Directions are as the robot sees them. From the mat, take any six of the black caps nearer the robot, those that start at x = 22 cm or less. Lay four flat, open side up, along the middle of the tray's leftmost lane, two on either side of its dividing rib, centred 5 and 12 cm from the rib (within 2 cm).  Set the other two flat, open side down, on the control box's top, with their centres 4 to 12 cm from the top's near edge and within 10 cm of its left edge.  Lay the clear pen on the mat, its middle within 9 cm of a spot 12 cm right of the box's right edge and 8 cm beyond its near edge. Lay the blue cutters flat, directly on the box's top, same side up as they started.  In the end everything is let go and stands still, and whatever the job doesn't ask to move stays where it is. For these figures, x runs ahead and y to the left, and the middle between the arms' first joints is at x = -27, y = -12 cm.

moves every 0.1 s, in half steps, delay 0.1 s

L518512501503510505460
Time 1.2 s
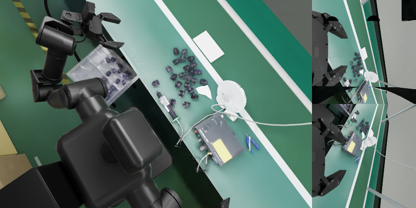C580 R586700188541560569585501448108e498711144 L465699369581556516517503402108e379705303

L537522503505520512460
L564542503504534520460
L583556502507546525461
L592568494508552530476
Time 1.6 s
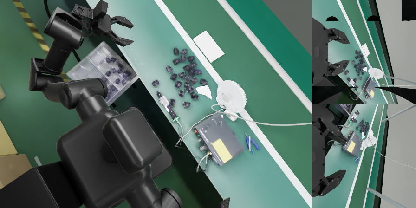C580 R586700188541560569585501448108e498711144 L477705371575566501493510401062e380697316

L590572488509552532487
L587574476508554534495
L584572471509554532500
L579572461509554532500
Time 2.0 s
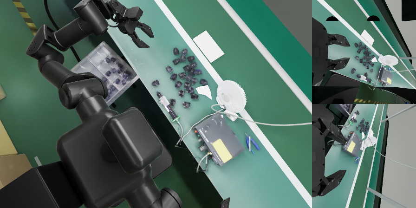C580 R586700188541560569585501448108e498711144 L494717367558580483457512410050e387681339

L573574453510554535500
L562580446511552533500
L552588447511550533500
L526596464507532525500
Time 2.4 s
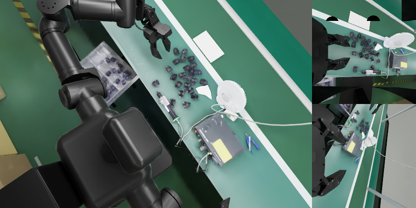C580 R586700188541560569585501448108e498711144 L511731357530591472424505435049e410651359

L508594481502514513500
L498556493500504506500
L497516495
hold
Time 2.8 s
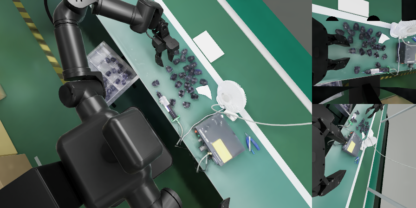C580 R586700188541560569585501448108e498711144 L513745353519594472417500444049e429643362

hold
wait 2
L513518491
L525536480
L518544476
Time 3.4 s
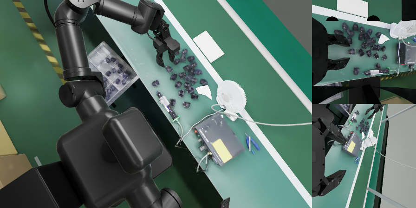C580 R586700188541560569585501448108e498711144 L516748351519594472417501444049e432643362

L512542481
L507538490
L502532492
L499518498
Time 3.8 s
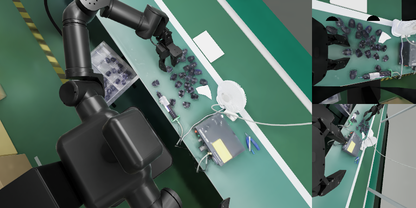C580 R586700188541560569585501448108e498711144 L518756349519594472417500444049e437645363

L501506498
hold
hold
hold
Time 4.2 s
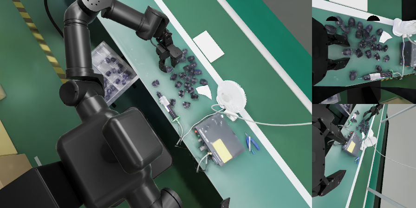C580 R586700188541560569585501448108e498711144 L518756349519594472417500444049e438646363

hold
L500502500
L500504500
L500506500
L500506500
L500504500
L500504500
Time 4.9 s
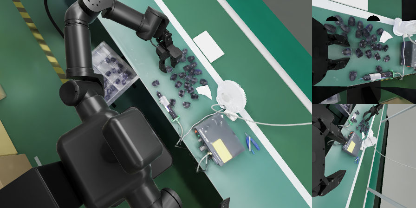C580 R586700188541560569585501448108e498711144 L518758348519594472417500444049e438647363

L500506500
L500506500
L500504500
L500504500
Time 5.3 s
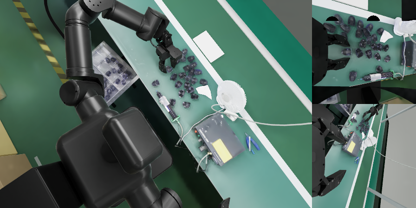C580 R586700188541560569585501448108e498711144 L518758348519594472417500444049e439647363

L499506502
L499506502
L499504502
L500504500
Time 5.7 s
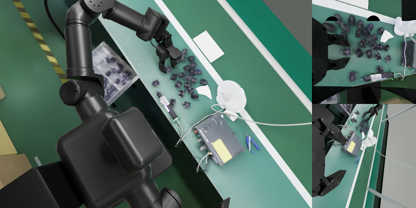C580 R586700188541560569585501448108e498711144 L518759348519594472417500444049e439648363

L502506501
L500506500
L499504502
L499506502
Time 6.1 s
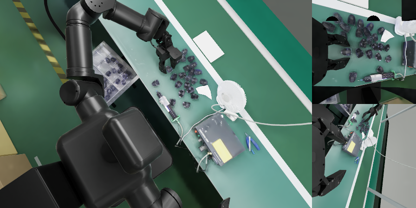C580 R586700188541560569585501448108e498711144 L518760348519594472417500444049e439648363

L499508502
L500500500
L500500500
hold
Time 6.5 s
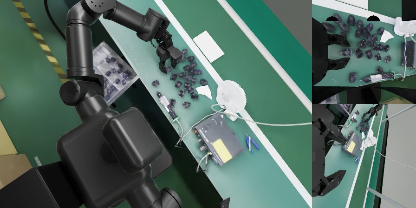C580 R586700188541560569585501448108e498711144 L519760348519594472417500444049e440648363

hold
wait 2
L500496500
L500490500
L500492500498500499460
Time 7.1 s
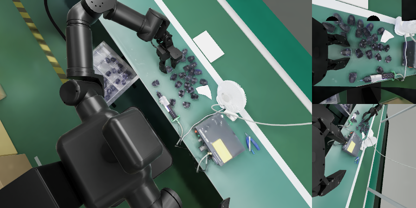C580 R586700188541560569585501448108e498711144 L519760348519594472417500444049e440648363

L500496500499500498460
L500498500501500498460
L500500500500500500469
L500500500500500500469
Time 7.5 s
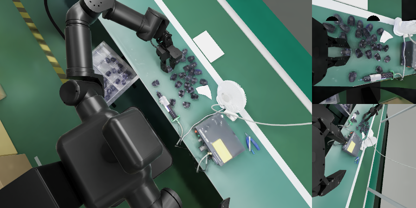C580 R586700188541560569585501448108e498711144 L519759348519594471417500444032e438647363

L500500500500500500469
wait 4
L500474500
L500450500
L473426513501486498490
L442412520501472498490
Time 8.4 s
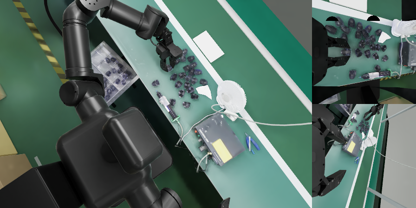C580 R586700188541560569585501448108e498711144 L516750349520594472420500440032e428649361

L406444528500456500490
L386476530501446498490
L375494527497442497490
L385488521496438493490
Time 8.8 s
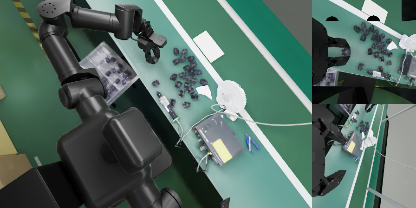C580 R586700188541560569585501448108e498711144 L491744357527595482446499416032e398665350

L378488530498436493490
L367492537500440500490
L366496536499440502490
L367498539500438500490
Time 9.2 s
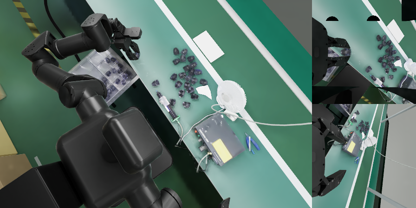C580 R586700188541560569585501448108e498711144 L469743363534594494484499401032e378686328

L366506536500438500490
L365514532500436500490
L365526526500434500490
L368534522499434502490
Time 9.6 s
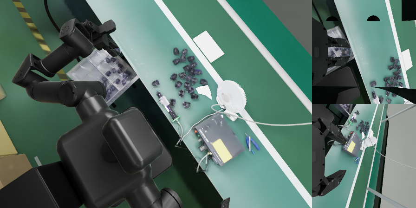C580 R586700188541560569585501448108e498711144 L441745371533594510530499405032e370691305

L371546517499434502490
L374552514500434500490
L379564505501434498490
L384574502501436498490
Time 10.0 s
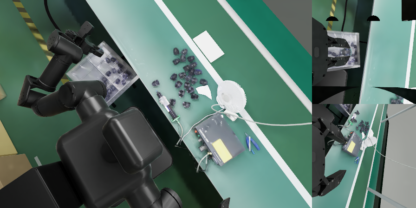C580 R586700188541560569585501448108e498711144 L414755374524594524571500430032e373700287

L393584495499436498490
L396586491499436498490
L399590490499438498490
L399590490499438498490
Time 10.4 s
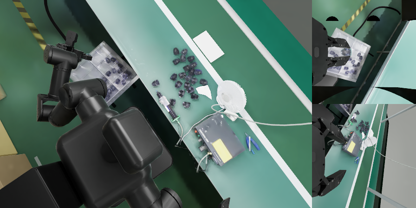C580 R586700188541560569585501448108e498711144 L390772373510594533595501470032e386712277

L399590490499438498490
L399592490501436498490
L405598490501440496490
L416604489500442494490
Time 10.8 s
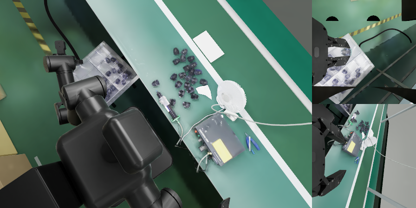C580 R586700188541560569585501448108e498711144 L367791371494594534599501514032e401723279

L438614492499456496490
L464620495501472496490
L486600492499486498490
L500574494497494497490
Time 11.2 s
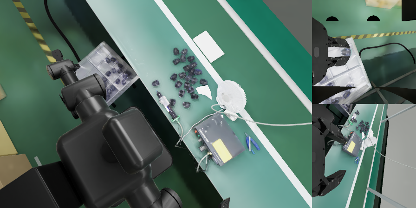C580 R586700188541560569585501448108e498711144 L355813370486594532592501540032e411728289

L504536499
L504512499
hold
hold
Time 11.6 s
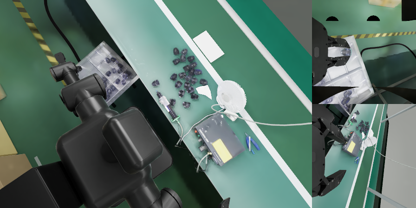C580 R586700188541560569585501448108e498711144 L355820370486594530591500541032e412728292

hold
L501520504502502499490
L501540509
L502544501
L504536501498502499490
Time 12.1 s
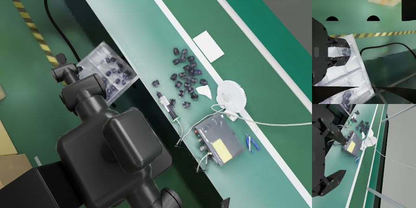C580 R586700188541560569585501448108e498711144 L355826371487594532592499540032e411727294

L502530501
L504526501
L504524499
L504522499
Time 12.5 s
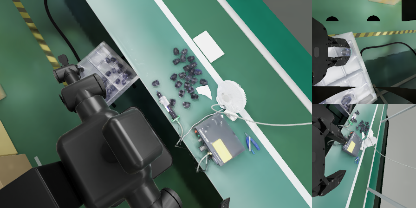C580 R586700188541560569585501448108e498711144 L355831371486594531592500540032e410727297

L502514499498500499514
L502506499501500498511
L502500501500500500509
hold
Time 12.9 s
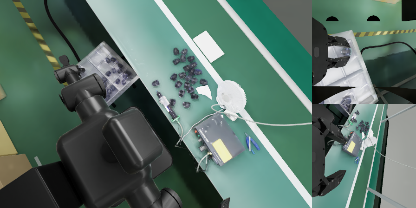C580 R586700188541560569585501448108e498711144 L355832371487594531592500540040e410726298

hold
hold
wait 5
L500478500
L500454500
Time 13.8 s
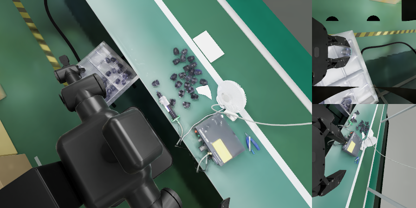C580 R586700188541560569585501448108e498711144 L356831371487594530592500540041e410727296

L500414506502504501500
L506388506502508501500
L526376512503520503515
L549378511503530503515
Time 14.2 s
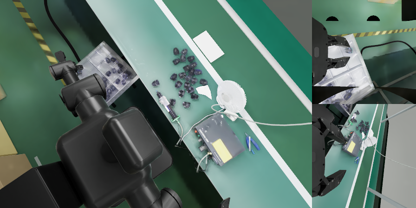C580 R586700188541560569585501448108e498711144 L358815371490594531593498536043e410727290

L570388511501542502511
L583398510501548504500
L589406508501550504500
L594408508499550502500
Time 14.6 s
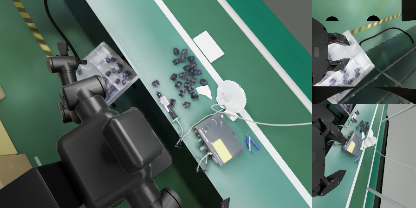C580 R586700188541560569585501448108e498711144 L377790373501594534600499502055e400722280

L589406508499552502500
L591406509501552502500
L591408505501550502500
L593410505501550502500
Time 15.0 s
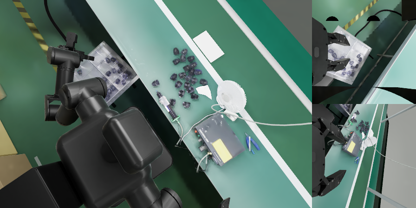C580 R586700188541560569585501448108e498711144 L394773375511594532596499471055e388714279

L596414500499552502500
L602418495499552502500
L604428488501552502500
L610436481499550502500
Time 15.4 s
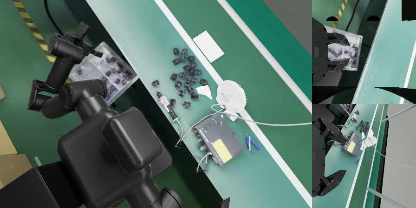C580 R586700188541560569585501448108e498711144 L415755375523594527578499437055e376704288

L617446473499550502500
L617454467499550504500e466422592
L619466459499548504500e477418604
L629462456503552505500e495426620
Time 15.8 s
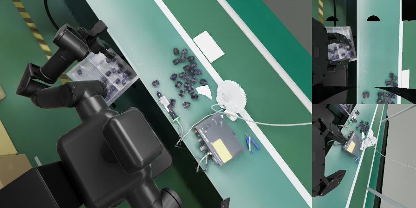C580 R586700188541560569585501448108e498711144 L438746369531594517552498415055e372694302

L643472443503556503500e519448623
L633484442502552501500e538468614
L621496441500546500500
L617500444500542500500
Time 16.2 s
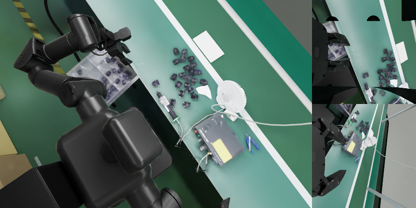C580 R586700188541560569585501448108e498711144 L468742356534594505514500401055e378683328

L620498442500542500500
L619498444500542500500e585428612
L621498445501544498500e591366613
L612506448501542502500
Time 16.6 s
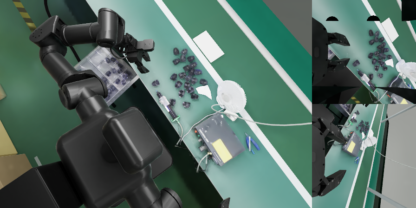C580 R586700188541560569585501448108e498711144 L495740344536593494482500402055e398669349

L605510444501540504500
L602510452503540505500
L602518447501542504500
L609522445499540502500
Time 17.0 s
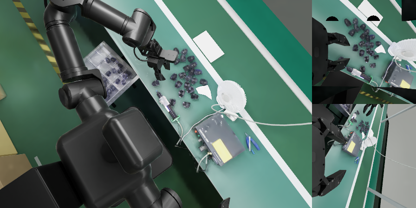C580 R586700188541560569585501448108e498711144 L518741332531594484453500412055e427639360

L576546464499526502500
L541566481500512500500
L511546491
L503514497
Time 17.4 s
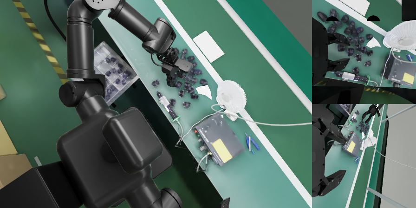C580 R586700188541560569585501448108e498711144 L528750327528594480442500418055e447636360

L506498502
hold
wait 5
L506512494
L512522489500502500500
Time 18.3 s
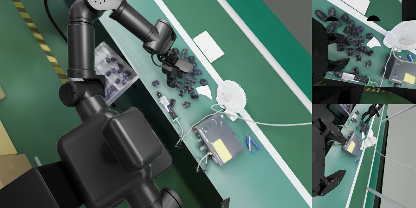C580 R586700188541560569585501448108e498711144 L529751326529594480442500419055e449638360

L508526488
L508526494
L505522497
L502518499
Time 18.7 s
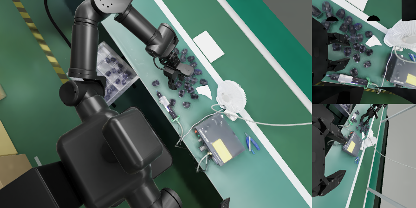C580 R586700188541560569585501448108e498711144 L531756325528594479441500419055e452640360

L501514498
L501514498
L502508501500500500460
L502504501500500500460
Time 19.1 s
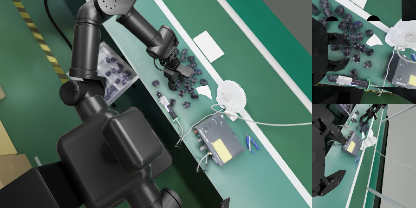C580 R586700188541560569585501448108e498711144 L531759324528594479441500419047e454641360

L500500500500500500460
L500500500500500500460
L500500500500500500460
L500500500500500500460
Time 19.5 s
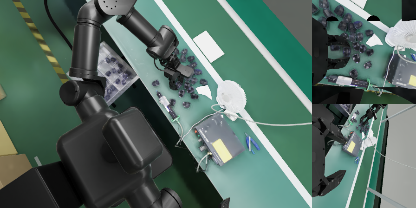C580 R586700188541560569585501448108e498711144 L531759324528594479441500419044e453641360

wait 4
L498476501
L498452501
L474424515501492498490
L448412528501482498490
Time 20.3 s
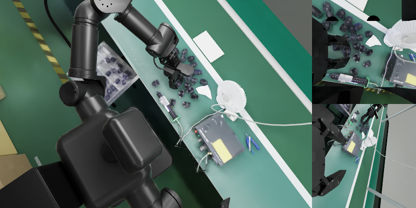C580 R586700188541560569585501448108e498711144 L529750326528594480443500418044e445639360

L411444544500472500490
L389478556500466500490
L374496556499462502490
L381494554498462499490
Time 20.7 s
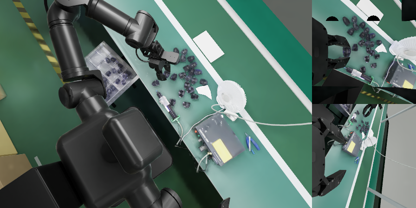C580 R586700188541560569585501448108e498711144 L510744336531594487462500408044e420644359

L386494551499462498490e337734411
L391490550498460493490e370690385
L385488561500458494490e384592379
L373496562500458500490
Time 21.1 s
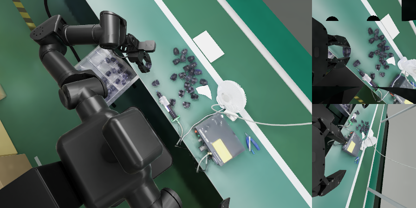C580 R586700188541560569585501448108e498711144 L482743350535594497492500400044e386678340

L371498559499460502490
L373498560499462502490
L373502562501460502490
L371508561499458502490e448468409
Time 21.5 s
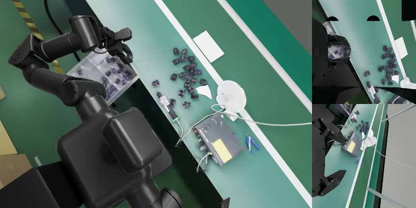C580 R586700188541560569585501448108e498711144 L456743363534594507521500402044e370679318

L370518555500456500490e462474413
L367528553499452502490
L372542543498450501490
L377550540500448500490
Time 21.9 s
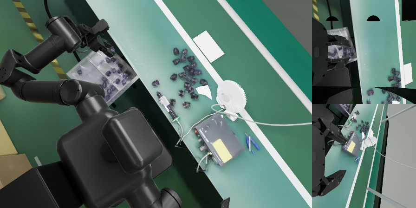C580 R586700188541560569585501448108e498711144 L433747373530594516548500413044e364677303

L384566530500446500490
L390576525498446499490
L398588513497444497490e520554454
L403594510499444498490e528558456
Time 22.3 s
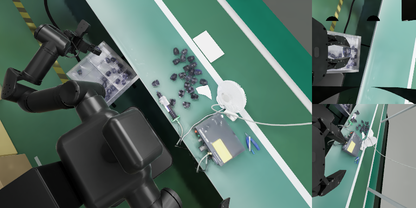C580 R586700188541560569585501448108e498711144 L405763380519594528582501442044e367688290

L407600503499446498490
L413602503499446498490
L414606501499444498490
L415604503499446496490
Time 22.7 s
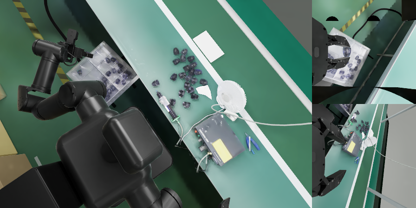C580 R586700188541560569585501448108e498711144 L387781381508594533597501474044e373699284

L422608501499450496490e546554506
L424612502501450498490
L449622497499464498490
L470626497499476498490
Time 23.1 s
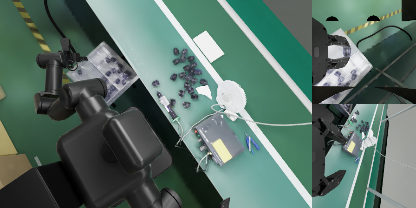C580 R586700188541560569585501448108e498711144 L368806382495594535599501512044e384711286

L492598498497488497490
L506574494
L504536499
L506514495
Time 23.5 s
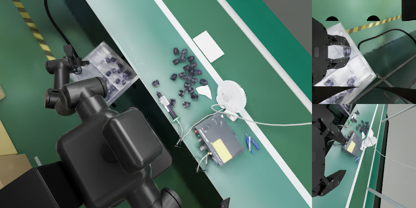C580 R586700188541560569585501448108e498711144 L366821381495594533598500517044e388715291

L504502501
L503502503
hold
L504500501
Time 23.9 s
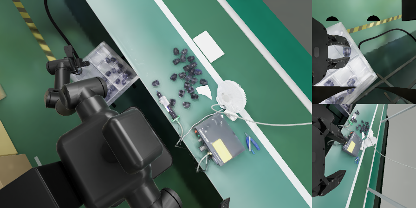C580 R586700188541560569585501448108e498711144 L366821382495594533598500517044e389716292

hold
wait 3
L501516498
L501532498
L501532498
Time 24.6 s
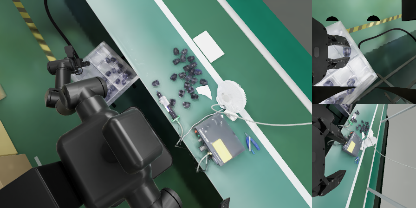C580 R586700188541560569585501448108e498711144 L367824382495594533599499517044e389716293

L500524500
L500518500
L500518500
L500518500
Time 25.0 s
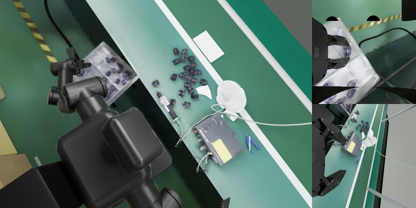C580 R586700188541560569585501448108e498711144 L367829381495594533598499517044e391717296

L498518499
L498512499500500500514
L498504499500500500511
L499500502502500501509
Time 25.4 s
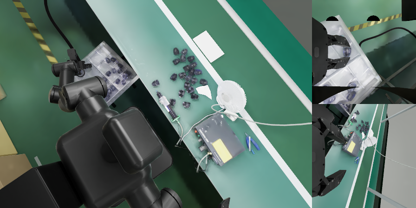C580 R586700188541560569585501448108e498711144 L367831381495594533598499517051e392717297

hold
hold
hold
hold
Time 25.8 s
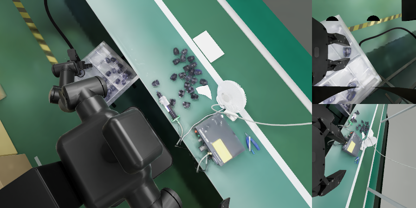C580 R586700188541560569585501448108e498711144 L367831381495594534598499517054e392717296

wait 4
L500476500
L500454500
L501414502500504500500
L506388500500506500500
L524372505502516501494
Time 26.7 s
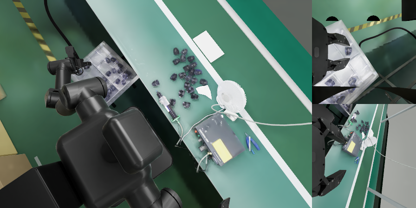C580 R586700188541560569585501448108e498711144 L369816381496594533599499515054e387714290

L546374501502526501494
L565382501503536503495
L576392496501542502500
L585398495500544500500
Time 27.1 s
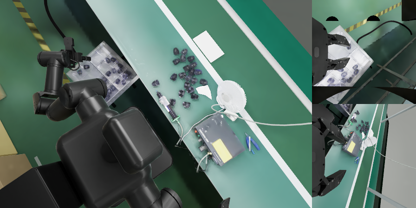C580 R586700188541560569585501448108e498711144 L382792381504594534600499491048e379706284

L585396497502546501500e447434509
L583396494501546502500e446428519
L578398492499544504500
L585402490499544502500
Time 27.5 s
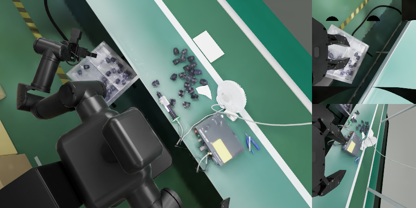C580 R586700188541560569585501448108e498711144 L401771380515594531591499460048e370694287

L590404488502544501500
L595414477500544500500
L599422471499544502500e477434549
L606434461501542502500e484440552
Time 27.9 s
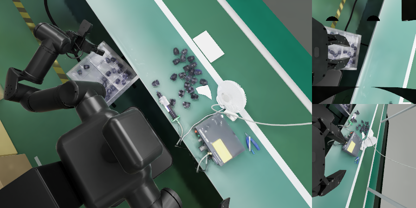C580 R586700188541560569585501448108e498711144 L422752376525594524574498433048e366685296

L601444456501540502500
L607458443500538500500
L610466441502536501500
L615478432500534500500e520494573
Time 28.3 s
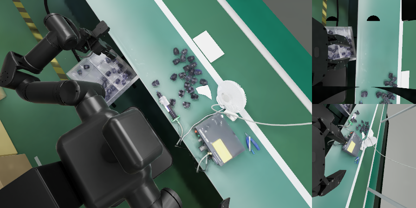C580 R586700188541560569585501448108e498711144 L441744366528594518555499417048e366679307

L615486431501532498500e518466579
L604500425499528502500
L604504419499528502500
L603506416498530501500
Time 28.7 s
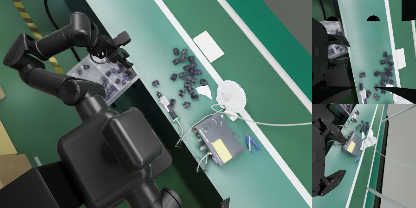C580 R586700188541560569585501448108e498711144 L468740350533594513534501406048e374674327

L603506414498530501500e570446607
L603506416498528501500e592444610
L599508415497530503500
L600506418497530503500
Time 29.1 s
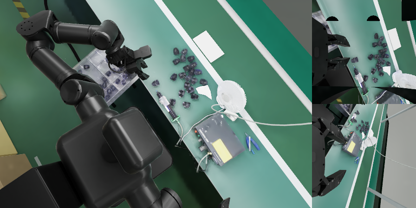C580 R586700188541560569585501448108e498711144 L491740333535594505513500401048e393663348

L604506421499528502500
L601506424499528502500
L601506422499528502500
L604504425499526502500
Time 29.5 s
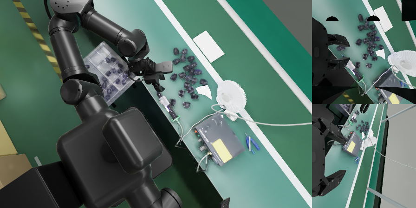C580 R586700188541560569585501448108e498711144 L514741317535594497492500400048e424654361

L606502426499526502500
L608508428500526500500
L608512428500526500500
L572540455500516500500
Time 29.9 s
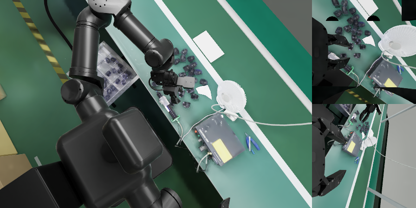C580 R586700188541560569585501448108e498711144 L533742302533594491474499403048e451650361

L540562479500508500500
L507548492
L499518498
hold
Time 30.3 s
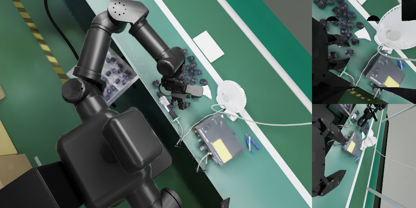C580 R586700188541560569585501448108e498711144 L541750298533594489468500405048e464653358

hold
hold
L504512495
L507524490
L505530489
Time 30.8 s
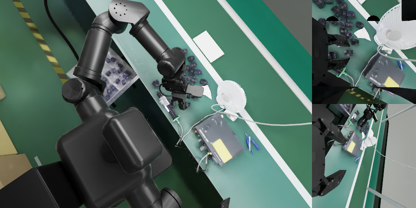C580 R586700188541560569585501448108e498711144 L542751297533594488468499405048e465654357

L504528493500502500500
L503522497
L501518498
L501518498
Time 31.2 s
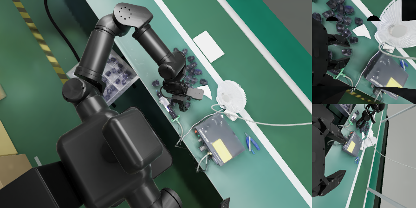C580 R586700188541560569585501448108e498711144 L543756296533594488467500405048e467657356

L501518498
L498510499500500500460
L498504499500500500460
L498502499500500500461
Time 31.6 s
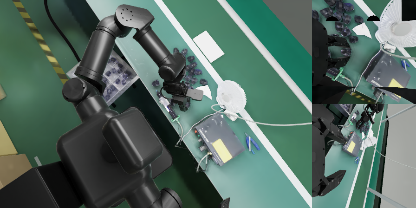C580 R586700188541560569585501448108e498711144 L543758295533594488467500405032e468658356

L498502499499500502468
L498502499499500502468
L498500499502500501468
hold
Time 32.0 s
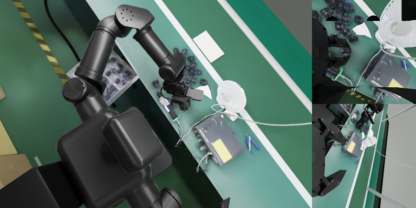C580 R586700188541560569585501448108e498711144 L543758295533594488467500405032e468658356

hold
hold
hold
L498478501
L498454501
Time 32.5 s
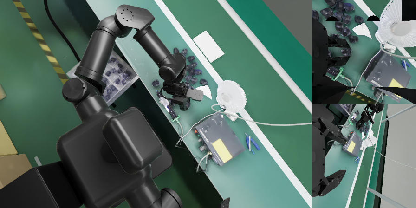C580 R586700188541560569585501448108e498711144 L542758295531594489467499406032e466656357

L483424520499492498490
L462410536499486498490
L432442559501478496490
L409476571501472496490
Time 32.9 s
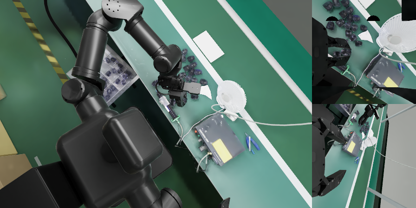C580 R586700188541560569585501448108e498711144 L534743303534594492477500403032e452652360

L390496573499470502490
L394496574500470500490
L396496575501470498490
L394498574500470500490
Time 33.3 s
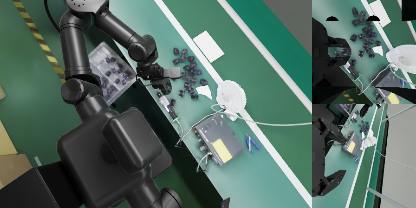C580 R586700188541560569585501448108e498711144 L510743320534594500500500400032e420656360

L396496575498470499490
L397496577501468498490
L398494580501468498490
L400494580501468498490
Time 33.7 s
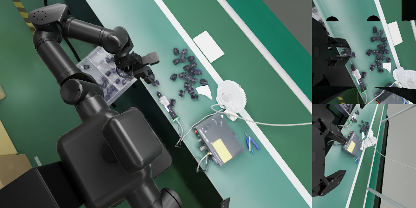C580 R586700188541560569585501448108e498711144 L487744335533594506522499402032e390664346

L401492585503466497490
L399494584502468499490
L397494586502468499490
L395494589502466499490
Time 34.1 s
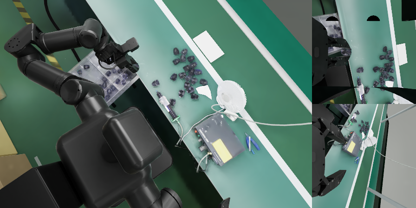C580 R586700188541560569585501448108e498711144 L468743349531594512540499408032e372671328

L396494587502466499490
L395494589502466499490e469480436
L394502587502462499490e474466448
L386514585501460502490
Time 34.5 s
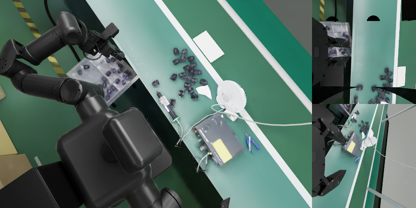C580 R586700188541560569585501448108e498711144 L447743366528594520561498421032e365672312

L393530583499454502490
L397542584502450501490
L406562576500444500490e502516488
L411574573500440500490e507526498
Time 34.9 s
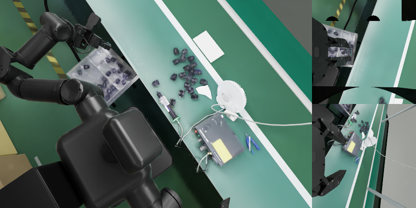C580 R586700188541560569585501448108e498711144 L425750383519594529584499446032e363673306

L423590562498440499490
L433600557498438499490
L445608550499436498490
L452612546499436498490
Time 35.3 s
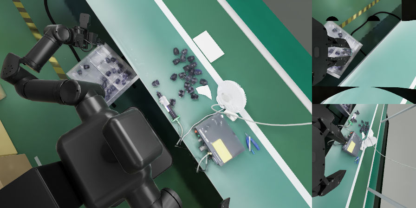C580 R586700188541560569585501448108e498711144 L408771398502594534600500494032e368684307

L458616542499438498490
L460616542499438498490
L463620539498442499490
L466624538500446500490
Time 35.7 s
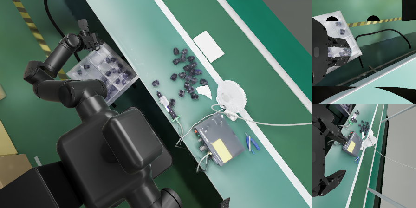C580 R586700188541560569585501448108e498711144 L398795407488594532592499538032e379700312

L480624525500462500490e583570536
L490622514499476498490
L498594506499486498490
L498564501499494502490
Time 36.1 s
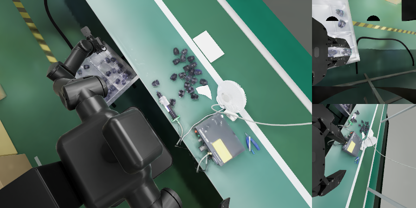C580 R586700188541560569585501448108e498711144 L395819411483594529583498556032e392711318

L499530504
L498508501
L497498503
L497498503
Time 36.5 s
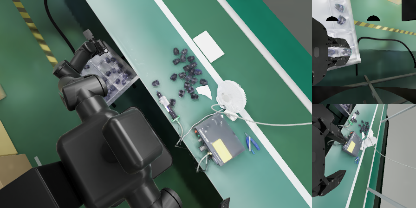C580 R586700188541560569585501448108e498711144 L395823411482594529583499556032e397712321

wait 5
L499516502
L499530502
L501530498
L501522498
L501520498
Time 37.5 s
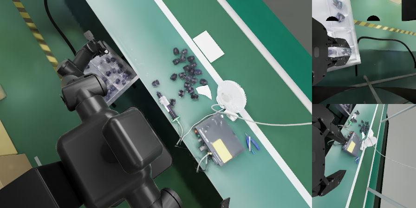C580 R586700188541560569585501448108e498711144 L395828412482594529583499556032e401713324

L502520499
L501520498
L502518501
L501512498498500499514
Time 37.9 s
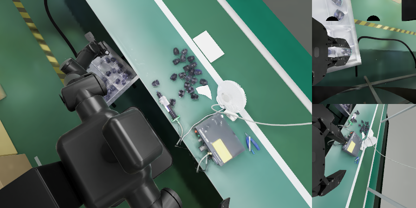C580 R586700188541560569585501448108e498711144 L395831411482594529583499556032e404714326

L502504499498500499511
L500500500500500500509
hold
hold
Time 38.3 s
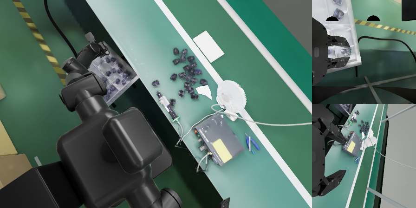C580 R586700188541560569585501448108e498711144 L395832412482594529583499556041e405714326

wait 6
L501476498
L500452500
L501414502502504501500
L504384499502508499500
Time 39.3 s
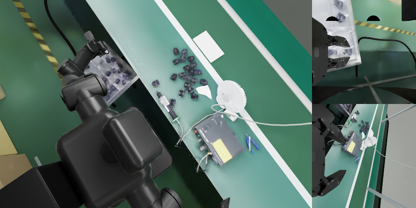C580 R586700188541560569585501448108e498711144 L395823411481594528583500556041e396711321

L514368490502520499507
L521366479502528501507
L531370468502536501506e432454448
L536372463502544501500e439450452
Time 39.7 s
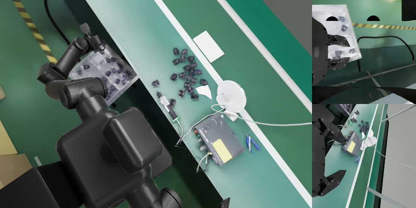C580 R586700188541560569585501448108e498711144 L400800407487594530590499543047e382704312

L539372462502546501500
L538372464504544501500
L544378457503544503500
L549382454501544502500
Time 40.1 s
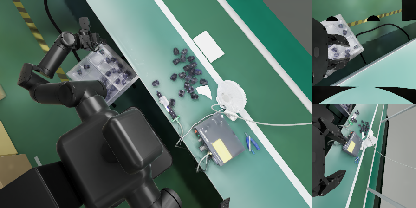C580 R586700188541560569585501448108e498711144 L409774397498594533599498512048e371693304

L561390452502542501500
L569398452504538501500
L586414445502532501500
L595426441501530502500
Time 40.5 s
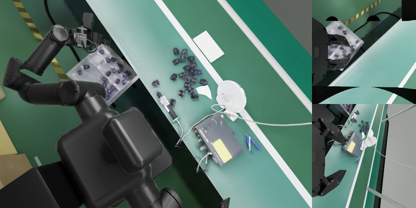C580 R586700188541560569585501448108e498711144 L423753386507594533599498483048e366683303

L607446438502524501500
L613460438502518501500
L621480432500514500500
L623492433500512500500
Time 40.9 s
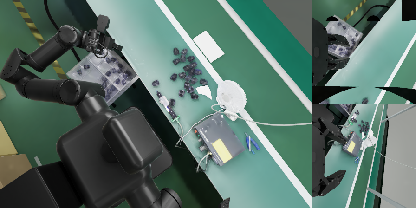C580 R586700188541560569585501448108e498711144 L445742374511594532595500469048e367679310

L626498430499510498500e530480587
L627500432499508498500e545470608
L620504428499508502500
L622504428499508502500
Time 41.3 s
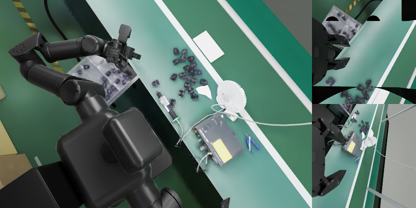C580 R586700188541560569585501448108e498711144 L470741361513594532594499465048e376675329

L622502428498508499500
L619502432500506500500
L615502432501506502500e728366616
L616502435503508503500
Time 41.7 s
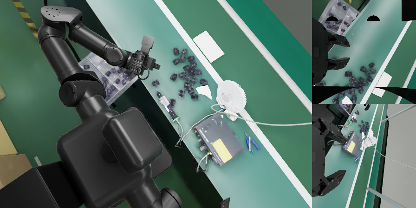C580 R586700188541560569585501448108e498711144 L499741346513594531593499463048e412660357

L620508434502510501500
L619510440500506500500
L583536461
L551560478e584522484
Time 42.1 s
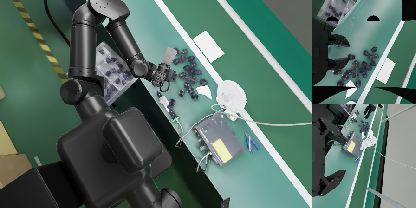C580 R586700188541560569585501448108e498711144 L521745334515594531591499458048e448650362

L515546492e543512490
L502514501
L501500504
hold
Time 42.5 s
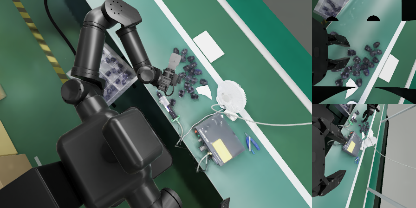C580 R586700188541560569585501448108e498711144 L523750333514594531591500459048e456652360

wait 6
L506510506501506498500
L511522512501510498500
L508526515502508501500
L507526512499506502500
L505522506
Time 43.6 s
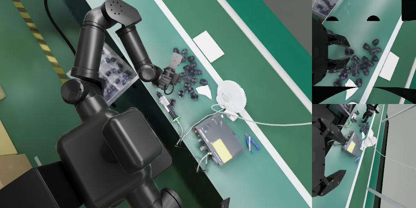C580 R586700188541560569585501448108e498711144 L525755335517594529588499453048e456652361

L501518504
L500518500
L500516500
L500510500502502501460
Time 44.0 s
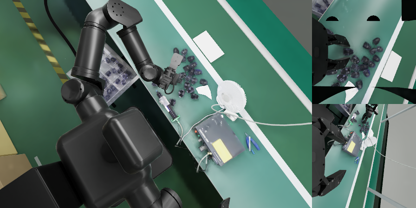C580 R586700188541560569585501448108e498711144 L525758336517594529588499453048e456654360

L500504500502502501460
L498502499500500500461
L498500499500500500468
L498500499500500500468
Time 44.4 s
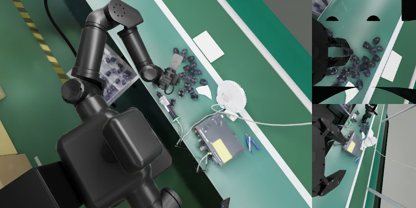C580 R586700188541560569585501448108e498711144 L525758336517594530588499452032e456653360

L498502499500500500468
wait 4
L498476499
L498452499
L479424514501498498490
L450410527
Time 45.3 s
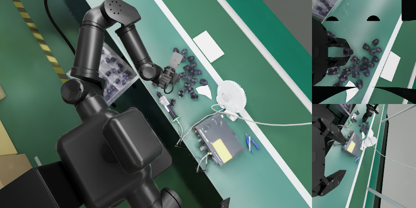C580 R586700188541560569585501448108e498711144 L522750337515594530588500453032e447651361

L414442541499496498490
L393476549499494496490
L375496552500492500490
L378498551500492500490
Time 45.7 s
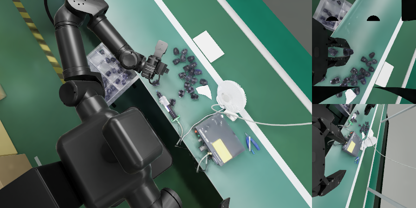C580 R586700188541560569585501448108e498711144 L504743346516594531589500455032e421653360

L382498552499492498490
L382496558499490496490e327642332
L369492573501488496490e369564341
L365492574502488501490
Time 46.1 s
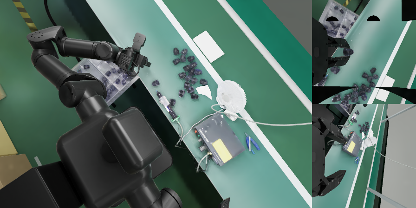C580 R586700188541560569585501448108e498711144 L476744357515594530591498459032e380679333

L370492569504490501490
L371494567502490501490
L371504565502486501490e461470423
L371512565502482501490e470472434
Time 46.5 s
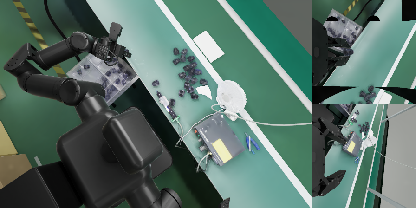C580 R586700188541560569585501448108e498711144 L450744369514594531594498465032e367679311

L371528561501478502490
L375538560501474502490
L386556553499470502490
L393568551500466500490
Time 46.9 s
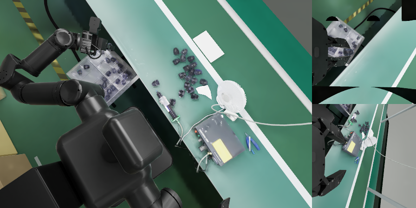C580 R586700188541560569585501448108e498711144 L424752381506594533598500482032e364679300

L406584542501462498490
L411594540500458500490
L425606534498456499490
L432612532499454498490
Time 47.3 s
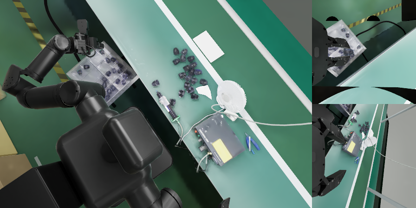C580 R586700188541560569585501448108e498711144 L407768388497594535600500507032e366686297

L436616526499454498490
L436618526498454499490
L442620526499456498490
L449622524499460498490
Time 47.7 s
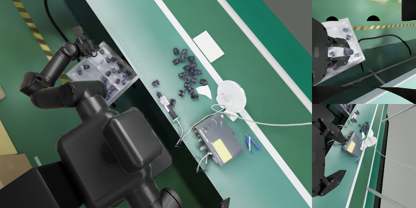C580 R586700188541560569585501448108e498711144 L391795395486594531590500543032e375700300

L463622518498472499490
L479622513500482500490
L492596506500490500490
L500570500
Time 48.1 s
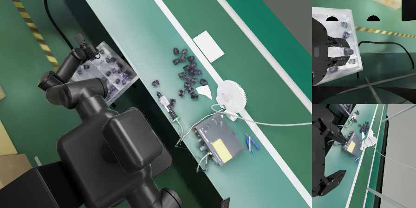C580 R586700188541560569585501448108e498711144 L386816398481594529583500555032e384709305

L501530504
L499508502
L499498504
L501498504
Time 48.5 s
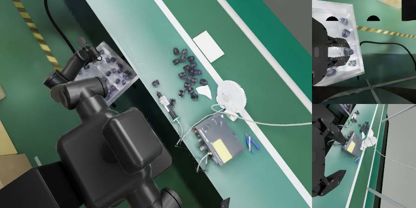C580 R586700188541560569585501448108e498711144 L386822398481594528583500556032e388712308

L501498504
L501498504
L499498504
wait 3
L501516504
L501530504
L502532499
L501524498
L501520498
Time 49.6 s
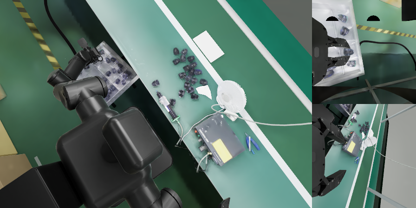C580 R586700188541560569585501448108e498711144 L385828399481594529583499556032e391713311

L501520498
L501520498
L501520498
L501512498498500499514
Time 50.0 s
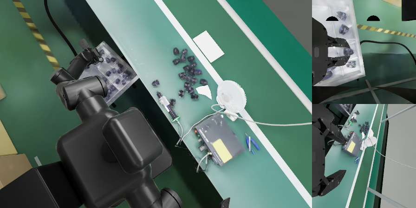C580 R586700188541560569585501448108e498711144 L385831399481594529583499556032e393714313

L501504496498500499511
L502500499500500500509
hold
L501502496
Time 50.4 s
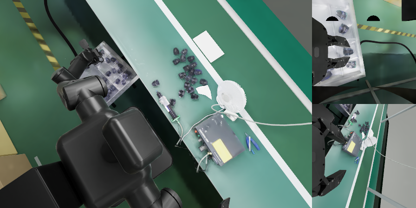C580 R586700188541560569585501448108e498711144 L386832399481594528583499556041e394714314

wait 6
L500476500
L500452500
L501412504502506501500
L506384502502510501500
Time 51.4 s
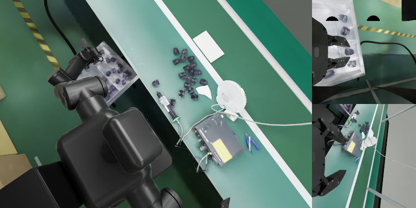C580 R586700188541560569585501448108e498711144 L386823398481594527583500556042e387710309

L517374499502532499517
L530376492502550499517
L531392487501560502513e437424481
L538408484501564502505e448424493
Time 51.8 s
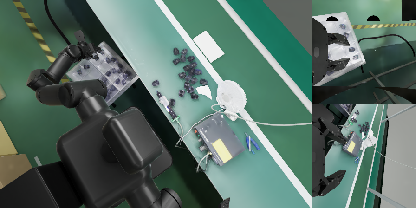C580 R586700188541560569585501448108e498711144 L393799396492594532596499526057e374697303

L538414484502564501500
L538416484502564501500
L535418481501564502500
L537418482501564502500
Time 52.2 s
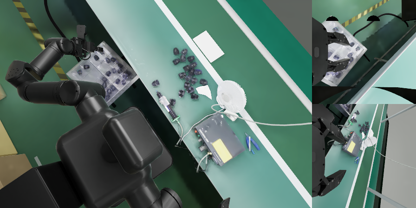C580 R586700188541560569585501448108e498711144 L401784392507594533599498485058e366682304

L537416482501564502500
L539416483501564502500
L541418481501564502500
L542420479501564502500
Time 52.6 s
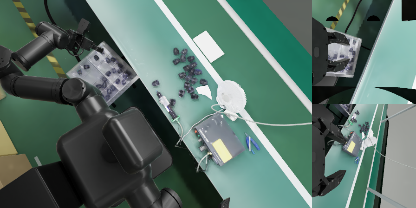C580 R586700188541560569585501448108e498711144 L411765387523594526577498436058e362663307

L549426475501564502500e501440511
L556430473501564502500e504450514
L573438468502564501500
L578444463502564501500
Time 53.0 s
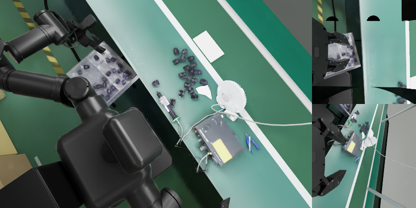C580 R586700188541560569585501448108e498711144 L423751381532594513539499408058e363652311

L592454453500564500500
L602460447502564501500
L612472440501562498500
L617480437501560498500
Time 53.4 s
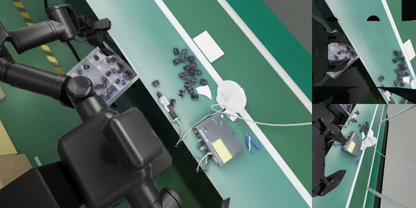C580 R586700188541560569585501448108e498711144 L443743370535594497494499400058e367647320

L620490436500556500500
L622494435502552501500e546530581
L620496434502552499500e558538585
L624494435501552498500
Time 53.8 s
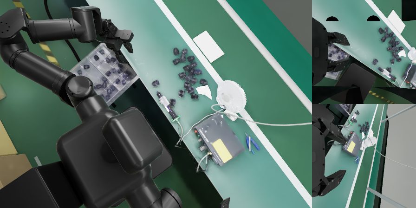C580 R586700188541560569585501448108e498711144 L468742356531594484456499410058e378651336

L620496436501550498500
L620496436501550498500
L619498438500550500500
L621498441501548498500
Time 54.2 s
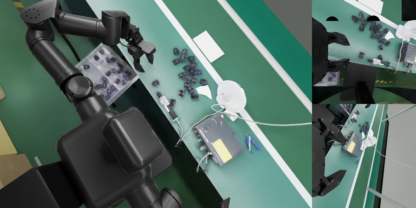C580 R586700188541560569585501448108e498711144 L490742343524594475429499430058e395658351

L621498441501548498500
L621496441502550499500
L622496441502548499500
L621498441501548498500
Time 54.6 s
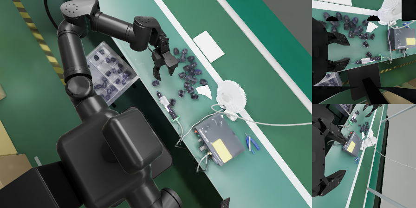C580 R586700188541560569585501448108e498711144 L518741328512594468407500465058e429666361

L622500441501548498500
L622500443500548500500
L619504444502546501500e660502455
L618510448502544499500e656500435
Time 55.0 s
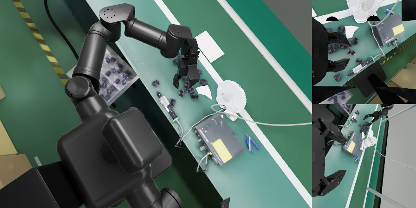C580 R586700188541560569585501448108e498711144 L542742313500594465400500501058e460671357

L582538471502530499500
L545564489502512501500
L514550502
L504516501
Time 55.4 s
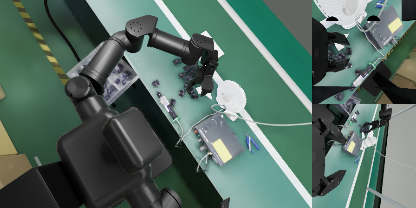C580 R586700188541560569585501448108e498711144 L553750308494594466401500516058e477673348

L503500505
hold
hold
L504514495
L505532491
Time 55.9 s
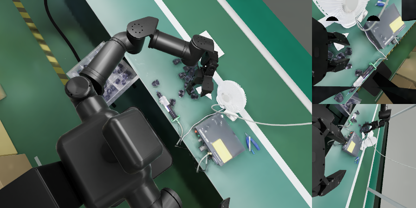C580 R586700188541560569585501448108e498711144 L554751309495594466401501516058e478674347

L500534492500498500500
L497528495
L499522498
L497522497
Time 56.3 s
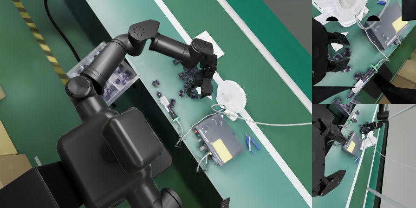C580 R586700188541560569585501448108e498711144 L554756307496594466401501515058e479676346

L498514499499500502460
L498506499499500502460
L498502499500500500460
L498502499500500500460
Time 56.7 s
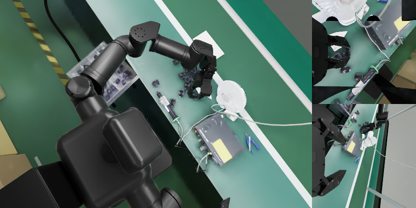C580 R586700188541560569585501448108e498711144 L554758307495594466401501515042e479677345

L498502501500500500460
L498502501499500502460
hold
hold
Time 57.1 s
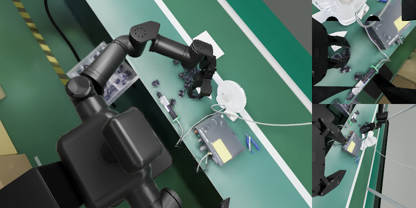C580 R586700188541560569585501448108e498711144 L554758307495594466401500515042e479677345

hold
hold
R492502519505498510460 L500478500
R483502537511498520460 L500454500
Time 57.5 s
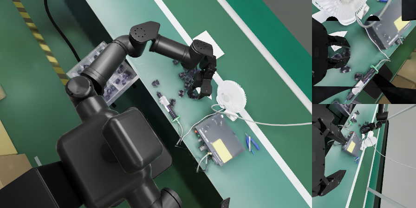C580 R586700189540560569585503448106e499711144 L554758307495594466401500515042e478677346

R471502568519494535460 L499414491487494494490
R459504588528486538467 L495390482472488489490
R477500556513496527484e507410416 L499430491481492492490
R479500556511506539492e518386399 L495450482471490491490
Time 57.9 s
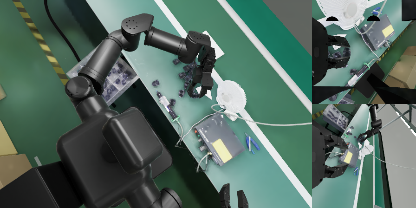C580 R579702202523555580586528457062e505709141 L552743305499589455401504509042e472674351

R458492583518504558500e532372395 L483442466452482487490
R431484623531498576500e532358395 L479438473445476488490
R412474653541496592500e537350398 L477436466443478487490
R401468673551498607500e547358414 L477436466444478485490
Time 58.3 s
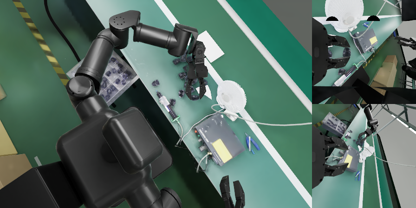C580 R578706210513554583583540461057e507700133 L549731299514568428401512493042e459678356

R402468683554502623500e562378435 L476438468443478487490
R412474680554504631500e574404458 L474438467443478487490
R425490672549506634500e584430479 L474440467443478487490
R438514655539502625500e587458502 L473440467443478487490
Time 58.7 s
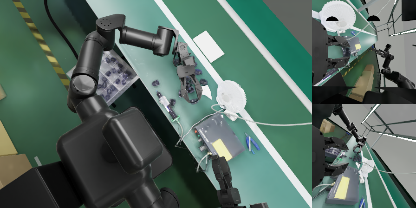C580 R562698240484522596550586488057e516687126 L544716291536526410407514467042e442686357

R444536629528496600500e587484518 L473440467443478487490
R438532607517492560500 L474442467445480488490
R437510604518492537500 L474446469447480488490
R444498581511494520500 L480458477461484492490
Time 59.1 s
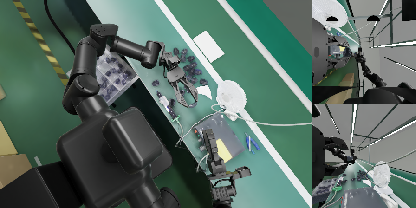C580 R553703262477496597502600504057e528684129 L540705286550490414414507450042e433692354

R455494557504496507500 L484470483472490496490
R477492528 L492480491485496495490
R491496510 L497494495
hold
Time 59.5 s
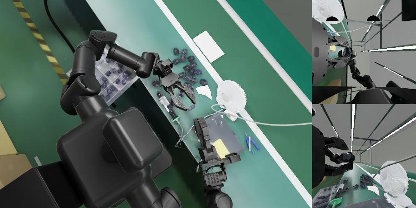C580 R546702272475491597495600508057e533688133 L538700283554474420417500444042e429697351

hold
L502496501
L502496501
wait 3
R490498512
R478496525
R467490534
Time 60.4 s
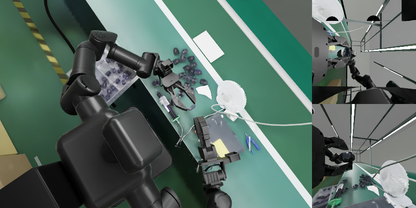C580 R545702274476492597495600507057e533689134 L538699283554473420417500444042e430697351

R466490538
R470490529
R477490522
R483494520
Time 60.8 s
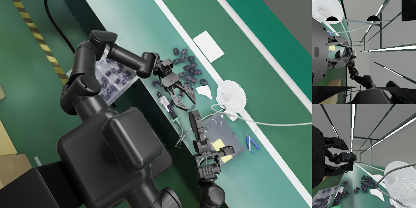C580 R539701281476492597495600507057e532694137 L538699283554473420417501444042e430697351

R484494518
R484494518
R484494518
R491494510500500500460
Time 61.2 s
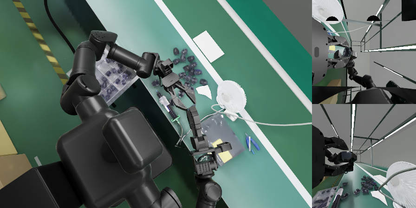C580 R536701285476492597495600507057e531697139 L538699283554473420417501444042e430697351

R495494503500500500460
R498496499500500500460
R496502499500498500469
R496502499500498500468
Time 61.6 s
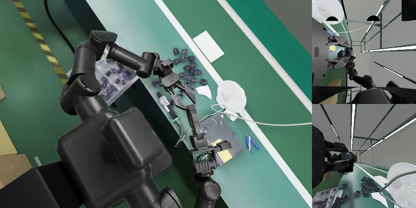C580 R536700285476491597495600508032e531698140 L538700283554474420417500444042e430697351

R496504499500500500468
R498504499
R498504499
R498504499
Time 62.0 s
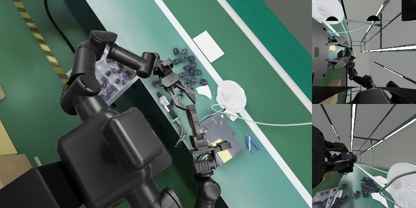C580 R536700285476491597495600508032e531698140 L538700283554474420417500444042e430697351

R498504499
R498504499
R498504499
R498504499
R498504499
R498504499 L498498499500500500520
R498504499 L498498499500500500520
L498500499500500500518
L501506502501500502508
L501504502
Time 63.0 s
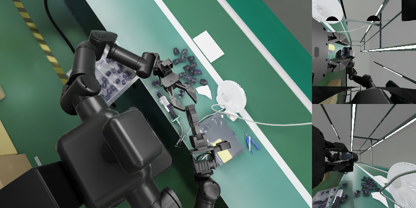C580 R536700285476491597495600508032e531698140 L538699283554473420417501444059e429697351

L501502502
hold
hold
R510500486498498499490 L488500519500500500488
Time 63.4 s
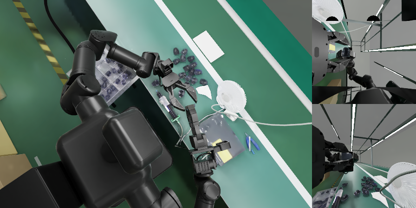C580 R536701285476491597495600508032e532697139 L538699283554474420417500444061e429696352

R521504473 L474498538500500500488
R533516473487494479490 L474518551520508504490
R534526477477488466490 L480538552539516508500
R543522484474484456490 L497544549552518507500
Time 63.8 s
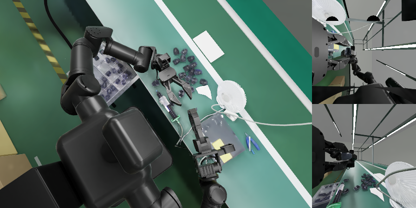C580 R540704280470503595506600499032e537690138 L532703292549487414413505450049e427691354

R543524488471482451490 L507552538556522509500
R543524490470480449490 L510552535558524509500
R543524490471480449490 L512550535558522509500
R545522491471480449490 L513548533556522509500
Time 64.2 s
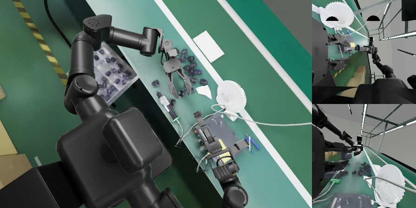C580 R547711277463532587537591482032e549682141 L532714298534523409406514468049e432684358

R544520493471480449490 L510552530556524509500
R544516494473480450490 L510552530558524509500
R543514496473480452490 L509550532555524511500
R541516496473480452490 L510550530555524511500
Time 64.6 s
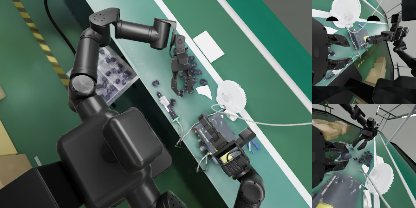C580 R556719273470567568572562470032e559680153 L534728305513566426401514496049e444678359

R539514497473480452490 L510554530557524511500
R539518495473480452490 L508558528555524511500
R539518495472478454490 L506564527553524510500
R537526495470478453490 L503574518536516507500
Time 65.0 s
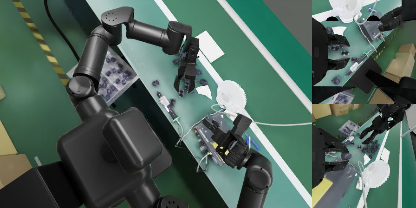C580 R565725270489587548592527473032e567678166 L535741312496591459402504517049e456675358

R537532497472478454490 L502578507517508505500
R521550498482486469490e513490533 L496552505507502504500
R511564499490494484490e500506508 L496518501
R501540496495496494490
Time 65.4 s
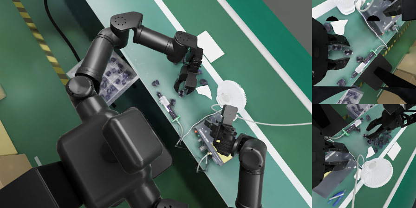C580 R571735269507594534598500480032e571676175 L536750313493594466402500521049e461676356

R496512499
hold
hold
hold
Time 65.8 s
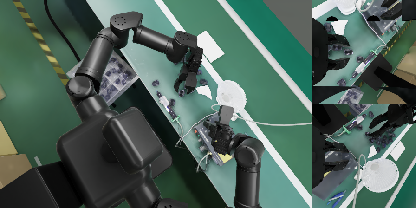C580 R570737269506594534598501481032e570678175 L536751313493594466402500521049e461676356

R499506498
R498516493
R497522489
R499520489e498492480
R500512494e500488485
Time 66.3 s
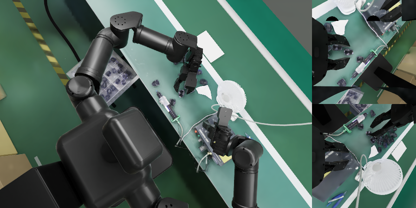C580 R569740268506594534598501481032e569679174 L536751313493594466402500521049e461676356

R502502494
hold
hold
R502500501
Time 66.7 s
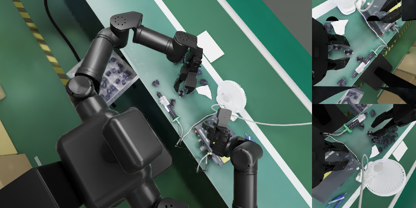C580 R569741267506594534598501481032e569678172 L536751313493594466402500521049e461676356

R502502501
R502504501
R500506500
R498506499e504486495
R498504499e504484495
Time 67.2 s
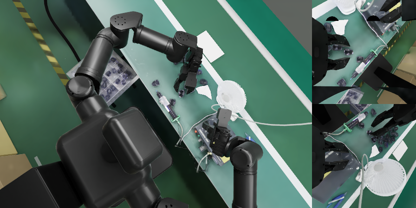C580 R569742267506594534598501481032e569677172 L536751313493594466402500521049e461676356

R502502499
R502504501
R500506500
R498504499
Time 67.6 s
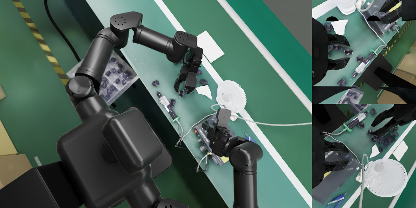C580 R570742267506594534598500481032e570676172 L536751313493594466402500521049e461676356

R498504499
R498506499
R498506499e503488497
R498506499e503488497
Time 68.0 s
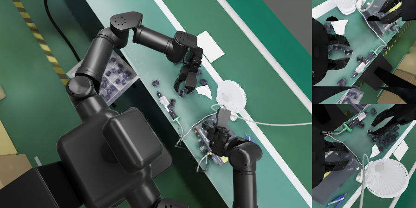C580 R569744267506594534598501481032e570676171 L536751313493594466402500521049e461676356

R504502499
R502504501
R500506500
R500500500
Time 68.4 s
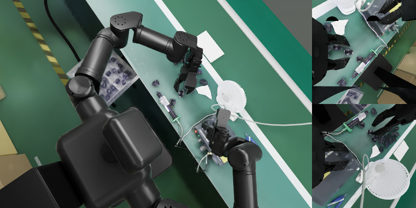C580 R569744267506594534598500482032e570675171 L536751313493594466402500521049e461676356

hold
hold
hold
R500500500500500500515
R500500500500500500515
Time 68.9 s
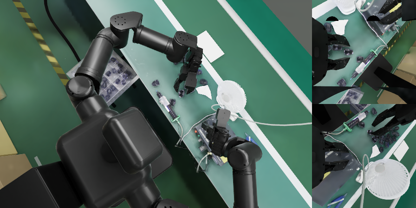C580 R569744267506594534598500481033e570675171 L536751313493594466402500521049e461676356

R500500500500500500513
R500500500500500500506
hold
hold
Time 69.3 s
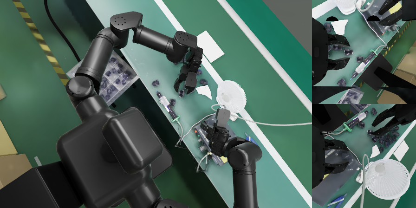C580 R569744267506594534598500481046e570675171 L536751313493594466402500521049e461676356

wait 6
L499518496500504500500
L498534493500506500500
L498534493
L499524498
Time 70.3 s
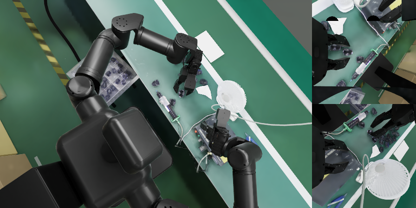C580 R569744267506594534598500481046e570675171 L535755312492594466403500523049e462678355

L501518498
L499520498
L501512498500502500460
L500504500500502500460
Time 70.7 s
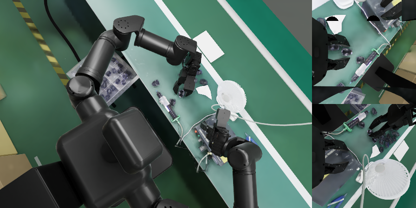C580 R569744267506594534598500481046e570675171 L535759312492594466403501524044e462679354

L502500501500500500461
L502500501500500500468
L502500501500500500468
L500500500500498500468
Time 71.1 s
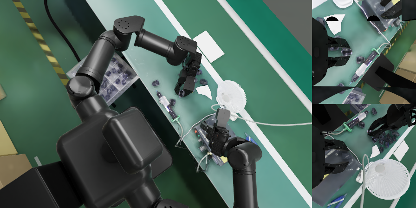C580 R569744267506594534598500481046e570675171 L535759312492594466403501524032e463679354

hold
hold
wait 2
R500478500 L500474500
R500456500 L500450500
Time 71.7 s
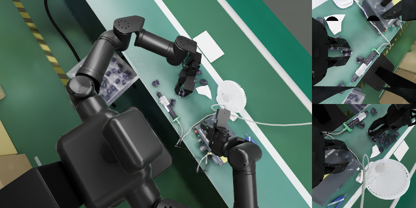C580 R569743267506594534598501481046e570674170 L535758312492594466403500523032e462679355

R498438499512508516520 L507414490487494496490
R490430497524514532520 L506394479471488493490
R492440493530520540515 L508408473457480489490
R484458491530522547506 L507428464447476488490
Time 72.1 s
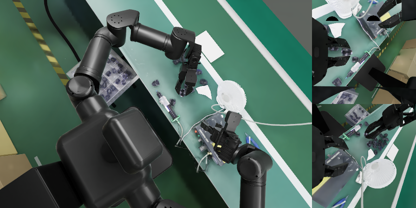C580 R566729268489587548594525476064e568669161 L536739307500585447401508514032e455677357

R485468487530522547500 L501442463444476491490
R483470487529522549500 L503442463445474489490
R484472485529522549500 L503444463445474489490
R484472485529522549500 L500444460442476491490
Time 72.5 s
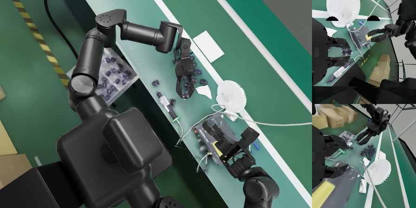C580 R562721267471568567577558473065e561664148 L537727300516560421402516492032e445680359

R480474483527520548500 L500442460442476491490
R477476485527520550500 L499444462445474489490
R477478485529522551500 L500444460445476489490
R477478485529522551500 L498444458442478491490
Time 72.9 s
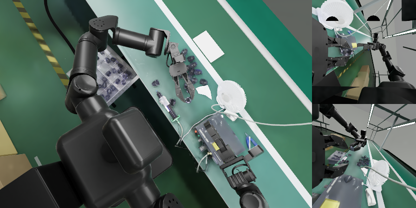C580 R558711266464533587542589484065e554657138 L538713291538515409408515464032e435688356

R474478484527520550500 L498446460444476491490
R475476486529518551500 L497448461446478492490
R462478507526516546500 L497458468458484494490
R452480527523516542500 L497472474470490495490
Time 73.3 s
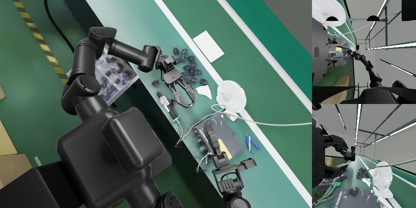C580 R554704265472501596507600501065e551655135 L539702284553480418416503445032e430695352

R448482539515508527500 L498484487484496497490
R454496540503502509500 L497496495
R476496524
R488496507
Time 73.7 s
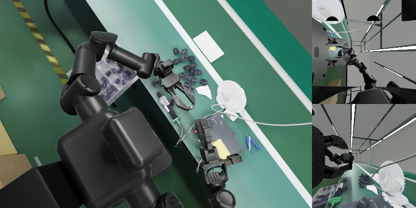C580 R546702272476492597496600508065e552659136 L538700283554474420417500444032e430698350

hold
hold
R488498513
R479498527
R470494537
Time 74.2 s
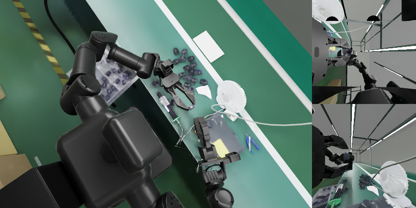C580 R545702274476492597496600507065e552661137 L538700283554473420417500444032e430698350

R469492541
R471490533
R478492525
R483496520
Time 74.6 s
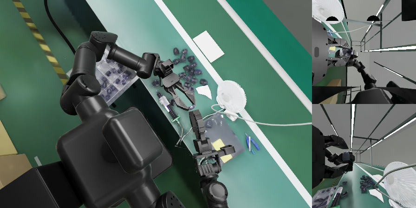C580 R540701282476492597496600507065e554667140 L538700283554473420417500444032e430698350

R484496518
R485496516
R484496518
R490496512502498501460
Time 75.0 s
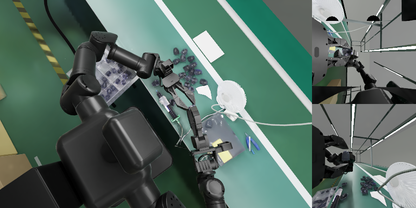C580 R537701285476492597496600507065e554670141 L538700283554473420417500444032e430698350

R495496503502498501460
R502500501500500500460
R500502500498500499460
R500502500498500499460
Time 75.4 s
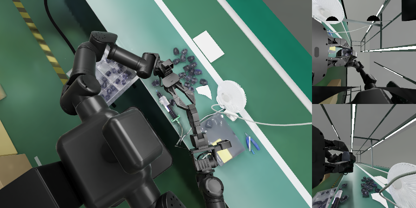C580 R536700286475491597495600508042e555672142 L538700283554473420417500444032e430698350

R500502500500500500460
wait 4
L499500498500500500520
L499500498500500500520
L499500498500500500518
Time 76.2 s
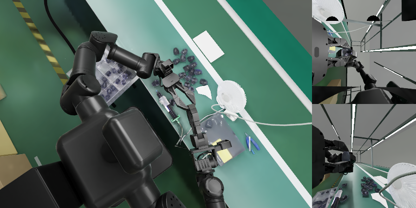C580 R536700286475491597495600508042e555672142 L538700282554473420417500444043e430698350

L501504502502500501508
hold
hold
hold
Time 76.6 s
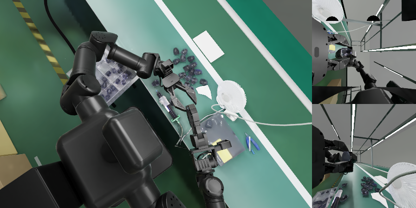C580 R536700286475491597495600508042e554670141 L538700282554474420417501444051e428696351

hold
R511500485 L487498521
R521502471499500498490 L473496540
R534518464487494481490 L454496563513492512500
R540524466478488468490 L435500576526486525500
R551522470474484456490 L429498581538482533500
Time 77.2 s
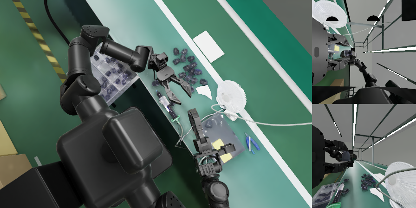C580 R541704279470502595506600499042e554665139 L529701295560487421420498439051e416683354

R551524470471482451490 L430498571543480538500
R555520471471482449490 L432494565543480536500
R551520471471482449490 L435496562541482536500
R552518472473482450490 L450496547532486526500
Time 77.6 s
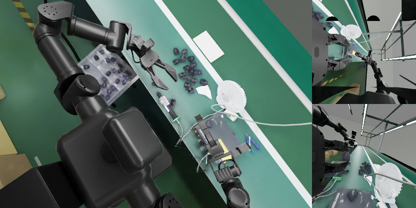C580 R550712272463537585541589480042e555660139 L515703311569530434432498427051e396656352

R548518473473480450490 L465492533524490518500
R549518475473480452490 L484496512510496509500
R547516477473480452490 L498494501
R549516475473482450490 L501498496
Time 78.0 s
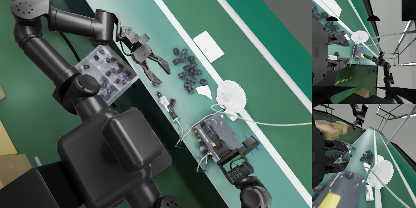C580 R558718265468563571569567471042e558661143 L510702316569542441435500424051e389645347

R547516477473480452490
R545518476473480452490e529530549
R544518478473480452490e527528550
R539528476474480456490
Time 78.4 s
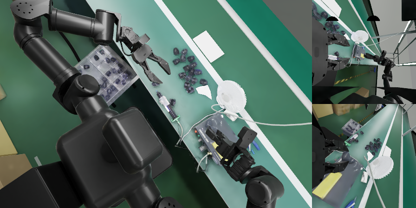C580 R568724258487586550591531472042e563665151 L510702315569542441435500424051e389645347

R541534475472480456490
R524550484482486469490
R507564496492490485490
R497544495495496496490
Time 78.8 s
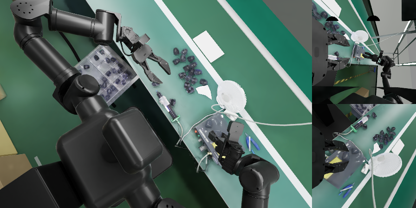C580 R575734254506593535598501480042e567668159 L511702315569542441435500424051e389645347

R492514498
hold
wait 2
R502512499
R507524498
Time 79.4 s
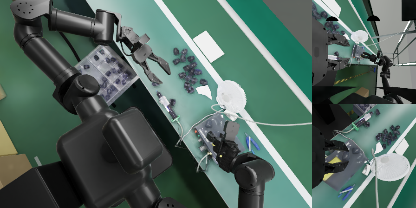C580 R575738254506594534598500481042e566671159 L511702315569542441435500424051e389645347

R502524499
R501516498
R498514499
R498514499
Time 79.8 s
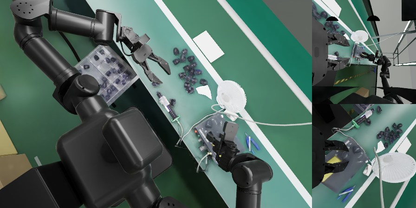C580 R576743253506594534598500481042e566672158 L511702315569542441435500424051e389645347

R498508499500502500515e499490496
R498502499500502500515e501488496
R502496501501500498513
R502496501501500498506
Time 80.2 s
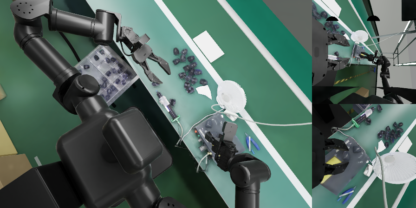C580 R575744253506594534598501480052e566671158 L511702315569542441435500424051e389645347

hold
hold
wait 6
R500482500
R500462500
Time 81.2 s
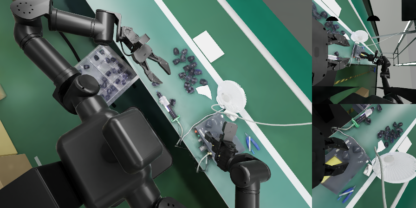C580 R575743253507594534598500480055e566670157 L511702315569542441435500424051e389645347

R525444480500498500469
R548436458500496500469
R577458433499498498476
R586484415497496497491
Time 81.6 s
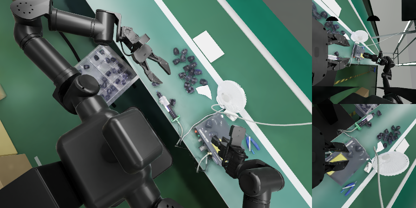C580 R580733247504594533598501483030e565665154 L511702315569542441435500424051e389645347

R584498404494496498500
R582500404496494499500
R584508409496494501500
R586518411491494501500
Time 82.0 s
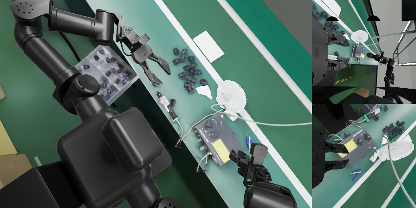C580 R601732227504595532599500489025e559658143 L511702315569542441435500424051e389645347

R593540457493494502500
R594558499494494500500
R574570539495494503500
R564566557497494503500
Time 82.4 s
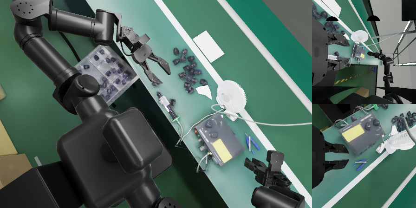C580 R618740223503596527600499493025e560661146 L511702315569542441435500424051e389645347

R547548552
R533534535
R518516516e506524527
R505506506e501516511
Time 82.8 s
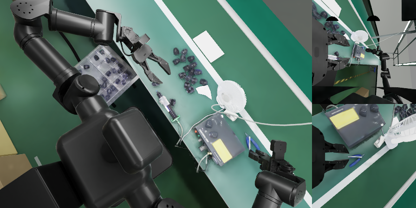C580 R627748232501596527600500496025e566669158 L511702315569542441435500424051e389645347

hold
hold
hold
R499516502499498502500
R501530504
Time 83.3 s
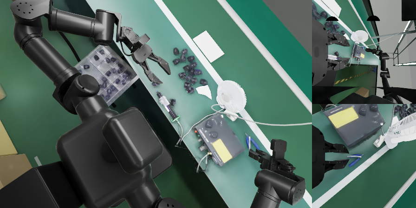C580 R628749232501596527600500496025e566672159 L511702315569542441435500424051e389645347

R499536504
R498534499
R498526499
R498520499
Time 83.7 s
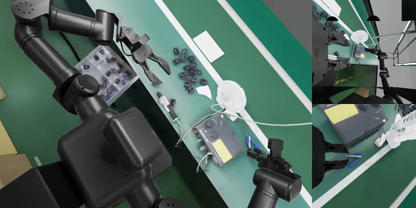C580 R628755233500596527600500497025e566674161 L511702315569542441435500424051e389645347

R498518501
R498518499
R498512499498500499475
R498506499498500499475
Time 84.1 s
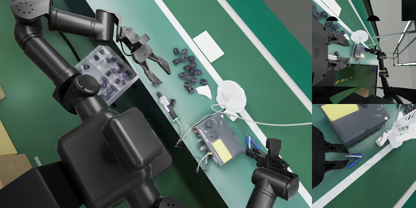C580 R628758233501596526600500497021e566675161 L511702315569542441435500424051e389645347

R498502499500500500484
R499502502500500500494
R499502502500500500494
R499500502500500500494
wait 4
R499480498
R499458498
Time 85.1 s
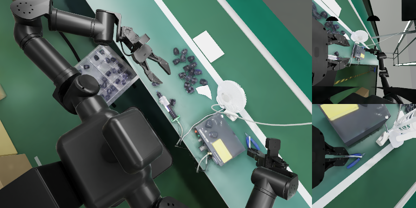C580 R627757233500597526600501496007e566674160 L511702315569542441435500424051e389645347

R502452465
R503458434
R499478393
R492492374
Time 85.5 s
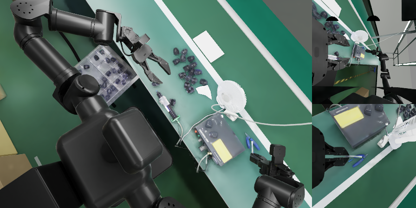C580 R626750222500596527600501497007e562667151 L511702315569542441435500424051e389645347

R476500365
R462502371
R461522400
R468542427
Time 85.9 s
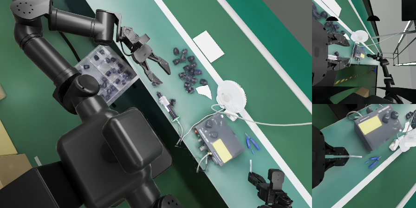C580 R621750201501596527600500496007e554657138 L511702315569542441435500424051e389645347

R476544463
R491538483
R499526496
R501520496
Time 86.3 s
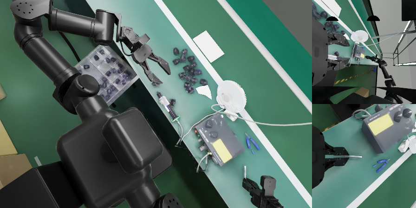C580 R618758194500596526600501496007e552654136 L511702315569542441435500424051e389645347

R503510497500500500521
R501504496500500500521
R501500496500500500517
R501500496500500500507
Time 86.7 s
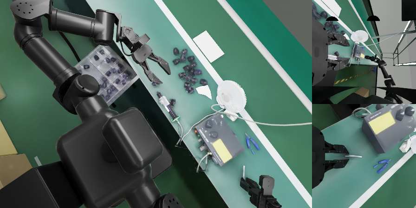C580 R618760194500596527600501497025e552655136 L511702315569542441435500424051e389645347

R501500496
hold
hold
hold
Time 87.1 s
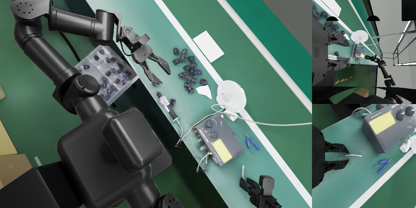C580 R618760194500596527600501496027e552655136 L511702315569542441435500424051e389645347

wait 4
R501474502
R501450504
R519446556506488502500
R527458602511478505500
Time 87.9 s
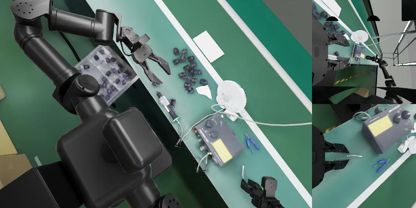C580 R618753196497596526600503500027e554656138 L511702315569542441435500424051e389645347

R534474636517476507500
R538484641516474509500
R535494640516478509500
R534496636515482507500
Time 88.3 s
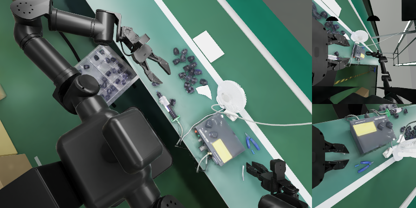C580 R624751222484593534598510519027e562669151 L511702315569542441435500424051e389645347

R525500602508490502500e529550584
R517504574e517534562
R509502538
R504498514
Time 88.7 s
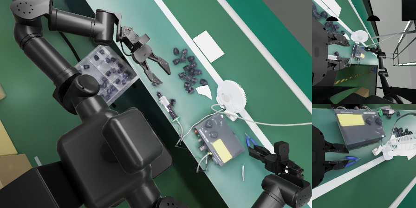C580 R627752238481591536597510523027e567677165 L511702315569542441435500424051e389645347

R503496503
R501496502
R501496502
R501496502
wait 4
R500510508
R499518516500502500500
R495524515
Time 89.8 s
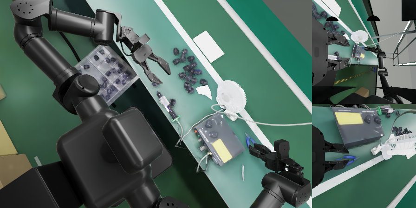C580 R628753240482591537597510523027e567678166 L511702315569542441435500424051e389645347

R495526509
R498526501
R498524501
R496516499
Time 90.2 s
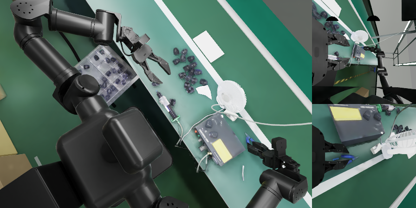C580 R628757241483591537597510522027e567679168 L511702315569542441435500424051e389645347

R496510499
R496506499
R498506499
R498504499
R498504499
R498504499
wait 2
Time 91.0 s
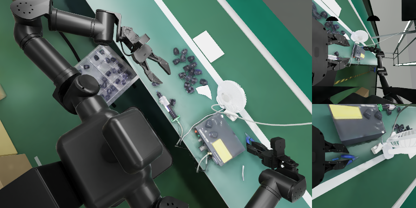C580 R627758241482591536597510522027e567680168 L511702315569542441435500424051e389645347

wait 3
R500504500
R500506500
R500506500
R500504500
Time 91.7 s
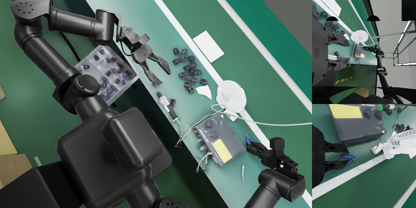C580 R627759241482591536597510522027e567680169 L511702315569542441435500424051e389645347

R500504500
R500504500
R500506500
R501506498
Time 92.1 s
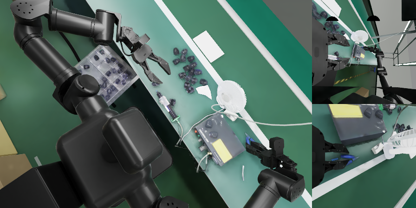C580 R627759241482591537597510522027e567681169 L511702315569542441435500424051e389645347

R501506498
R500500500
hold
R500498500
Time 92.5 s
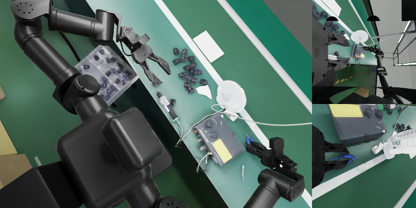C580 R627759241482591537597510522027e567681169 L511702315569542441435500424051e389645347

hold
R500498500500500500473
R500498500500500500473
R500500500500500500482
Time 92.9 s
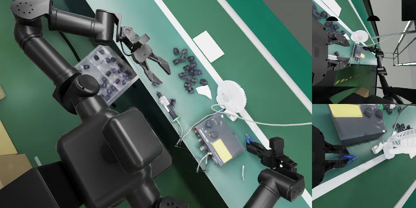C580 R627759241482591537597510522015e567681169 L511702315569542441435500424051e389645347

R500500500500500500486
R500498500500500500486
R500498500500500500486
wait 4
R501476496
R502452494500502500490
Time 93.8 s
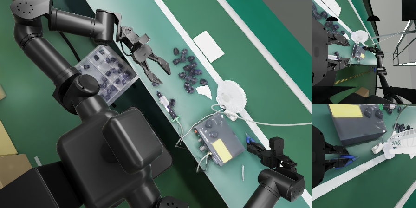C580 R627759241482591536597511522015e567680168 L511702315569542441435500424051e389645347

R502426465501516498490
R498410437502526499490
R468412419501534498490
R437420420499538498490
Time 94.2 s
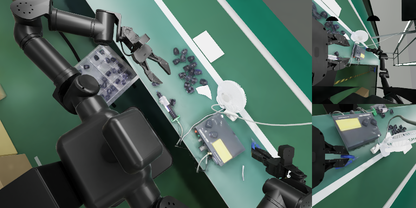C580 R625742230489591540599511504015e563670155 L511702315569542441435500424051e389645347

R397448467496536499490
R390474512498534499490
R416490521500516500490e484486478
R425494527498518499490e494510494
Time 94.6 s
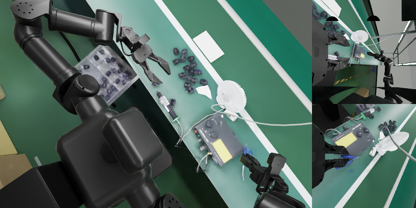C580 R606734228499591541598510481015e557661141 L511702315569542441435500424051e389645347

R394500553498532499490
R390510559499526502490
R401518551500524500490
R430532531499516502490
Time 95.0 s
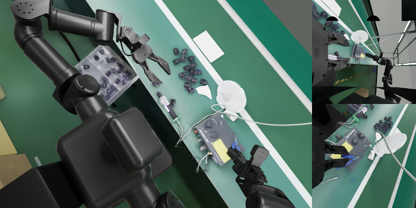C580 R589735237508591540593509463015e556665141 L511702315569542441435500424051e389645347

R465542510499506502490
R489536501
R494526498
R498512501499500502515
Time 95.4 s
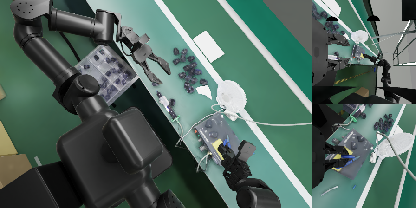C580 R585742239508591540592509461015e556667142 L511702315569542441435500424051e389645347

R498506501499500502515
R501500502502500501513
R502500501500500500505
hold
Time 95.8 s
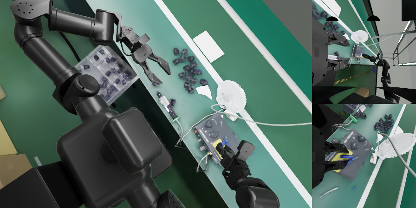C580 R585742239507592540592509461028e556668142 L511702315569542441435500424051e389645347

hold
hold
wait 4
R501478498
R501454498
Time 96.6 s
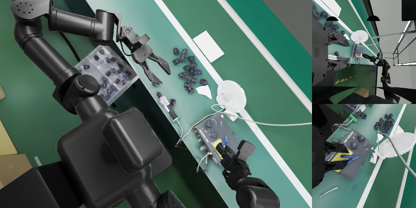C580 R584742239507592540592510461028e555666141 L511702315569542441435500424051e389645347

R507430477507504496540
R504442478508502494540
R489446455500496492532
R485462468505498497514
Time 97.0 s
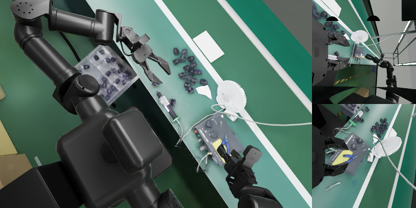C580 R583728237508588546592512462065e550643136 L511702315569542441435500424051e389645347

R494464429505502491505
R486476450507502496500
R488462429512504493500
R484462437517502493500
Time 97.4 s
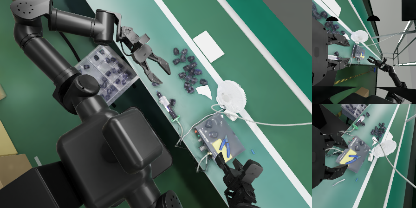C580 R581721226512584552592510463069e535621132 L511702315569542441435500424051e389645347

R491468434512506493500
R493484469507502498500
R499494489
R498498501
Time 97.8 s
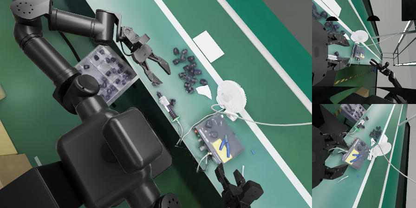C580 R581717217516581556591510461069e521615129 L511702315569542441435500424051e389645347

hold
hold
hold
hold
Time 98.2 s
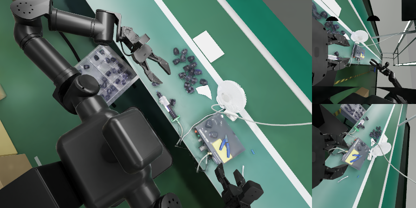C580 R581717218516581556592510461069e521615129 L511702315569542441435500424051e389645347

hold
hold
hold
hold
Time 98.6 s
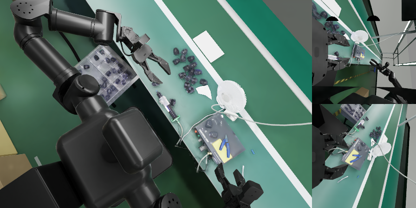C580 R580717218515581556592510461069e521615129 L511702315569542441435500424051e389645347

hold
hold
hold
hold
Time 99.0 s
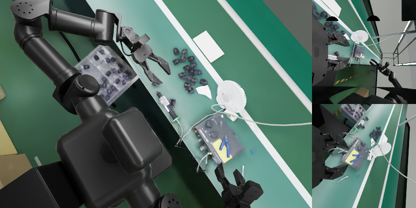C580 R580717218515581556592510461069e521615129 L511702315569542441435500424051e389645347

done
